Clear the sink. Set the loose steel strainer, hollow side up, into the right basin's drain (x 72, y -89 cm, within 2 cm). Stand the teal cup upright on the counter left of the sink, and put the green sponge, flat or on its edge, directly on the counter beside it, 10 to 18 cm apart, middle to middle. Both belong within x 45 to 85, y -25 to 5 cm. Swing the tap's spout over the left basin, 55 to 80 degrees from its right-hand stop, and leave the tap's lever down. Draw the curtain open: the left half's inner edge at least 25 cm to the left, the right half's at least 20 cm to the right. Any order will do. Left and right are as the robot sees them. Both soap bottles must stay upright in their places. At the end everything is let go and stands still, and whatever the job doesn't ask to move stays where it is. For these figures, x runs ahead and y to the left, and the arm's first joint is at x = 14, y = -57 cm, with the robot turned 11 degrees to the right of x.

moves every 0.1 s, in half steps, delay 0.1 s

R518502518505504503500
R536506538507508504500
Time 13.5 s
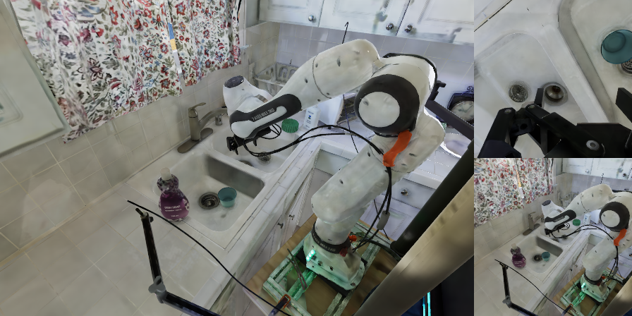C539 R510658451514597520411521460087e581549362

R569510574515518510500
R598514601523524514500
R617516616527530515500
R625516618528532517500
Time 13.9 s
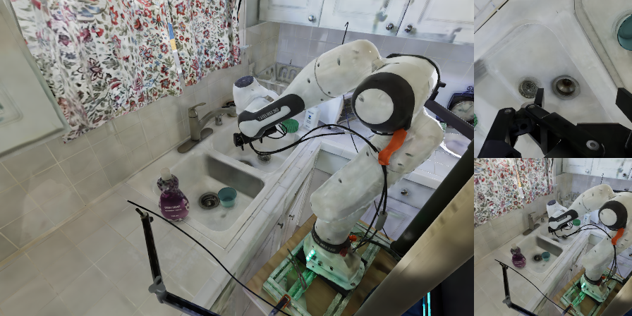C539 R519660462512596525407520468087e581549363

R622514615528532517500
R618512614528532517500
R612516616528530517500
R611518618528530517500
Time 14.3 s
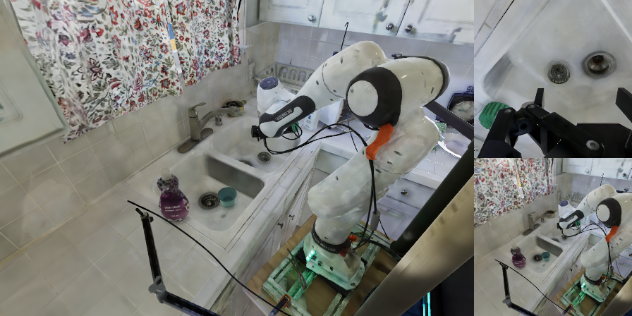C539 R539662481509593536402515486087e582549365

R609522619526530519500
R609524620526532519500
R605524626526532518500
R600524631525532516500
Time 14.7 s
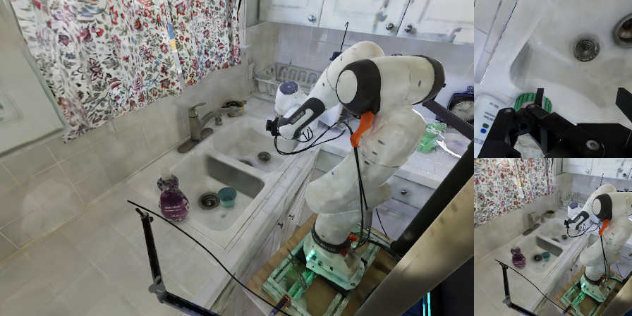C539 R557665497508588547400508503087e582549373

R582534626520530513500
R568544622517528510500
R544544604512524507500
R528540590510520505500
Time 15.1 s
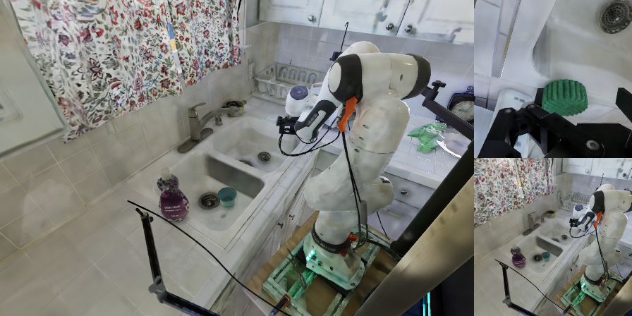C539 R571669512512583554402502519087e583552387

R512524563507512504500
R503510545507506502500
R500500529505504503500
R499494519
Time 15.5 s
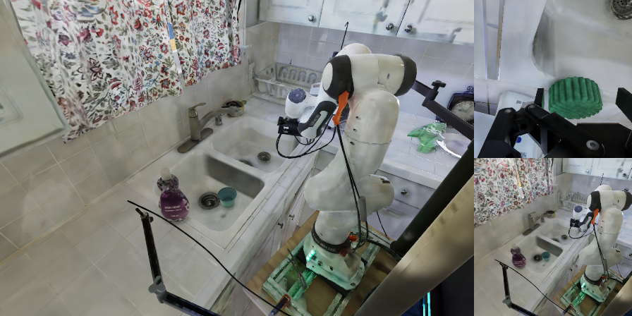C539 R574674519515582555403501525087e583555397

R500492515
R499494513
R499496511
R498498507
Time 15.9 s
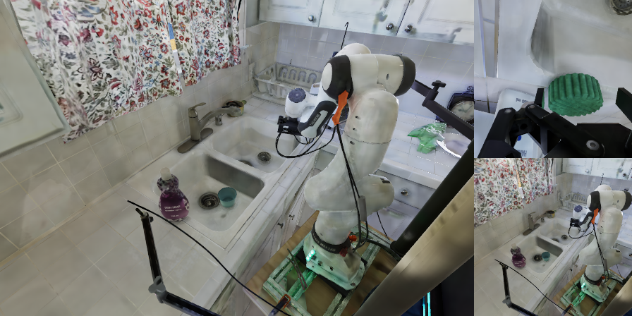C539 R574674520515581556403500526087e583555397

R497500503
hold
hold
hold
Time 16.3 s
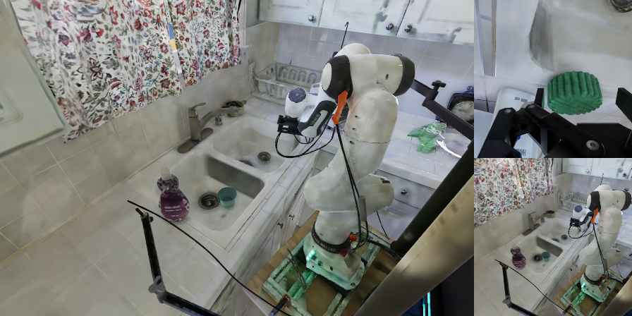C539 R574674521515581557403499526087e583556398

hold
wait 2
R501512510
R502526522
R504548545
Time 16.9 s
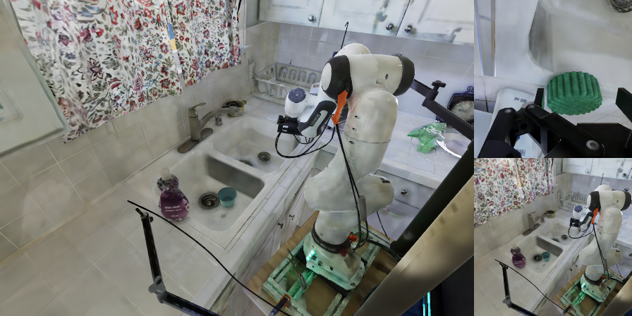C539 R574674521515581557403499526087e583556399

R506568563
R507568575
R508560579
R509538574
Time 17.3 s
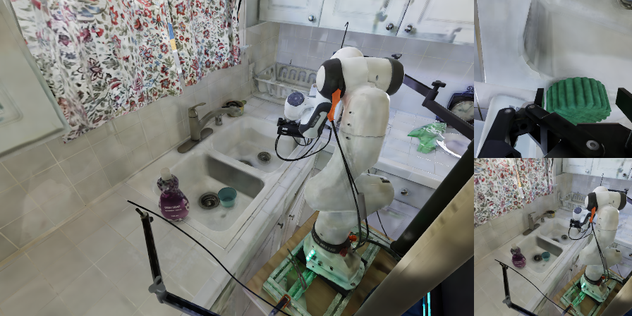C539 R575682528515581556403500526087e583560407

R509520566
R507506554
R508500541
R508498527
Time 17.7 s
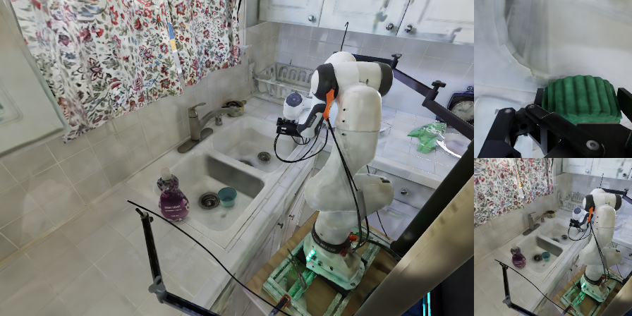C539 R576685537515581557404499527087e582566415

R504500515
R502500508
hold
R501500502498496499460
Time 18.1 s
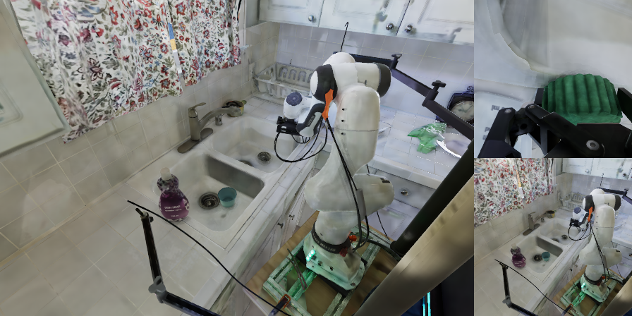C539 R577685539516580557404499527087e582567416

R501500502498496499460
R502500501498496499460
R502502499498498501460
R502502499500498500460
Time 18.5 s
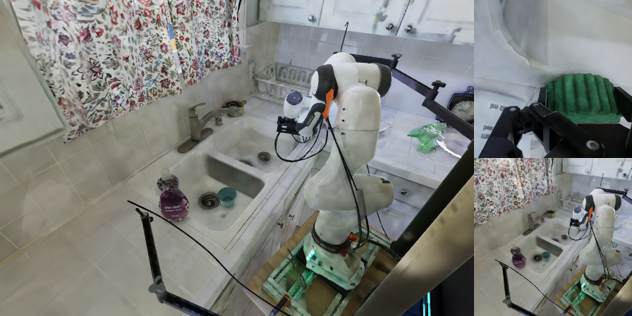C539 R577685539515581557403500526080e583567416

R501502498500500500460
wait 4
R498484494
R497468490
R493436483
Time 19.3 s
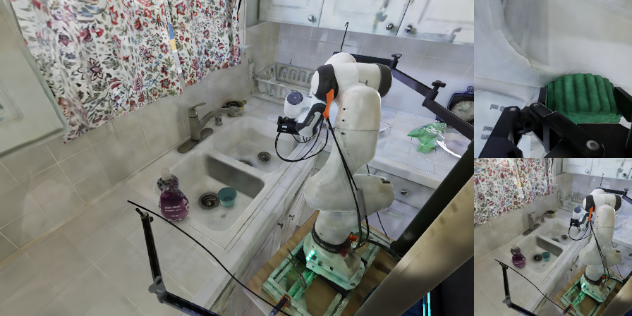C539 R577685539514581557403499525080e583567416

R491404476
R495400468
R501408458
R504440457496502495490
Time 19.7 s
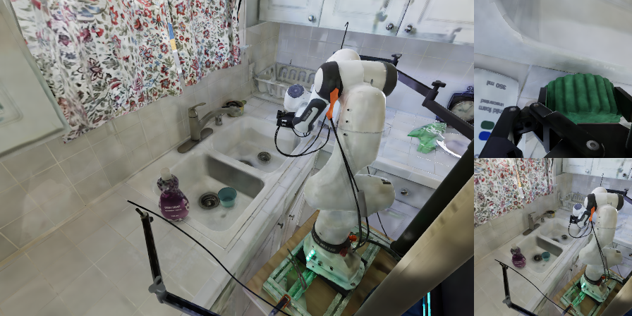C539 R575675541512580558403497524080e584563412

R507468460495502495490
R509488466495502495490
R509496473495504497490
R508496477495504497490
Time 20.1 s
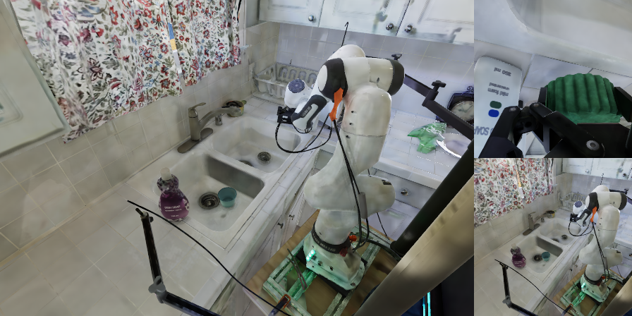C539 R575670538513580558403498524080e584560407

R507494479
R506490484
R502490487
R502494493
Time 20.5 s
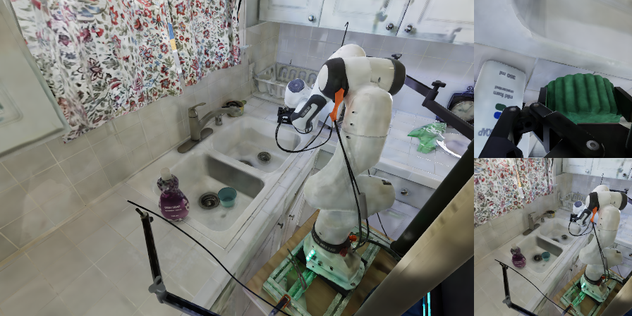C539 R575670536514581557403500525080e584560406

R501498496
hold
R501504502
R499502504
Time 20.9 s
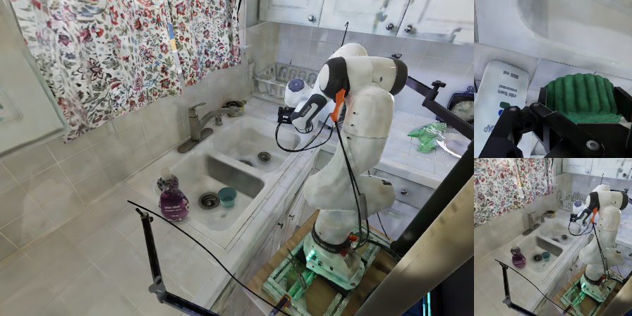C539 R575669535515581556403500525080e584559404

R499502504
R499502504
R499502504
R499502504
R499502504
R499502504
R499502504
R499502504
R499502504
R499502504
R499500504
R500500506
R500498506
R500498506
R499500504
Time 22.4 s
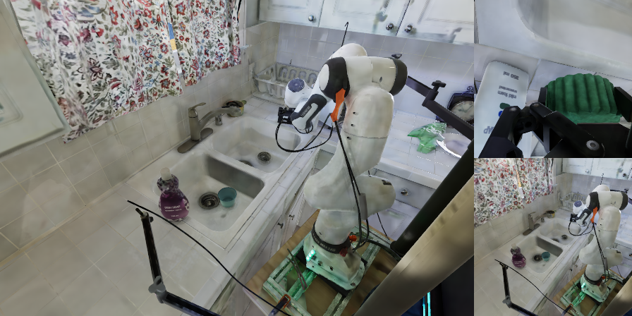C539 R576669535515581556403500526080e584559404

hold
hold
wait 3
R480498481496490499490
R462498461492482500490
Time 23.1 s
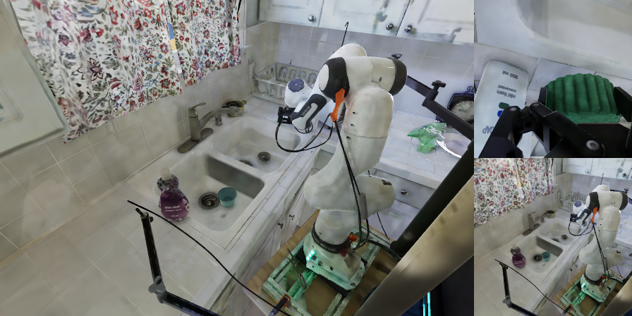C539 R575669536515581556403500525080e584559405

R425498422481466499490
R400498385473454499490
R386492356468446497490
R385488339467442493490
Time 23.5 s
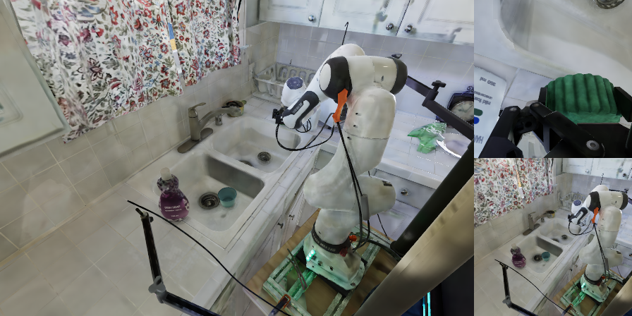C539 R563670530504586551400500508080e583558402

R393488329468440488490
R398490327468440488490
R407492327471442487490
R411492328474444489490
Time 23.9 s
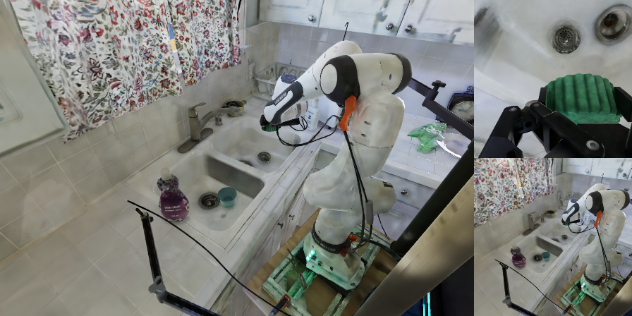C539 R544669510492593536403500477080e578553390

R415494327478446488490
R419494326480448487490
R426494322484448488490
R432494320486450487490
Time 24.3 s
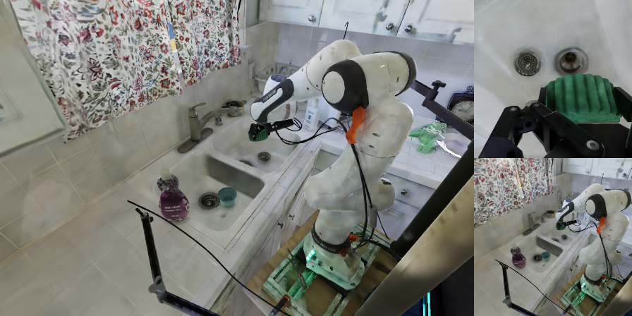C539 R527669488487597522413500450080e575550378

R437492318490452488490
R441492317492452488490
R444492318493454490490
R448494319495454489490
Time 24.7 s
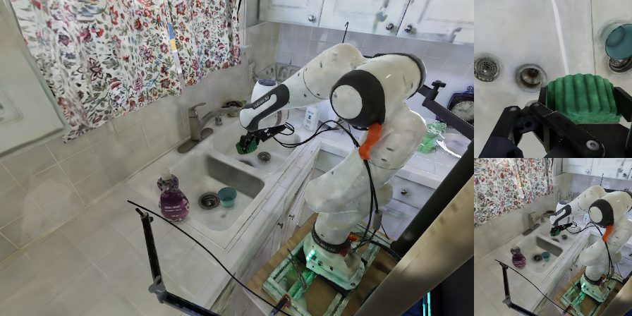C539 R513669464486598513430500429080e574549366

R451496321495456491490
R454498324495456491490
R458498323498458492490
R461500326498460494490
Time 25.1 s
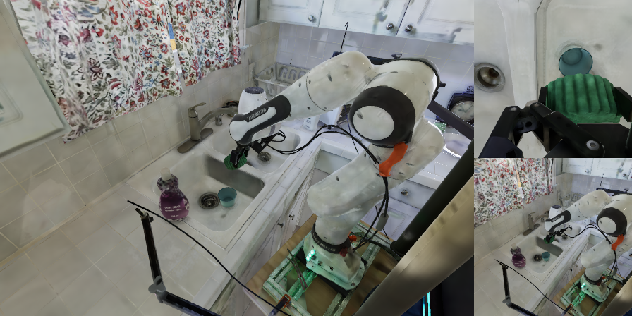C539 R501668439487599507449499414080e578550354

R465500327501462498490
R469502328501464498490
R474504329502468499490
R476504328502470501490
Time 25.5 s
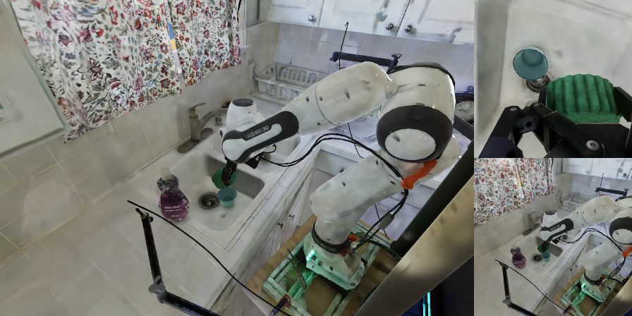C539 R491668414486599503468499405080e584551346

R476506330503470503490
R477506334504472505490
R470510344504474507490
R463512357505478511490
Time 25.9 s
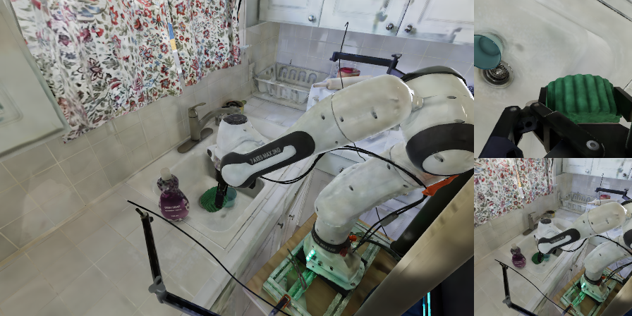C539 R483669387484599500487498401080e590553341

R446520378505484517490
R435526396505488524490
R419536415500490529490
R411544428497492532490
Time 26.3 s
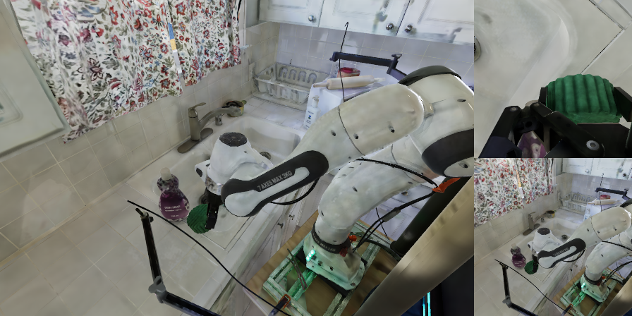C539 R473669368473596500501501400079e591553342

R403548436495494535490
R397552440495492535490
R395552445494492531490
R394550449491492527490
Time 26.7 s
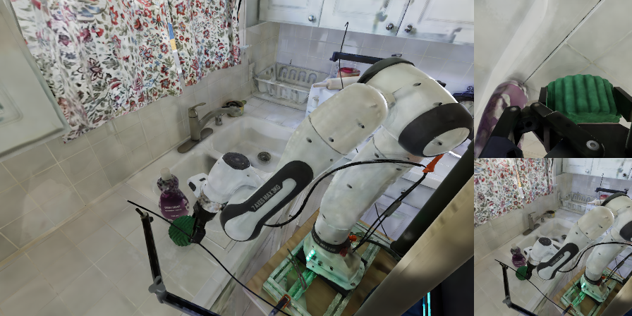C539 R458674358453588500507504400079e576551353

R396544463490498522490
R401544474490502517490
R411546480495502512490e370540539
R415546481501500510490e380544524
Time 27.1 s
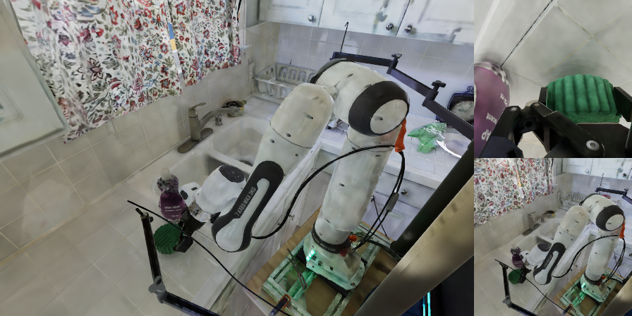C539 R447678355445583495507499400079e560552364

R439542482502500506490
R460536493
R479522500
R489508499
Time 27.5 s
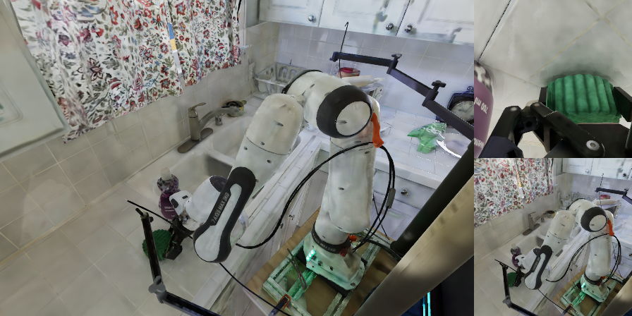C539 R438685353442582495507500400079e547557367

R495500497501500502514
R499500496501500502508
R499500498501500502508
hold
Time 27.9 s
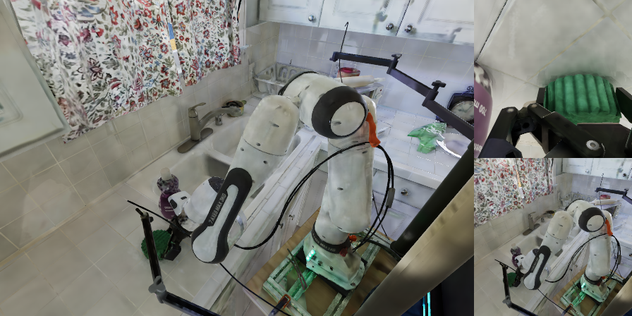C539 R437685353442581496507500400085e545558367

hold
R501498496
R501498496
hold
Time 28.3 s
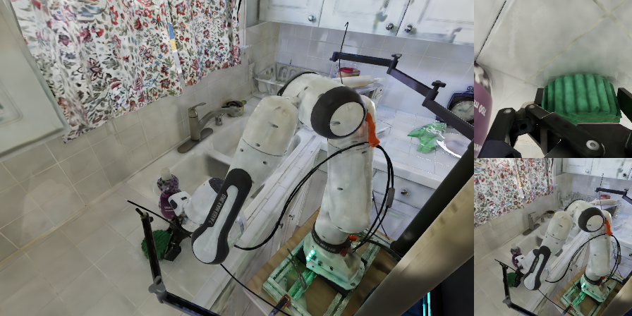C539 R437685353442581496507500400087e545558367

hold
hold
hold
hold
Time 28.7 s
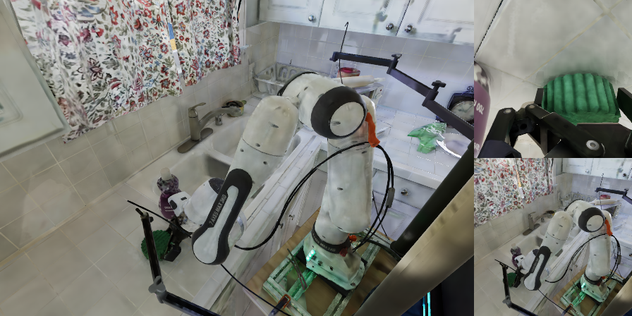C539 R437684352441581496508500400087e545558367

hold
hold
hold
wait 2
R511488501
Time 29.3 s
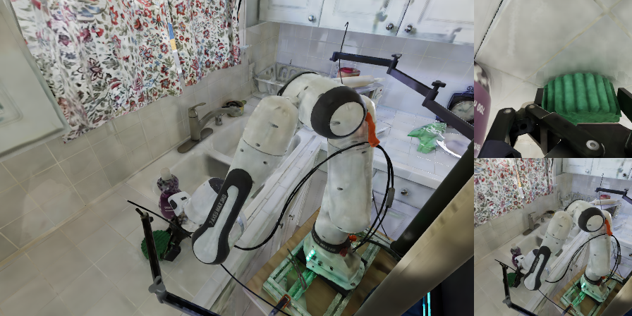C539 R437684352441581496507500400087e545558367

R519476501
R537452504
R551428504
R572416511500500494500
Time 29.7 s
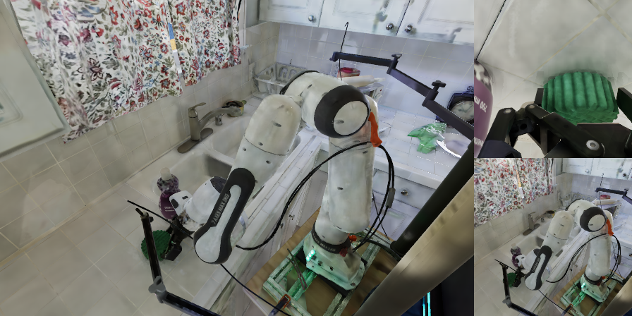C539 R438682352441580496507500400087e548557366

R586410517501500487500
R617420544501506468500
R642428567503512451500
R656442595506518442500
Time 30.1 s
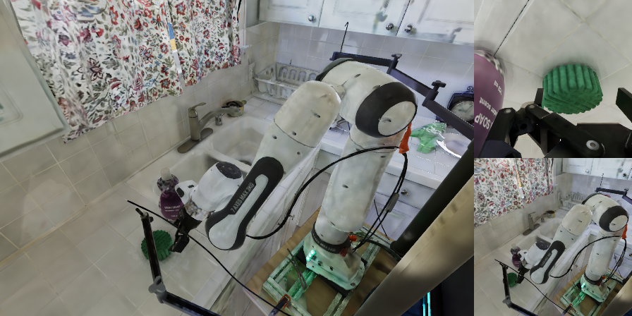C539 R448673354448585494507496400087e566551360

R658448609510522441500
R636464617510524449460
R612480622510526455460
R580502635511526466460
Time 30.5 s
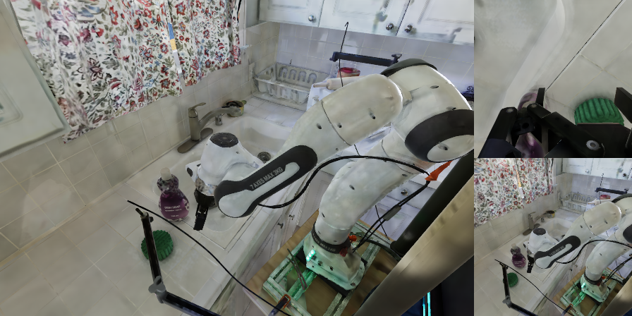C539 R468667370474597501496500400079e586551347

R555518642508526471460
R538528647507526475470
R527534646506526477479
R515544633504524478489
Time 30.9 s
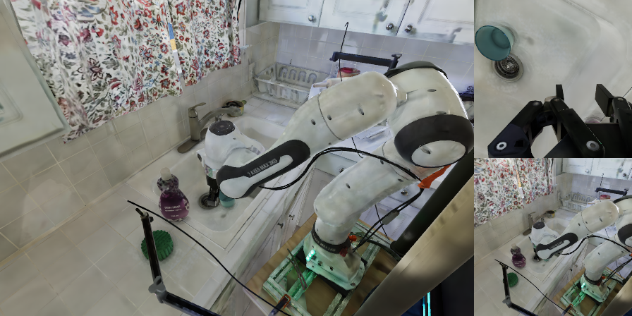C539 R481671397491599514481512403035e582551347

R506550621501522481500
R495568599500520485500
R487580585497516490500
R479600566496512495500
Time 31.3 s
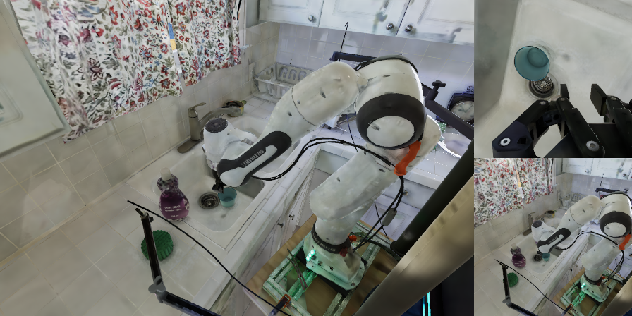C539 R485679414502598519473518405034e572550357

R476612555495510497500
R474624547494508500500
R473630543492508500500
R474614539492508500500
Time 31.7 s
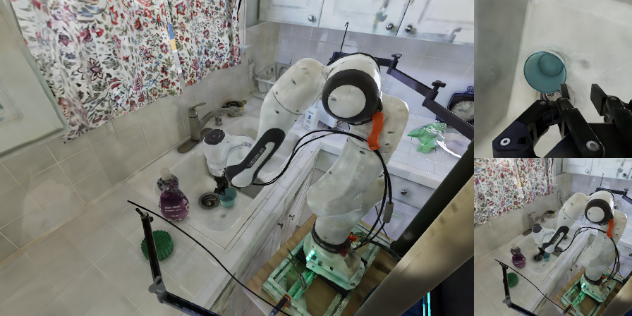C539 R486695423506598521470522407034e564552379

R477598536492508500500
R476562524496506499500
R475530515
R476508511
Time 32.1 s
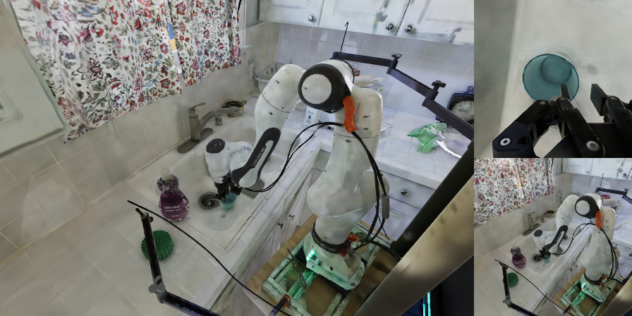C539 R486709427506598517467518407034e559559397

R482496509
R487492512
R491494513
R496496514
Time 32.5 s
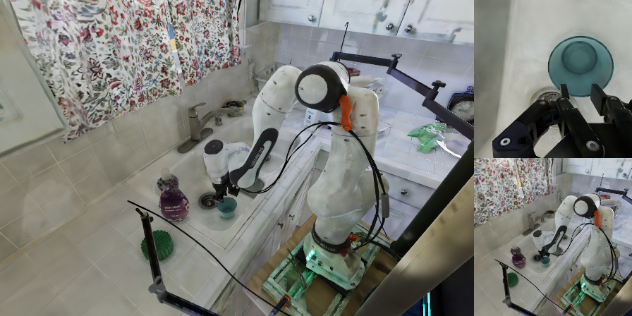C539 R484709427505598517467518407034e557560399

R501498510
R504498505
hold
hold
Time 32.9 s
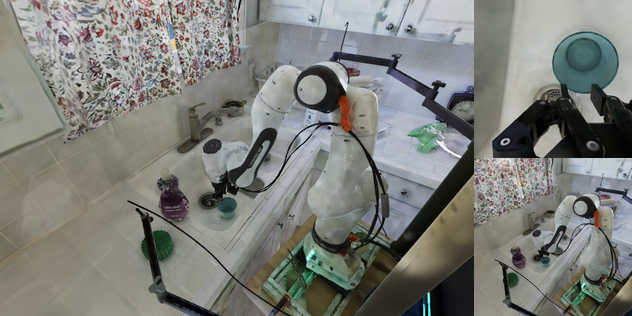C539 R483709429506598518467519408034e557560399

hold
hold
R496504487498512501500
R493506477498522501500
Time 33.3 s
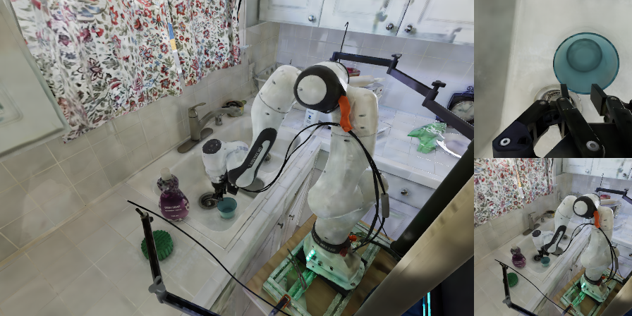C539 R483709429507598518466520408034e557560398

R487512456498542501500
R482518438498558501500
R482524437498562501500
R483530440498560501500
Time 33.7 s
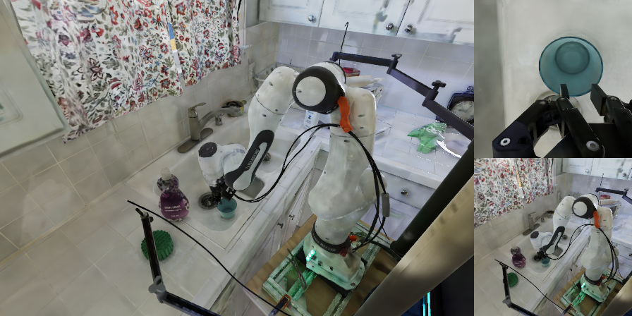C539 R482710423510598517448520417034e554561398

R492542465498542499500
R498554486496526499500
R503562503496514499500
R505568511496506501500
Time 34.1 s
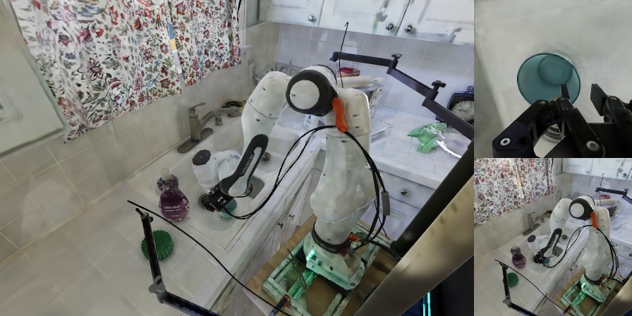C539 R481715417514598514432520429034e550563399

R501562510
R495552504
R489536499
R487520498
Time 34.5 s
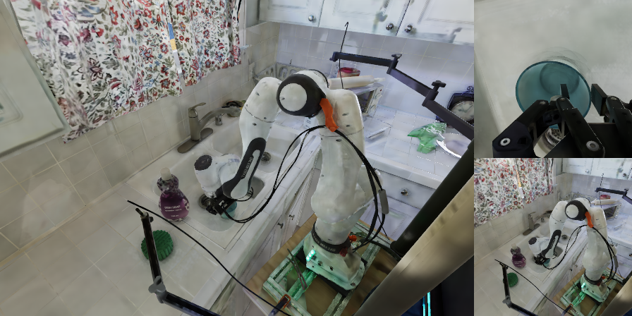C539 R484723418516598513431521431034e546568403

R487510498
R487506498
R489504499500498506466
R491504498499498504466
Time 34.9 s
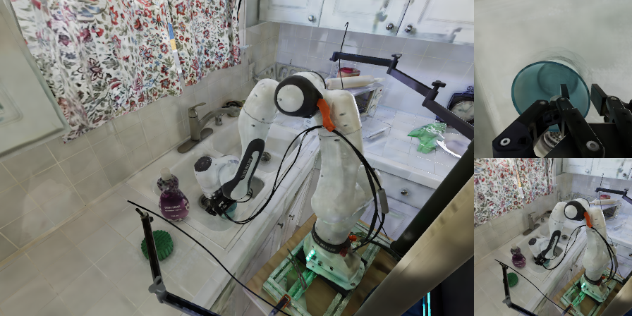C539 R483724418515598513431520431031e545569404

R495504497499498504469
R497504497499500502478
R499504498499500502488
hold
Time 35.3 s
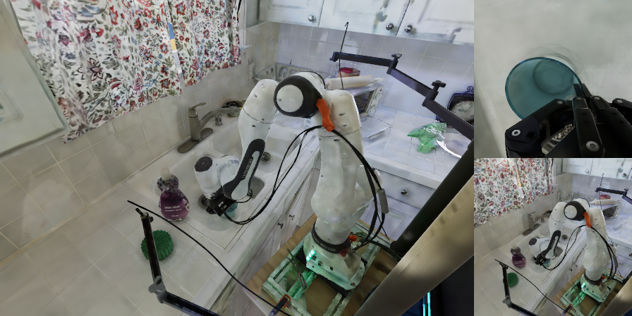C539 R482724418514598513431519430003e545569404

R501502498
R503502497
R503502497
R503502497
R503502497
R503502497
R503484495
R503466495
R500430494
R502394493
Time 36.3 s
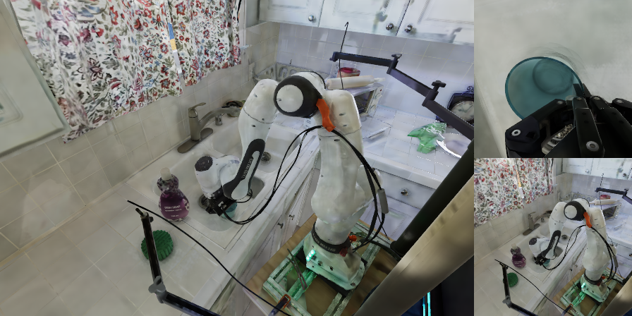C539 R481724418513598513430518431003e546568403

R507364496
R517348501505496495497
R528362502506496492497
R531384499505494490497
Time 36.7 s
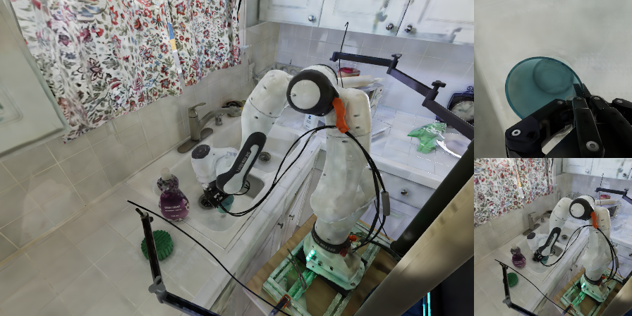C539 R477709417510599511429515432003e552562396

R535424498504494491497
R532454497502496491497
R532476497500496492497
R529486498498496492497
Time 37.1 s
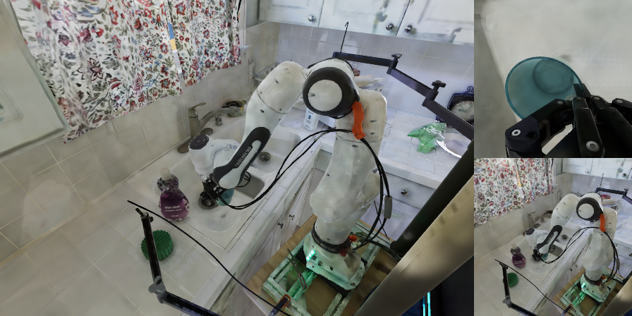C539 R478699417510598514429517432003e557556387

R524486497498496492497
R520484498498496492497
R516484498498496494497
R512486499
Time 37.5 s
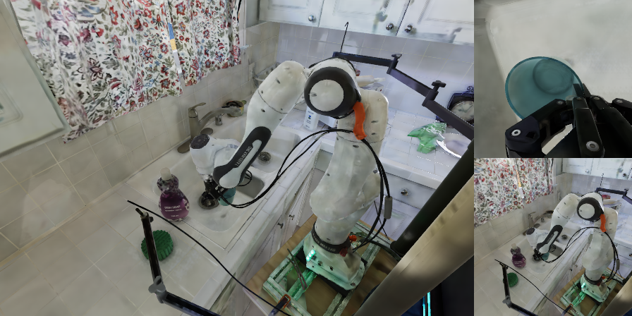C539 R480698417513598513430518431003e558556387

R508492500
R504496501
hold
hold
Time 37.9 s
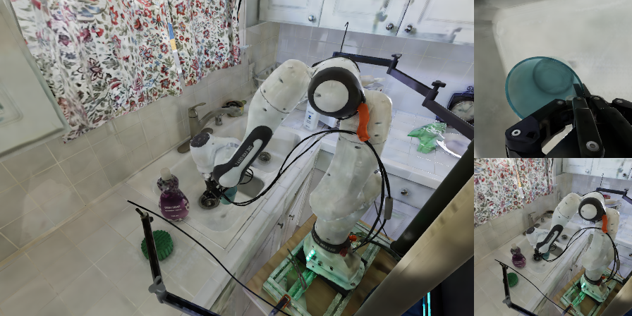C539 R481697417514598513431519430003e559555385

R498504499
R498504499
R498504499
R496504499
R496504499
R496504499
R496504499
R496504499
R496502499
R496502501
R496500501
R496500501
R494500502
R502476491501488502497
R508452479501476502497
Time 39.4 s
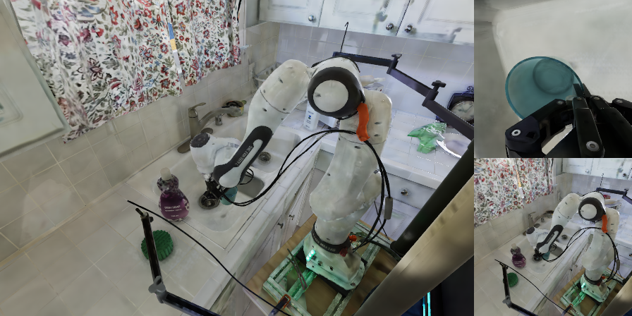C539 R482697417514598513432519430003e559555384

R523404458501454502497
R544364444504436501497
R560342433509422502497
R572334425515418500497
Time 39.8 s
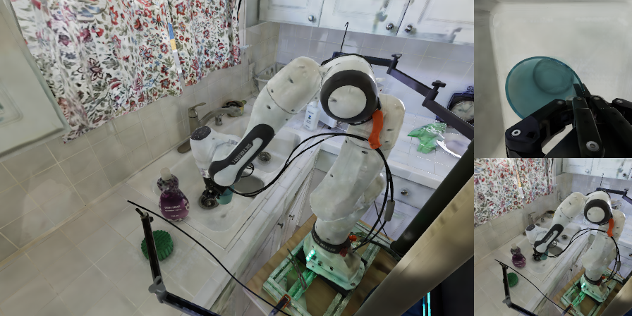C539 R480687410509599509448513415003e565552373

R565358407515416502497
R553384393513416502497
R530428373509418502497
R512460359506420500497
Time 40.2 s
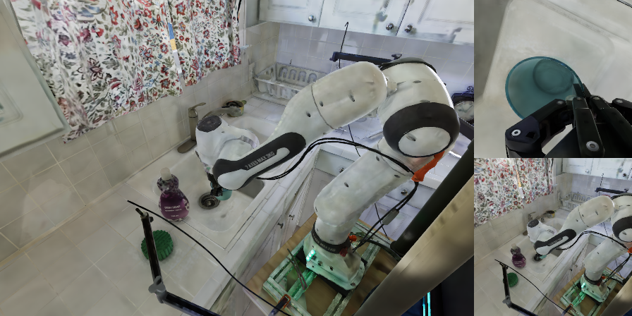C539 R484667395502599516488516402003e584551349

R496488347504420501497
R483504340502420499497
R474510337502420499497
R466512337502420501497
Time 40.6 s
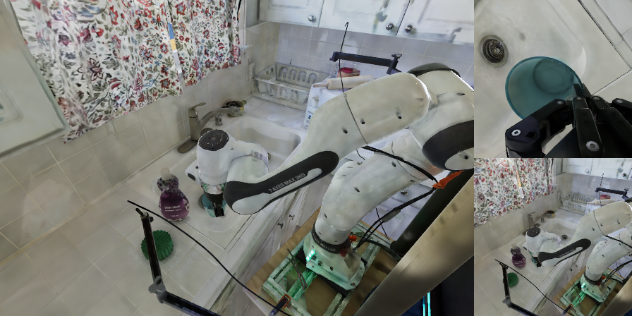C539 R482664371495598518528518406003e594553344

R458516339501424502497
R452520341498428501497
R448534369498446499497
R447550395498462499497
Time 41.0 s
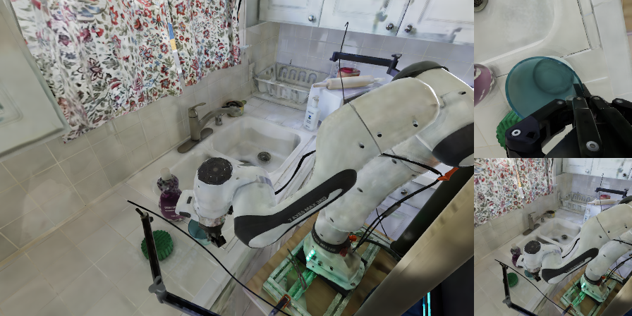C539 R478665346488598516560520423003e593552346

R451558431498478499497
R455562453498490499497
R466550474
R475536484
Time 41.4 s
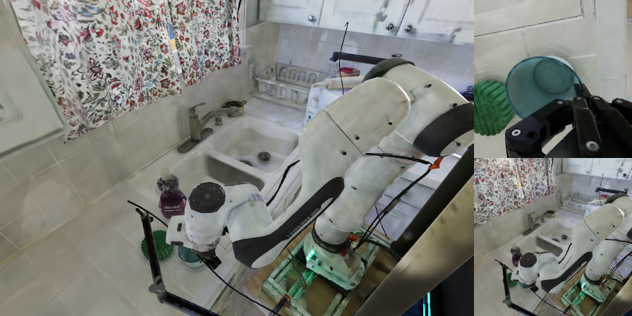C539 R473673335487598514570519432003e583550350

R481518493
R491514496
R495512497
R498512499
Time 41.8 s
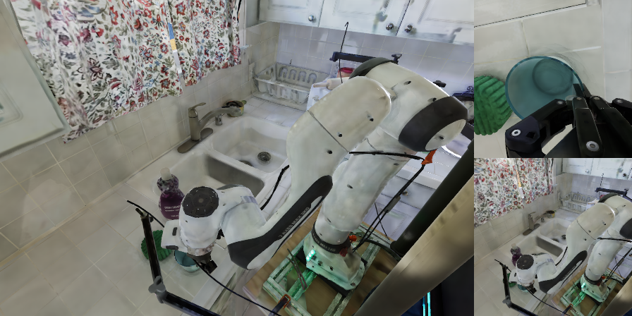C539 R470675334487598513570518431003e577550352

R498512499501502502525
R498512499501502502525
R498512499500502500523
R499506502501502502514
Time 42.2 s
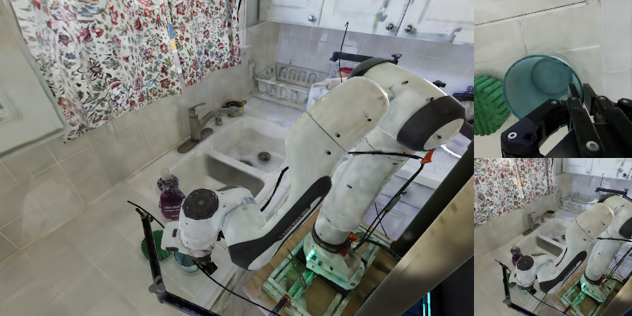C539 R470676333487598513570518431018e576550352

R497500505501502502505
R499496504
R501494502
R501494502
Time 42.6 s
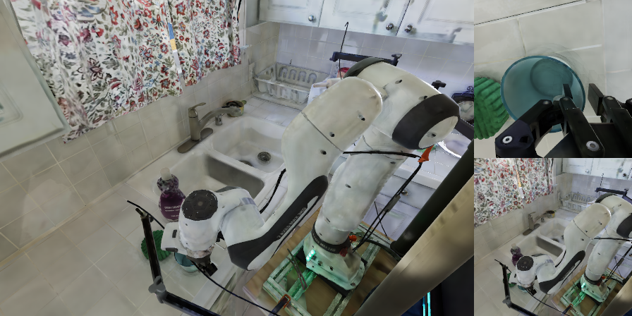C539 R470677333487598512570518430028e575550353

R501494504
R501494504
R501494504
R503496503
R503498503
R504500501
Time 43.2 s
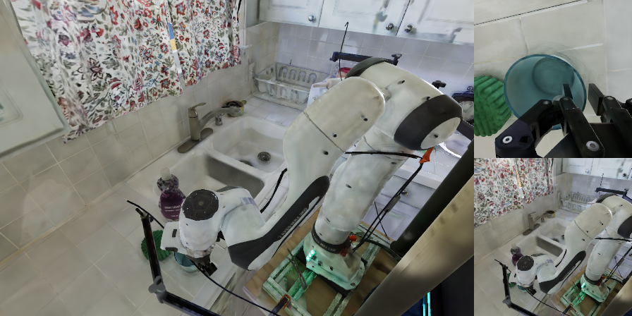C539 R469676333486598513569519430028e575550353

R504502501
R504502501
R504502499
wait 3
R503478497
R505456495
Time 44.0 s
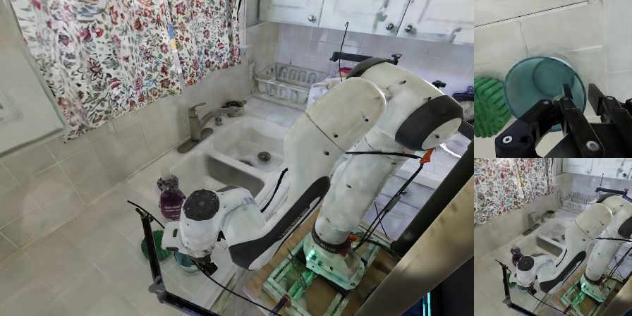C539 R470676334486598513569519430028e577550352

R507414494
R507378494
R514376527498506499500
R521390560496516499500
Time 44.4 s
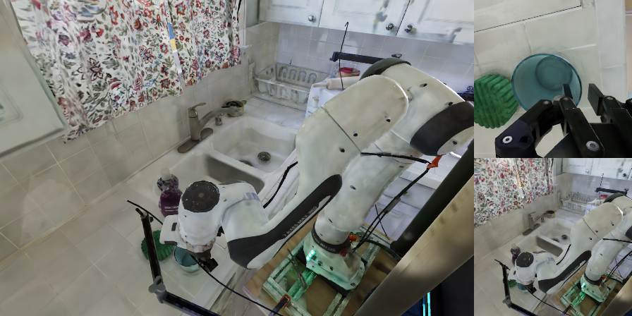C539 R471667333487598514568519429028e584551349

R533424609494528500500
R541454642491538498500
R549476663491542496500
R553486670491546496500
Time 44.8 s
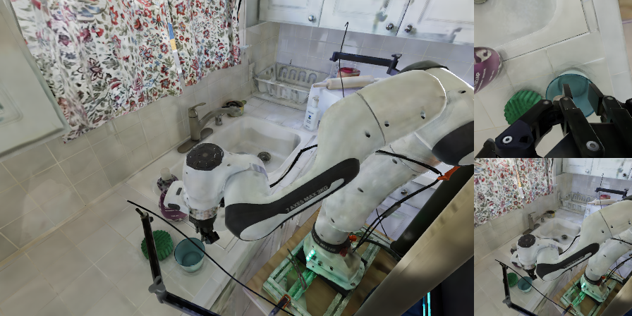C539 R474654348488598514555518418028e596552346

R553486672489546497500
R552486668489546499500
R550484667489546499500
R549484665489546499500
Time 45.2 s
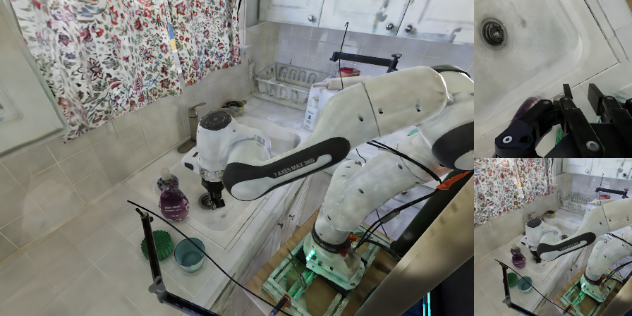C539 R481652375492599513532515406028e600553345

R550484667489546497500
R549484669489546497500
R547484672491546496500
R543482673490546495500
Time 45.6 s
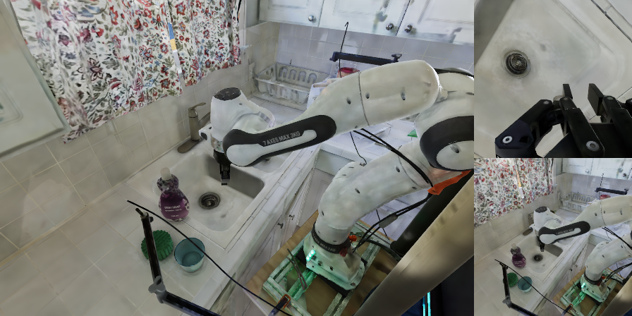C539 R489650400494599510506510401028e598553344

R537482672490548495500
R534484676488550495500
R532486678488550493500
R531488680486552494500
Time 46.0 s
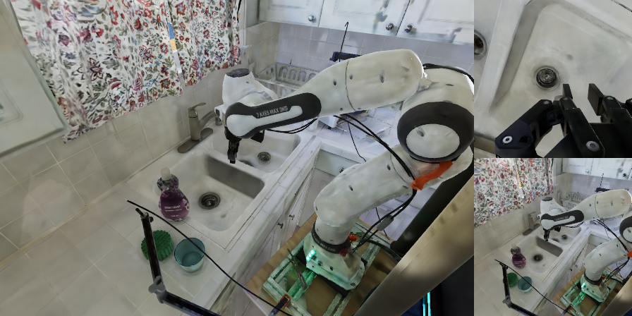C539 R498646428496600507478506403028e591551349

R531490680486550494500
R532490682486548494500
R535494686488542493500
R537498687490538493500
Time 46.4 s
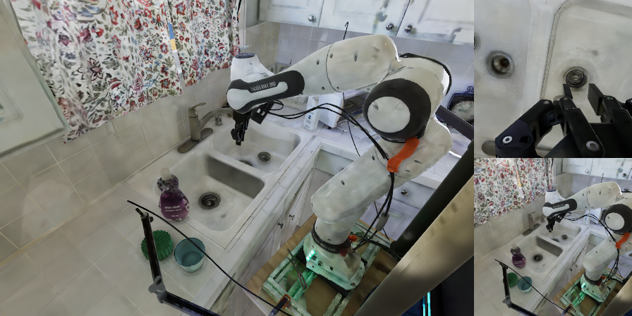C539 R504643449497600504457502410028e584549359

R541504686490528495500
R545508687492520494500
R550510688492512494500
R554514688494504493500
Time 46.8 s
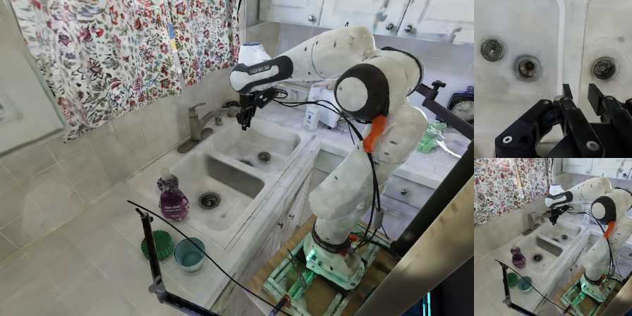C539 R512642477498600502443500418028e576550376

R556516688495498495500
R558518689495496495500
R536518675495496495500
R514516665495496495500
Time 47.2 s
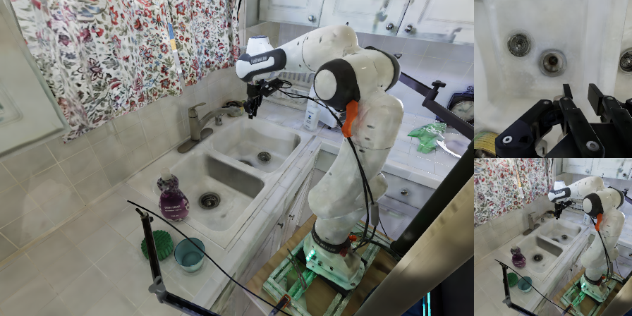C539 R520642499498600502441500419028e572554390

R467516638495494495500
R431516622495494495500
R422518597495494495500
R425518580495494495500
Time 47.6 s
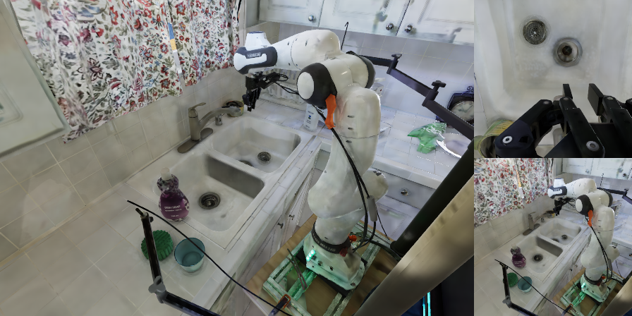C539 R516642516498600501442500419028e566561405

R452518557496498495500
R476516540
R496514528
R506512521
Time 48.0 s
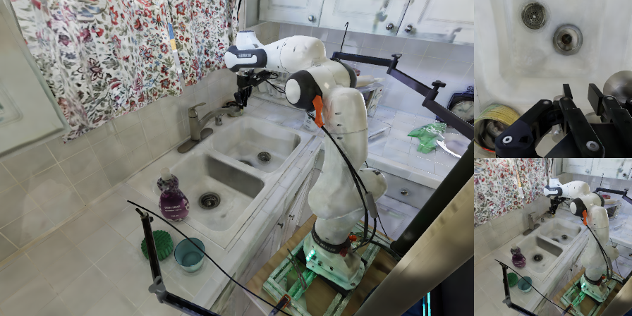C539 R508643522498600500444499417028e561568413

R507512517
R508514514
R506516515
R505514511
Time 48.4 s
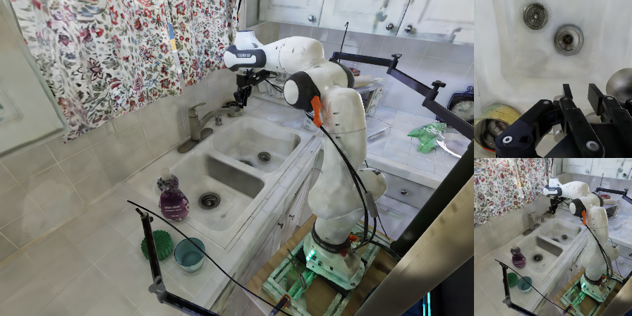C539 R508643523499600500443500418028e560569415

R504508507
R503500503
R502496499
R501494498
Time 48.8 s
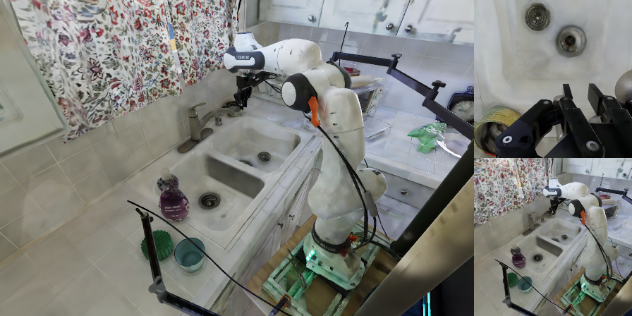C539 R508645525501600499443500418028e559571417

R501496496
R501498496
R501500496
R501500496
R501500496
R501500496
R501500496
R501500496
R501500496
R501500496
R501500496
R501500496
R501500496
hold
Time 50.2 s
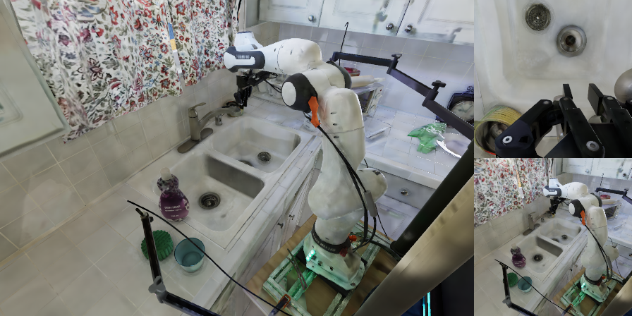C539 R508645525501600500443500418027e559571416

hold
hold
R493500490
R486500481
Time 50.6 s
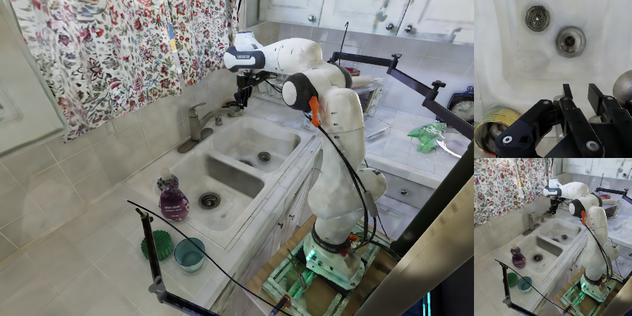C539 R509645524501600499443500418027e560570416

R477500457
R471498435
R471498415
R475498399
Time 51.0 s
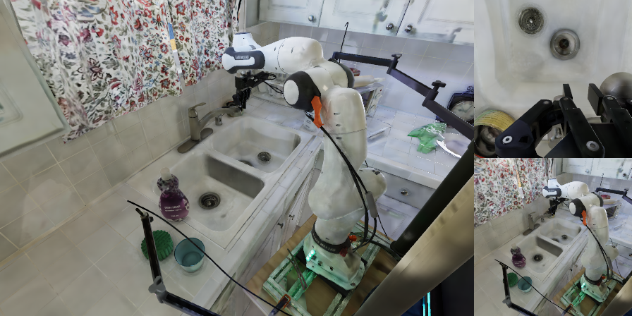C539 R506645518501600498443499418027e560568412

R474498389
R471498384
R463500384
R457500387
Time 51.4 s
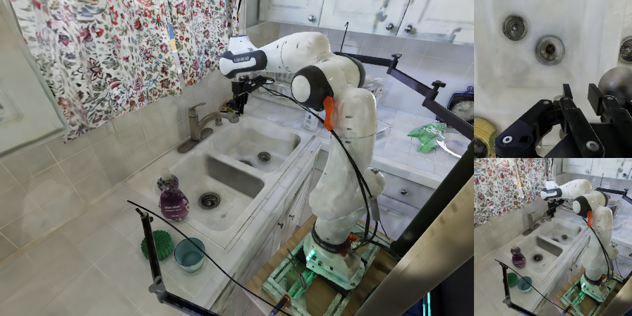C539 R502644503501600498443499418027e562561402

R447500396
R441500403
R431500412
R425500420
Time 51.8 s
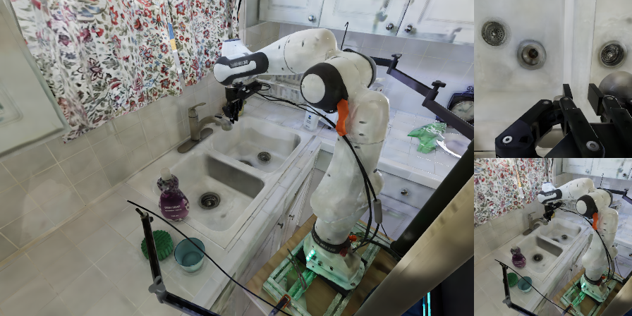C539 R495644487501600497443499418027e564556393

R417500428
R411500436
R410500449
R411500459
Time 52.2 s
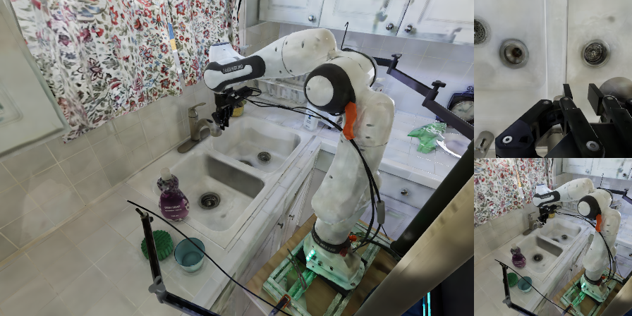C539 R484644474502600498443499418027e564554389

R421502473
R429502485
R459502510
R485502529
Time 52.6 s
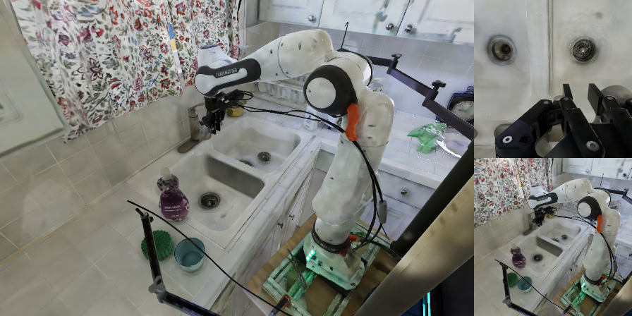C539 R476644466502600499443500418027e562554387

R532506562501506504500
R575510589501512504500
R596526603501534504500
R603540606503552503500
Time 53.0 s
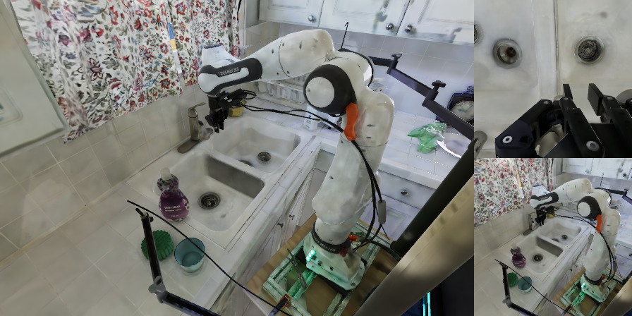C539 R482645472502600499439500421027e563555388

R596552595504568505500
R586558588504576505500
R579562586502580506500
R577564588502584506500
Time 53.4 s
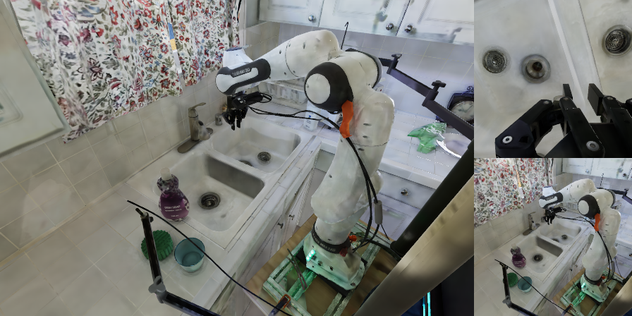C539 R500652486502600499417501445027e566555391

R576564593502586506500
R577564594501586504500
R578566596501586504500
R576566597501586504500
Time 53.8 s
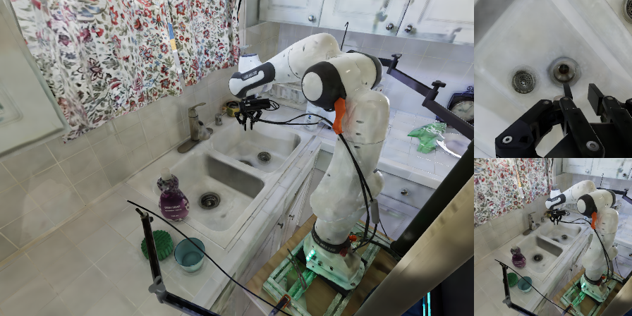C539 R516660497502600499401502485027e567557396

R575566601504584505500
R573566604503584503500
R567574603503576503500
R561584603503570503500
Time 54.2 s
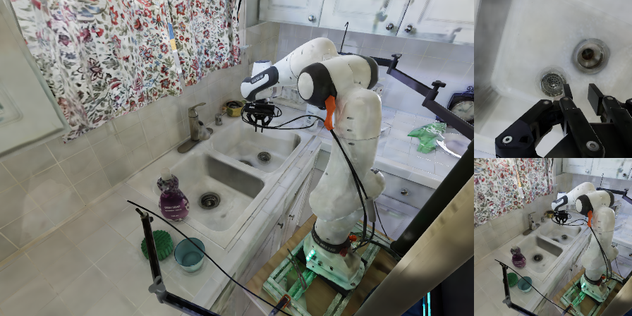C539 R531670507501600499404502527027e567560403

R549606598503556503500e487564593
R542624594503546503500e484574598
R527648586503528503500
R514664579501516504500
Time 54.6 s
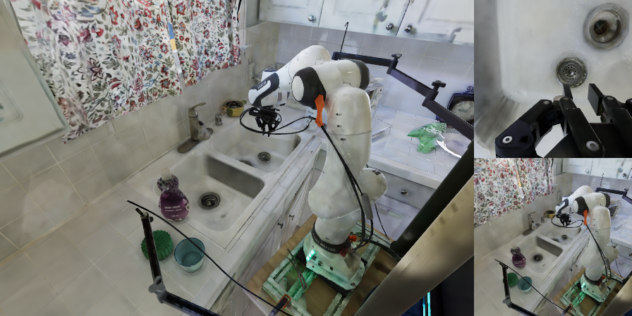C539 R541684516501600499415502552027e566566412

R500668566501508504500
R491664557501504504500
R487634548
R485606542
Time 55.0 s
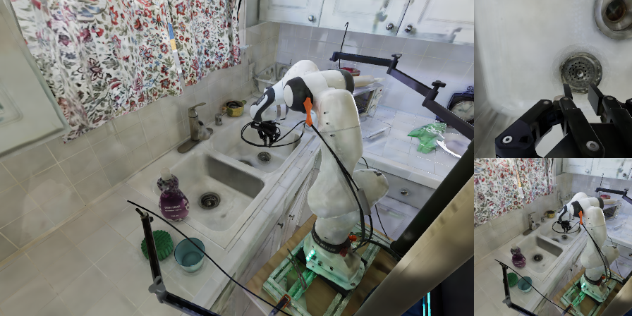C539 R545707521502600498418502557027e563577424

R484564538
R485532535504500505500
R487512533504500505500
R486506531504500505500
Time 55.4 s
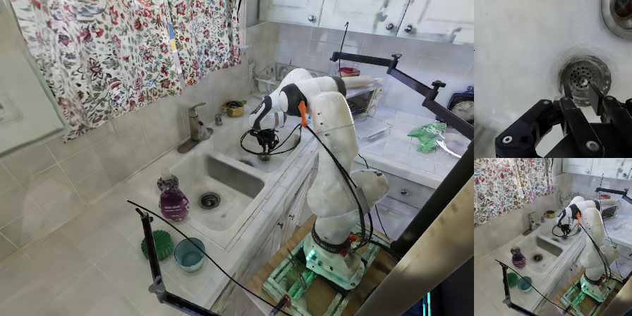C539 R544717522502600498418503557027e562583428

R487506529504500505500
R489508526
R492510521
R494512516
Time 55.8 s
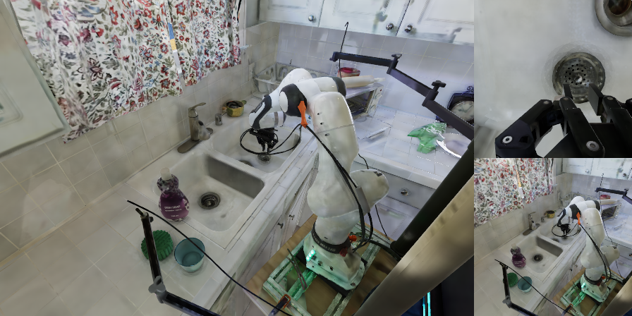C539 R543717524501600499418501557027e562584429

R498510509
R499506504
hold
R499496498
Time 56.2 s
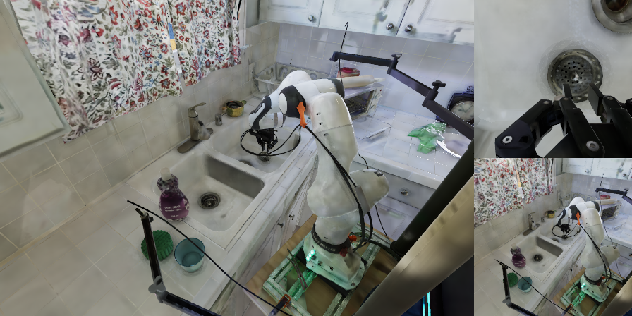C539 R543719526500600500418500557027e562586430

R499494498
R501494498
R501496496
R501496496
R501496496
R501496496
R501496496
R501496496
R501496496
R501496496
R501498496
R502498493
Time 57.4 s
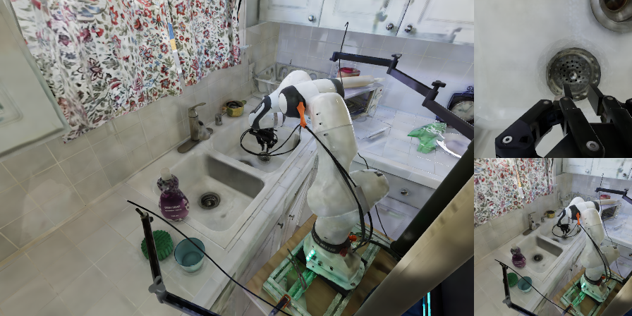C539 R543718527499600500418499557027e562586430

R502500493
R502500493
R501500496
hold
hold
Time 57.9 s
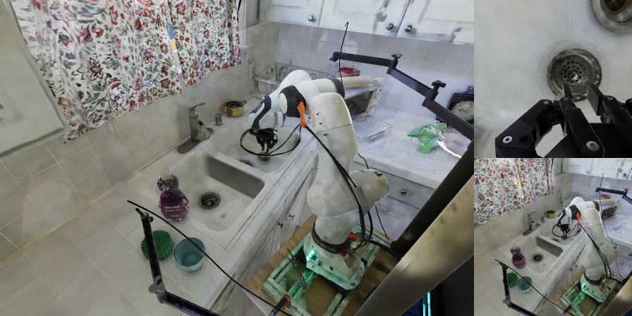C539 R543718526500600500418500557027e562585430

hold
R499512498
R498524499
R496544499
R494562502
R493570506
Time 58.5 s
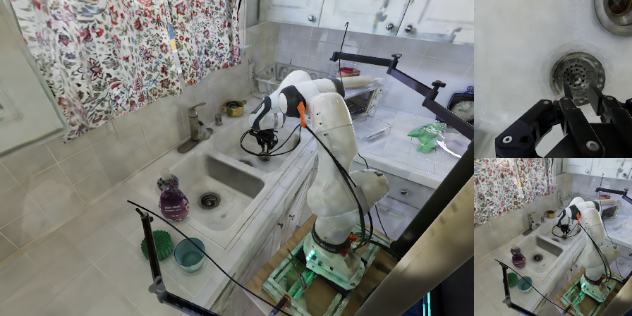C539 R543720524500600499418501557027e562586430

R495574512
R494564516
R495552520
R495540524
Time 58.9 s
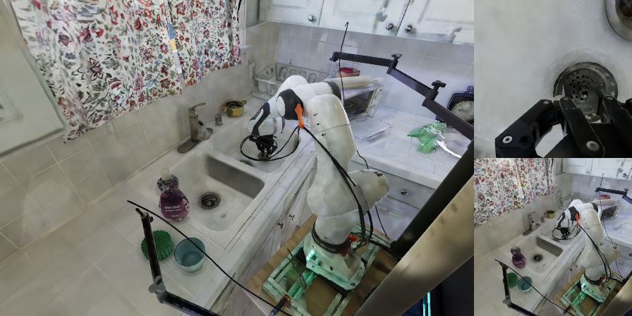C539 R543727523500600498418501557027e561589432

R494540523
R494540523
R494540523
R494540523
R496540522
R496540522
R496540522
R496540522
R496540522
R496540522504502501472
R496540522504502501472
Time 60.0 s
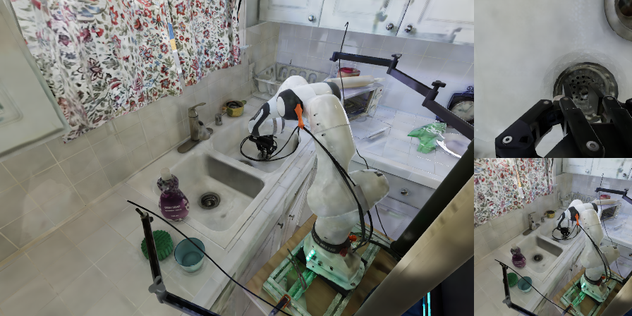C539 R543727523500600498418501557026e561590433

R495540520502500499475
R501542516502500499485
R503542512499500498495
R507540504
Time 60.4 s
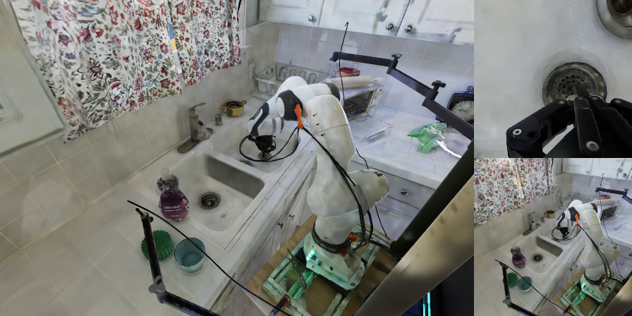C539 R541727525499600500418499557000e560590433

R508540500
R507540496
R509540493
R509540493
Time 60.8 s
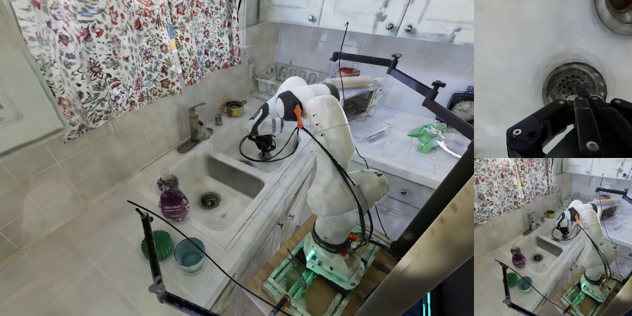C539 R541727526499600501418499557000e560591433

R509540493
R509540493
R509540493
R509540493
R509540493
R509540493
R509540493
R509540493
R509540493
R509540493
R509530493
R509522493
R509502493
R509484493
R510474493
R510466493
R510466493498502499529
R508466491498500499529
R506468492498500499526
R504468491498500499517
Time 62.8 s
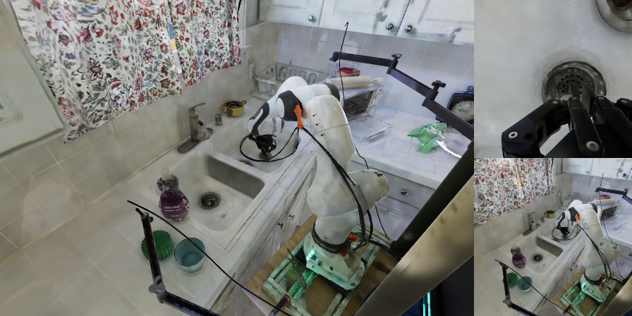C539 R542727527499600501418499557016e561591433

R501468489498500499508
R501468489
R501468489
R502474491
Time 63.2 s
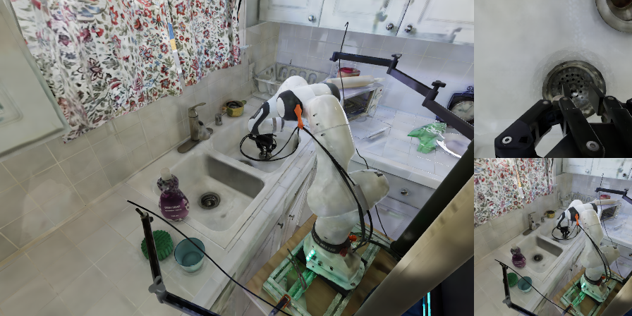C539 R542726527499600500418499557029e561590433

R504484491
R504494491
R502502493
R501506496
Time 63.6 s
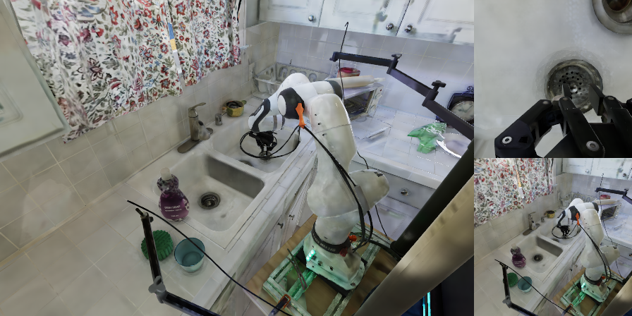C539 R542722526499600500418499557029e561588432

R500504500
R499502504
R500502506
R500500506
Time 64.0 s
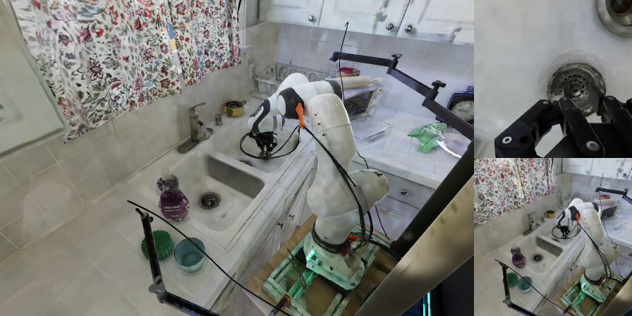C539 R542723525500600499418500557029e561588431

R500500506
R500500506
R498502507
R498502507
R498502507
R497502505
R499502504
R499502502
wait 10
R501508504
R503512503
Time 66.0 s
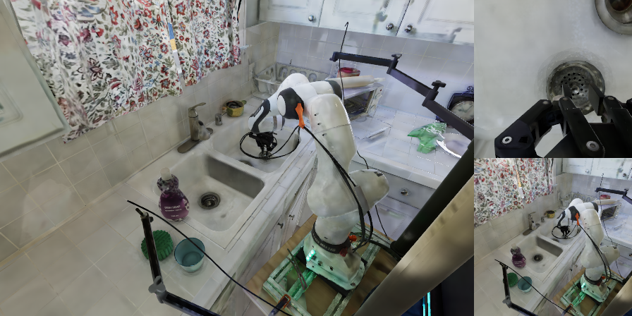C539 R542723526500600500418500557029e561588432

R504520505
R506526507
R506530507
R506532507
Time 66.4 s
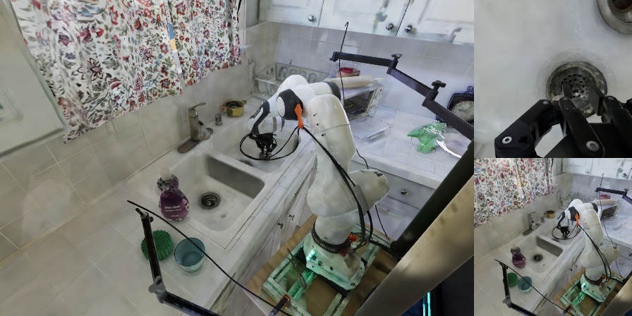C539 R543726526500600500418500557029e560590433

R505532505
R504532505
R503526503
R501520504
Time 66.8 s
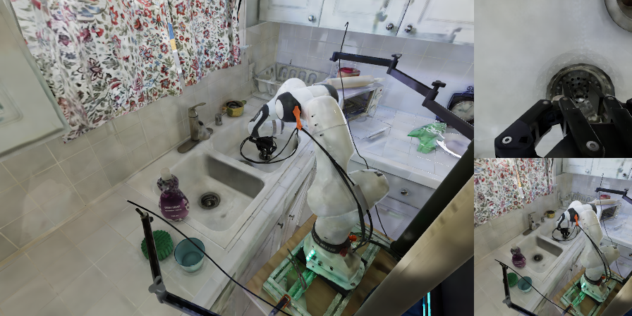C539 R543731526501600500418501557029e560593434

R501512504
R501510502
R502510501
R502510499
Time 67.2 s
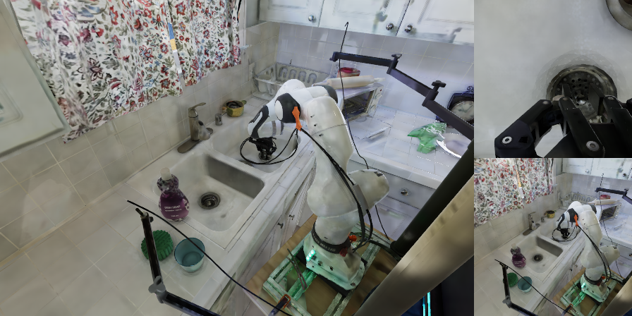C539 R543731527501600500418501557029e560594435

R502510499
R502510499
R502508499
R502508499
R501508498
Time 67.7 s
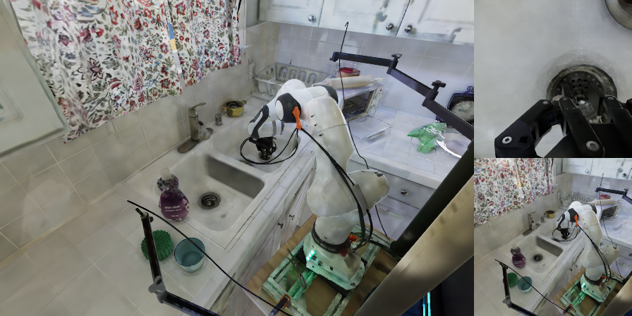C539 R543731527500600500418500557029e560594435

R501508498
R501508498498500501471
R503508497498500501471
R503510497498500501474
R505510495498500501484
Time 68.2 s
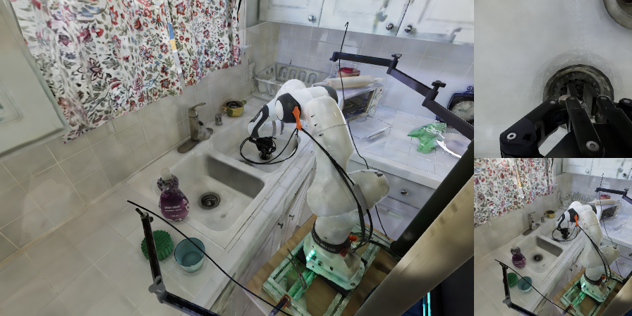C539 R543731527500600501418500557013e560594435

R504510493498500501490
R504510493498500501490
R504510493498500501490
R504510493
R504510493
R504510493
R504510493
R504510493
R504510493
R504510493
R504510493
R504510493
R504510493
R504510493
R504510493
R504498493
R504486493
R499468490498494501490
R495450489498488501490
R480448481498466501490
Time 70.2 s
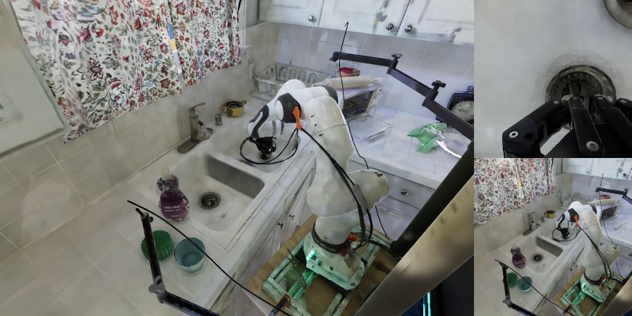C539 R543731527500600501418500557010e560594435

R463448473498448501490
R452454464496432499490
R447462455496422499490
R449468452496418499490
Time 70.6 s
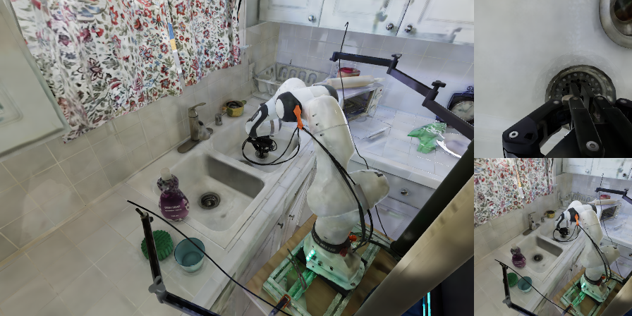C539 R537729527500600501407499537010e560593434

R451470452496416499490
R453470453498416499490
R454470455498414499490
R454470455498414499490
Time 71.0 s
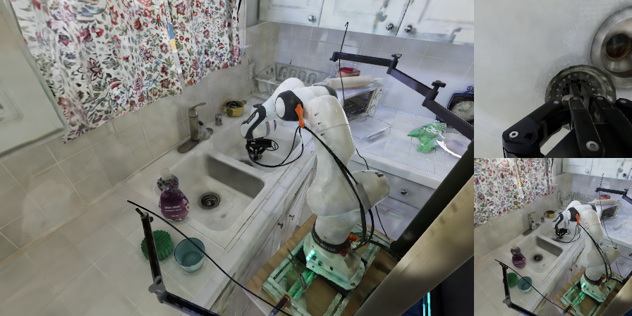C539 R526729522499600500400499493010e560592434

R452470457499414498490
R452470457499414498490
R455472459499414498490
R455472459499414498490
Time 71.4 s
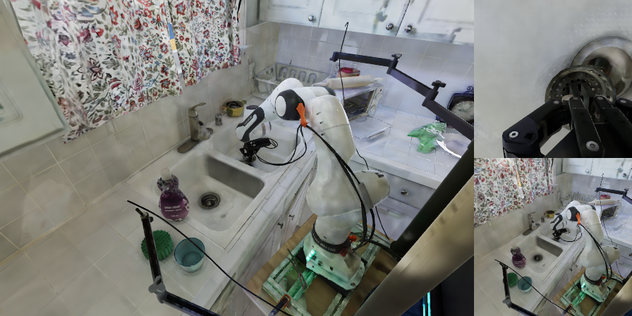C539 R518729518499600500409499458010e559592434

R455474461499414498490
R465474464499426498490
R472476468499438498490
R489478476499458496490
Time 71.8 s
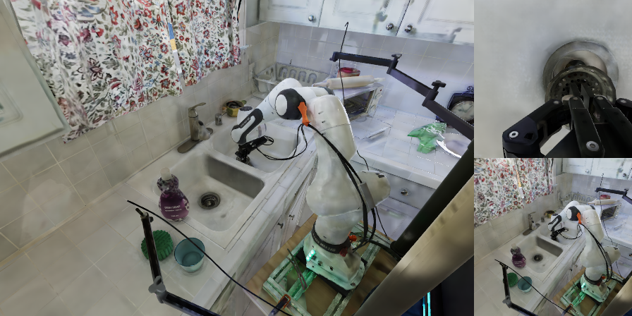C539 R509728514499600500432499427010e559592433

R503480482499474496490
R511480487499484496490
R513480488497490497490
R513480488497492497490
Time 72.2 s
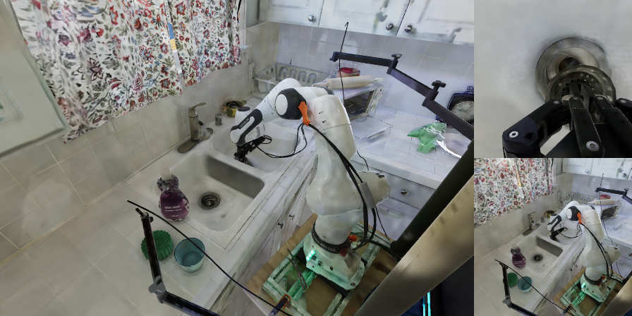C539 R507728513499600500440499420010e559592433

R511480488497492497490
R509480489499494496490
R507480490
R505484490
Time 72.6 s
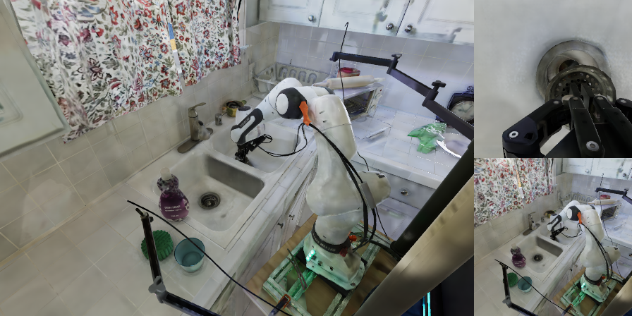C539 R508727513500600499442499418010e559591433

R504490493
R501498496
R500502500
R499504502
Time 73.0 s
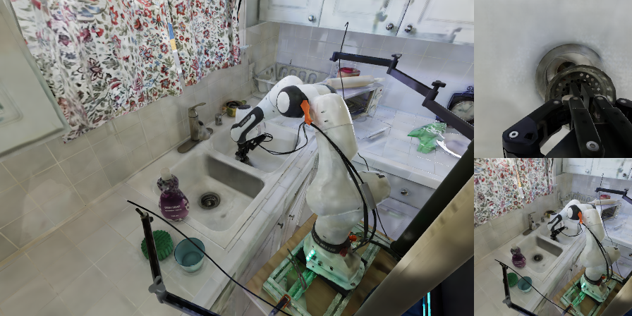C539 R509725511500600499443499418010e560589432

R499504502
R499504504
R499504504
R499504504
R499504504
R499504504
R499504504
R497504505
R497504503
R497504503
R497502503
R497502505
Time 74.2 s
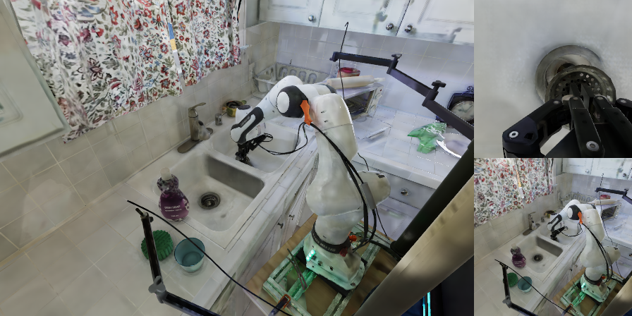C539 R509725511501600499443499418010e560589432

R497502505
R497502505
R497508505
R499514504
R501524504
R503534503
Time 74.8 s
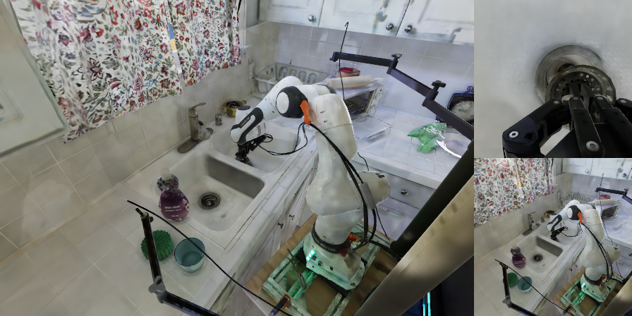C539 R509727511501600499443499418010e559590432

R501536504
R499536504
R497534505
R497530505
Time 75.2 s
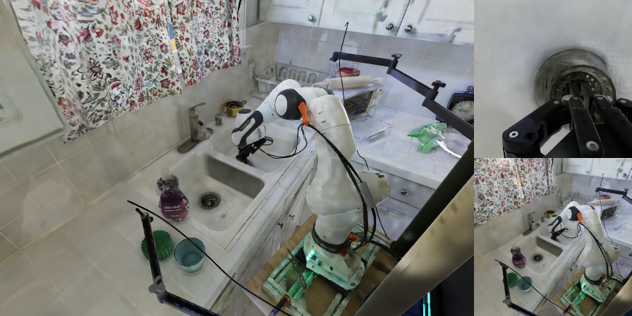C539 R510732511501600498443499418010e559593434

R497530505
R498528507
R498524507
R497520505
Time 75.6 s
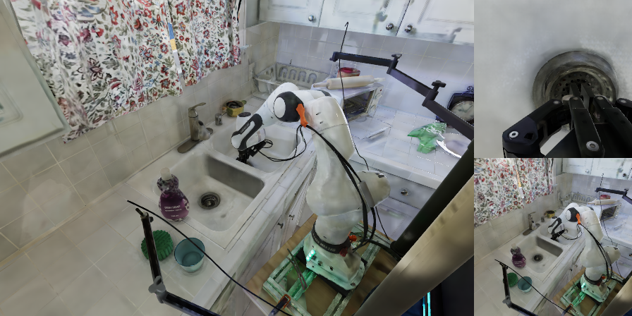C539 R510736511501600498443499418010e558596435

R497512505
R497506505
R497502505
R499500504
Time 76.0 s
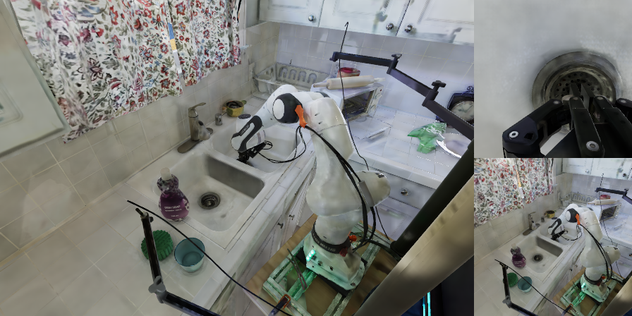C539 R510738511501600498443499418010e558597436

R499500504502500501517
R499500502501500502517
R499500502500500500517
R500500500500500500509
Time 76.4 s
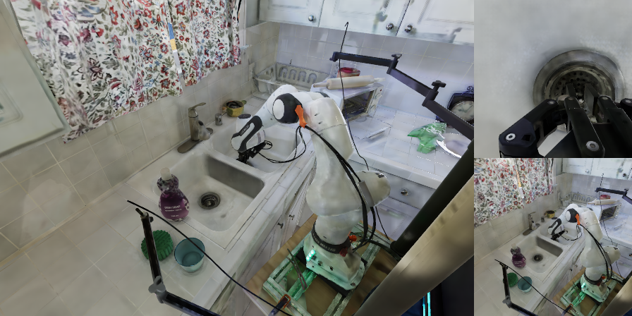C539 R510738512500600499443499418022e558597436

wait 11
R499490498
R499478498
R499448498
R501418498
R505378495
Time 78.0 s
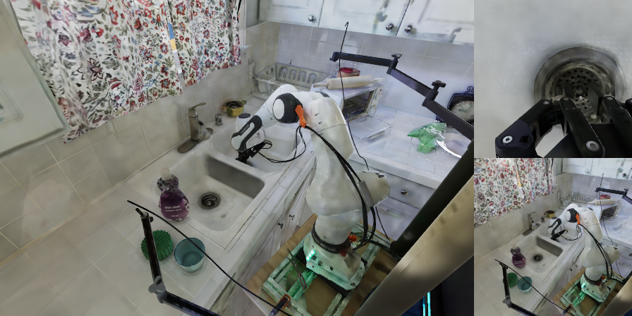C539 R509736513500600500443500418027e558596435

R509348487
R512324476496498501500
R513310467497496503500
R516306460497492503500
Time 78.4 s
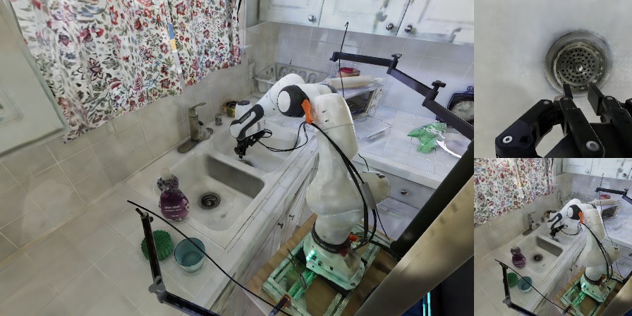C539 R507717517499600503443502418027e561587431

R518308455495490504500
R518312453495488505500
R516316456495488505500
R513320457498486509500
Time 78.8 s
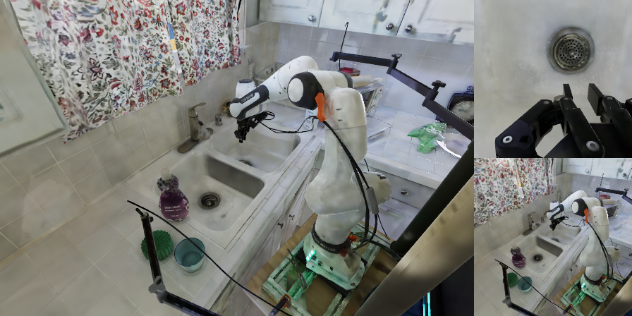C539 R508689516497600504444502417027e565573421

R506322457499484511500
R498324457501482516473
R492324457502480520473
R483326457506478527475
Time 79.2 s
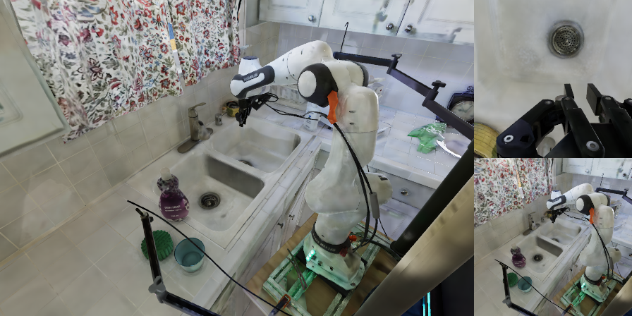C539 R507662515491599507448501415019e569563410

R476326459507476533485
R469328459511474538495
R464328460512472542500
R460330462515470544500
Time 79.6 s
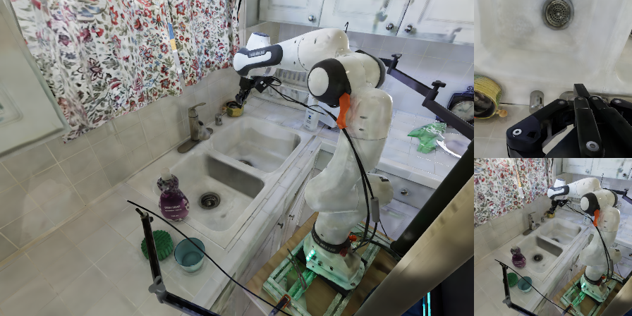C539 R502635513474596512455499411000e572557399

R458332462515470546500
R448334465516470548500
R441338469516470548500
R426348473516470548500
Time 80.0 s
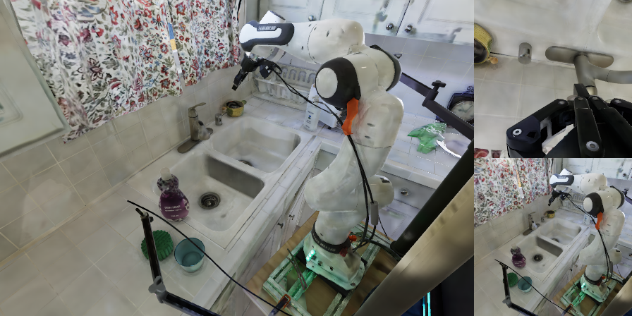C539 R495610510451586516465497406000e574553390

R412356477516470548500
R393372483513470546500
R376382488513472546500
R355394494512472549500
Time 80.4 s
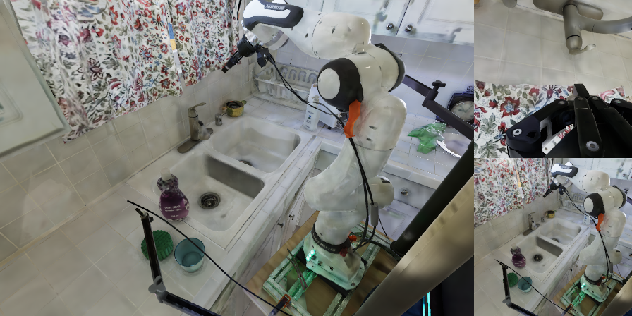C539 R483589508432571516476498403000e574553388

R340402500510472549500
R355420510510476543500
R375434515509480537500
R418456517508486527500
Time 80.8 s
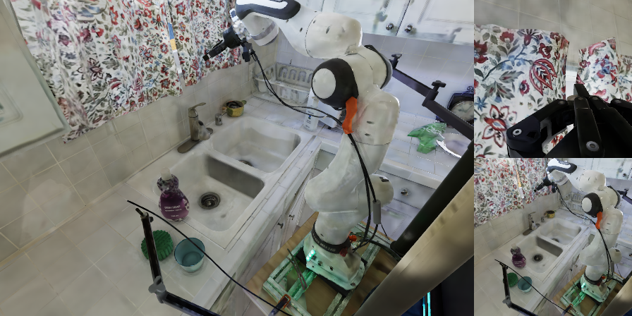C539 R463577506418556510486497401000e571555394

R452468514507490519500
R474476510508494512500
R485478504507494510500
R485480500507494509500
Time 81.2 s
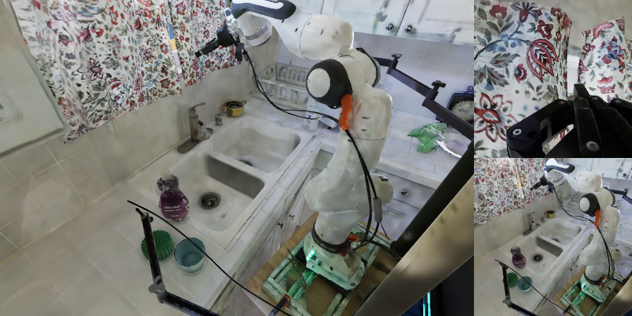C539 R457574508414550508489497401000e570557399

R485482498507494509500
R487488499504496507500
R492494500
R496498501
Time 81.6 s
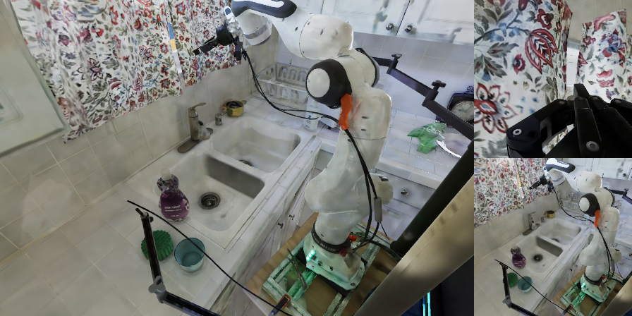C539 R455572508412547507491499400000e570557399

hold
hold
hold
hold
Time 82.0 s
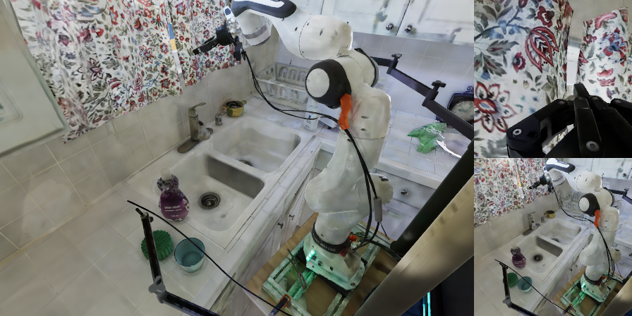C539 R455572508412546507492499400000e569558400

R486500502
R473502506
R443502510499498498500
R421504516
R411504523
R408504526
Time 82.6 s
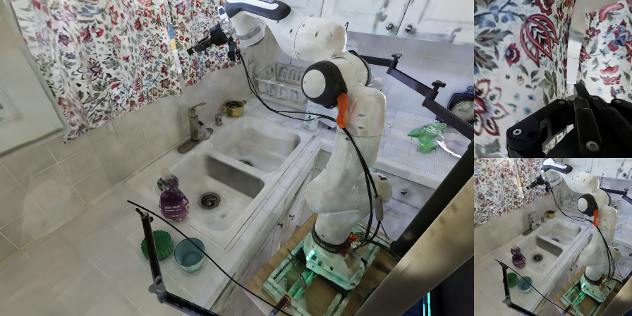C539 R447572508411546506494501400000e566560404

R415502529
R419500529
R426498525498502499500
R429496520498500499500
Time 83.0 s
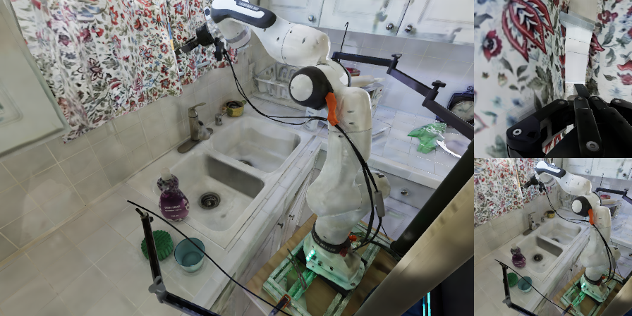C539 R434573510412546505495501400000e559567411

R437496497498498499500
R445496476497494497500
R446498451497492497500
R448498434496492495500
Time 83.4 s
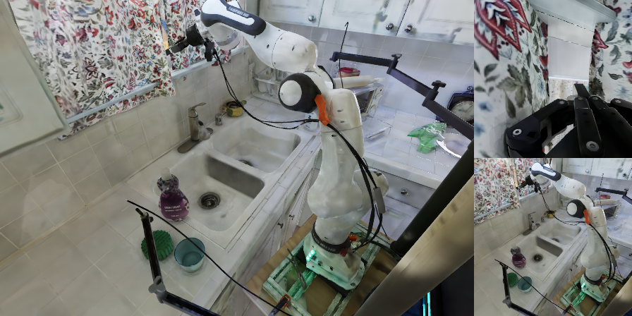C539 R423573509411545503497501400000e553573415

R441498409496494495500
R434500394496498495500
R431502382496502493500
R433508374497504490500
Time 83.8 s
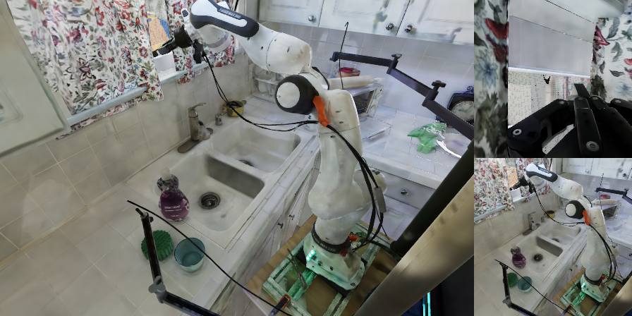C539 R412571497410543498502501400000e549573413

R438510370497506490500
R440510370499506490500
R445512372499506490500
R445514374499506490500
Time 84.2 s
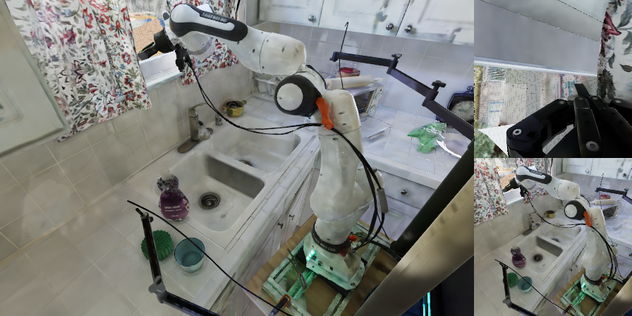C539 R398571478410543497503500400000e546570406

R446514378497506490500
R447512380497506490500
R456512398500510492500
R467510416500514492500
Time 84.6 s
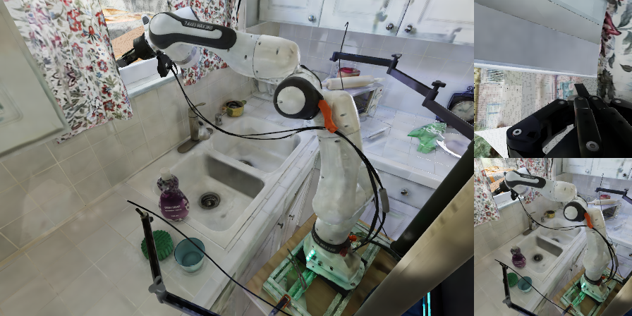C539 R387571459410544497503500400000e542568400

R485510442500516492500
R497510459500516492500
R511510480500512492500
R519510494500510492500
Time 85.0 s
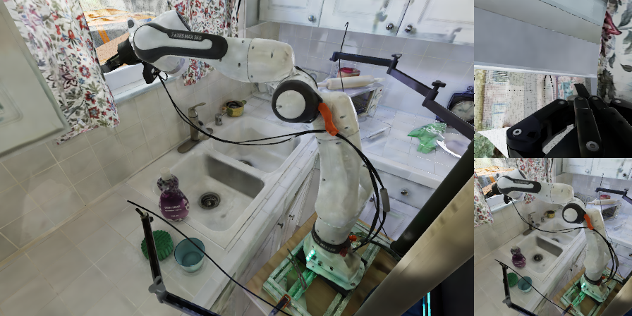C539 R380571449410544501499500400000e540568396

R523510502500508492500
R524508504500508492500
R521508502500506492500
R521508500500506492500
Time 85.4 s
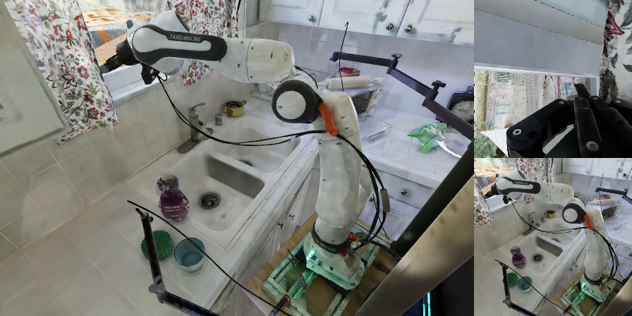C539 R380571449410544502498499400000e540568395

R518508499500504494500
R513508496
R510506497
R504504499
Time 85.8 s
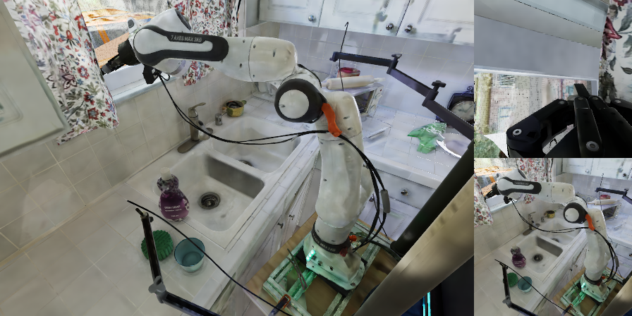C539 R382572449412547504495500400000e541566394

hold
hold
hold
hold
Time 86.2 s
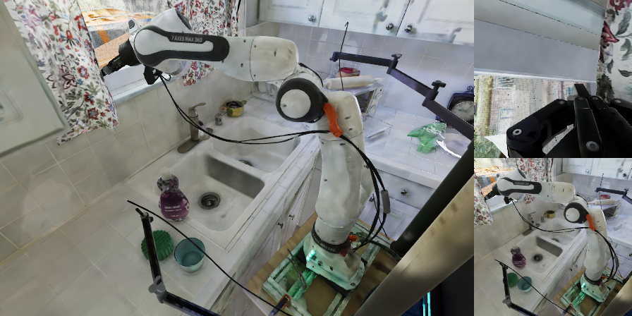C539 R383572449412547504495500400000e542566394

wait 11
R512498519
R531498541
R553498574500514500500
R571500596500526500500
R579500602500544500500
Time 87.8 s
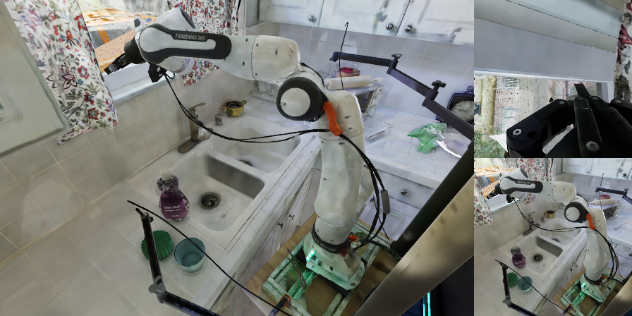C539 R386572457412547507492499400000e543565395

R584500603500560500500
R586502598500568500500
R586502590501572502500
R590500591499572504500
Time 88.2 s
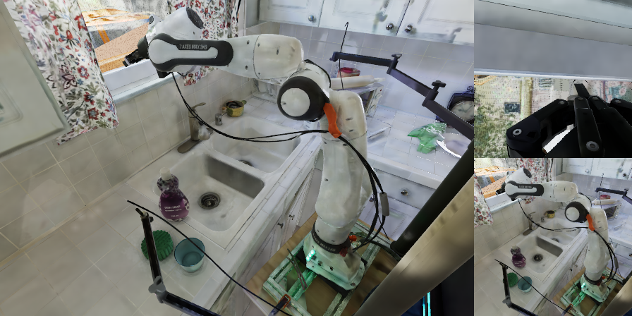C539 R396572475418548531465501406000e545564394

R594500594499572504500
R595498598498572507500
R593496598498572509500
R591498599498572507500
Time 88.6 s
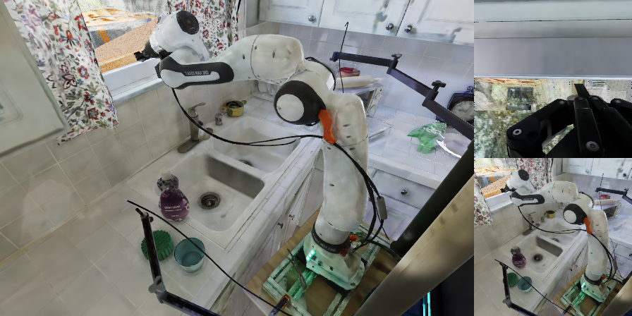C539 R409573493437546563430503429000e544563390

R587496600498570507500
R576490597498556507500
R564488594500540506500
R557490590501524504500
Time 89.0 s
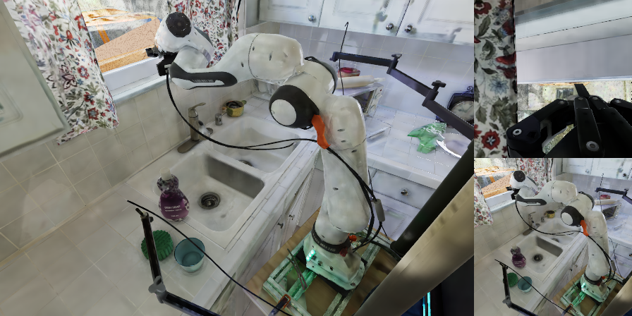C539 R420573505456547577413501450000e543563389

R556492588501514504500
R556494588499508504500
R558494587
R562492594
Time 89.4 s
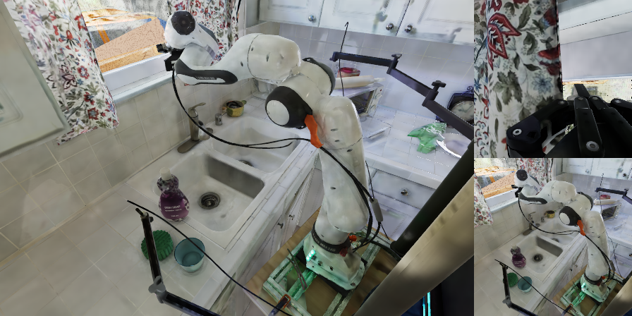C539 R429573518463546581409501458000e542565393

R569492601
R575492610
R579492615
R579492617
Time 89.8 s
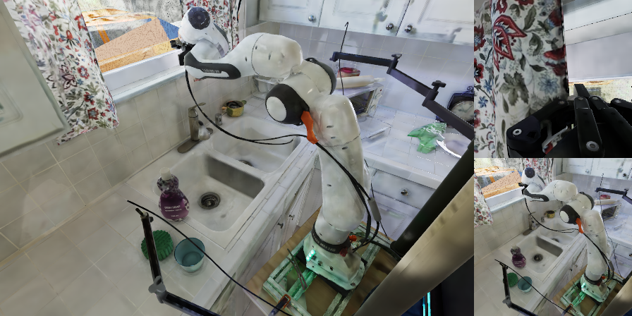C539 R440573532464547581409500459000e544567399

R579492617502496501500
R577490615504496501500
R575490616505494503500
R566488606505494503500
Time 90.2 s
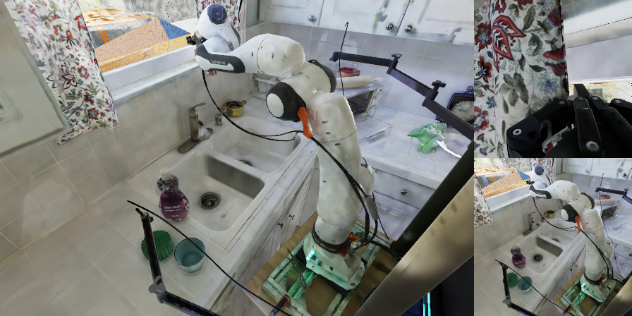C539 R454574549464548580409500459000e546571407

R558488594505496503500
R545488579505496503500
R535488565
R519490509
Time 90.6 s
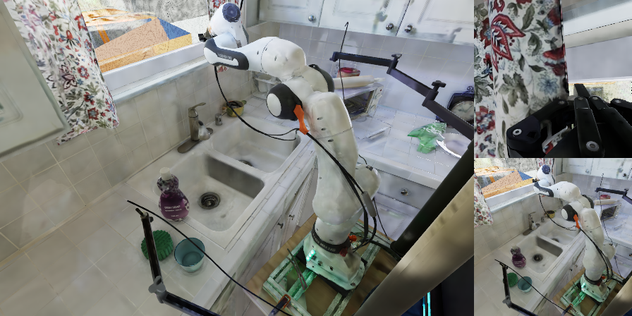C539 R464574563464546581409500459000e548576415

R509490458
R502488404501490502540
R509492364498484501540
R532496329496472499540
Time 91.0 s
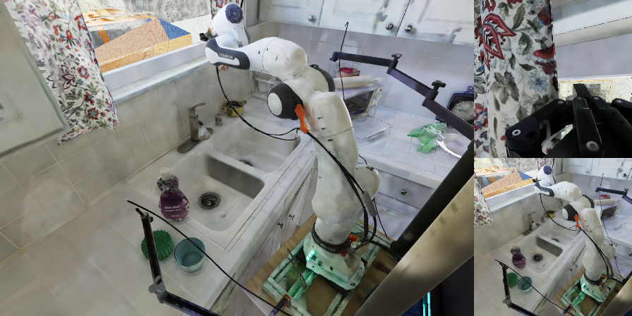C539 R463572561461544581410500456007e550574414

R553502306493460498540
R562510316493458496540
R565516334496462493540
R553520379498476494540
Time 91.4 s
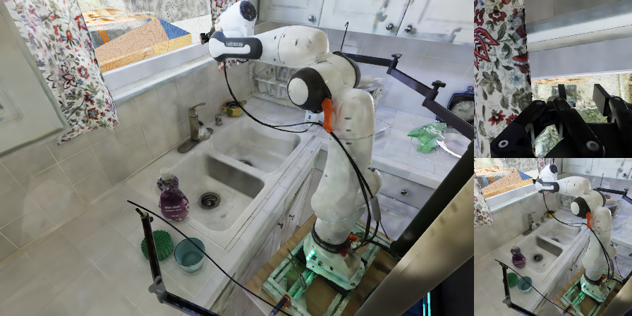C539 R465570541447546571419498441044e560561401

R542522421501488496538
R531522456501496498529
R524520476502500499520
R521514486502500499511
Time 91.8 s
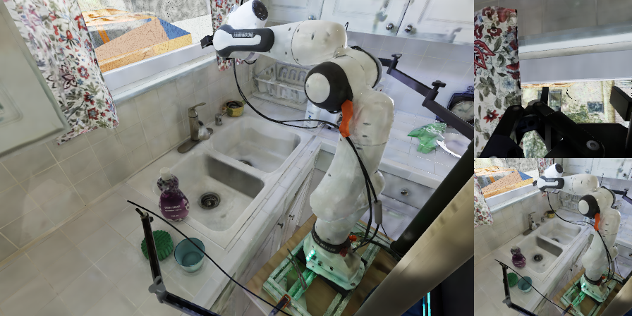C539 R468571530443548566424499435080e566555391

R519508488
R519504486
R513502488
R508502491
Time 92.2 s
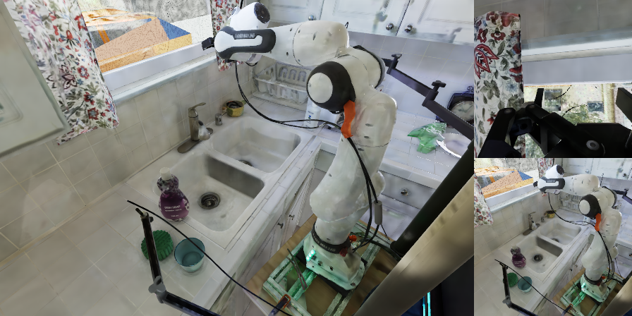C539 R470572529443547567424499435087e567554390

R501502496
hold
R497502505
R497500505
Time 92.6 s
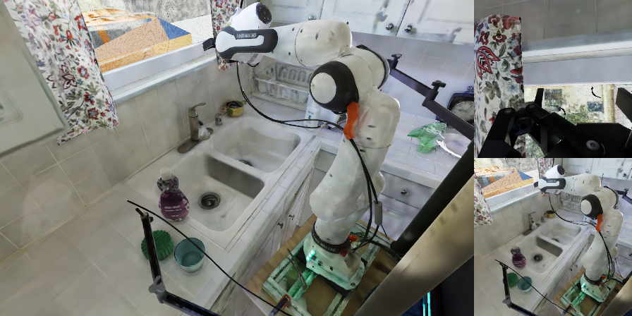C539 R471572528443548567424500435087e568553388

R497500505
R497500505
R497500505
R497500505
R497498505
R497498505
R497498505
R497498505
R497498505
R497498505
R497496503
R497496503
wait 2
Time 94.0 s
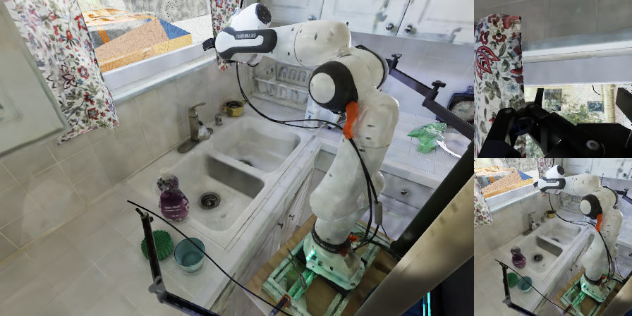C539 R471572528443547567424499435087e568554389

hold
hold
hold
hold
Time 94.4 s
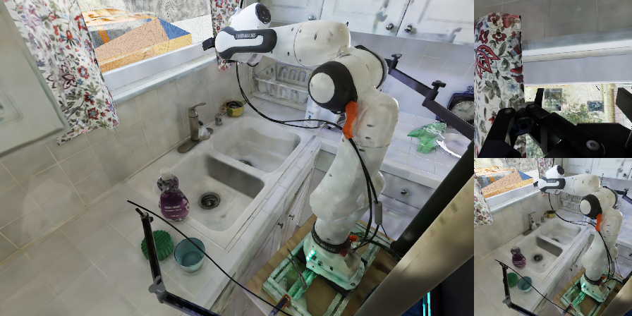C539 R471572529443547567424499435087e568554389

hold
hold
hold
hold
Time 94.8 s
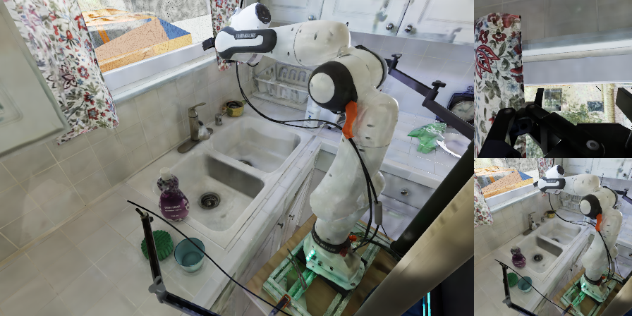C539 R471572529443547567424499435087e568554389

hold
hold
hold
hold
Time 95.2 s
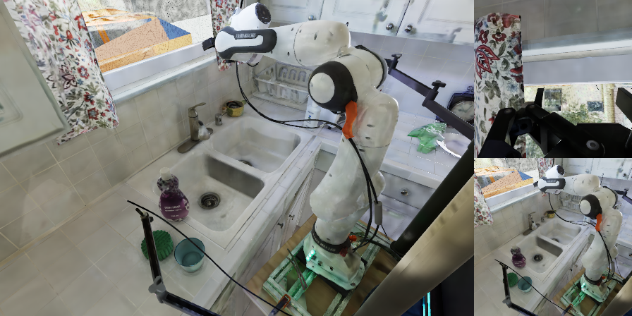C539 R471572529443547567424499435087e568554389

hold
hold
hold
hold
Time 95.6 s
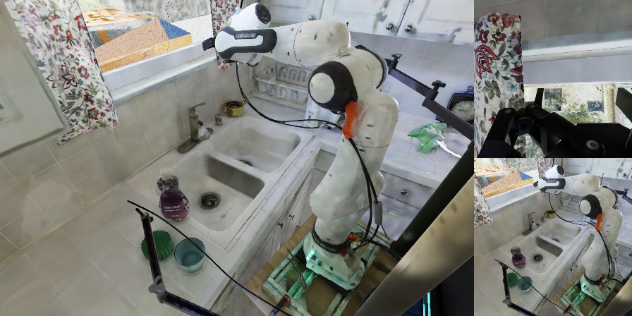C539 R471572529443547567424499435087e568554389

done
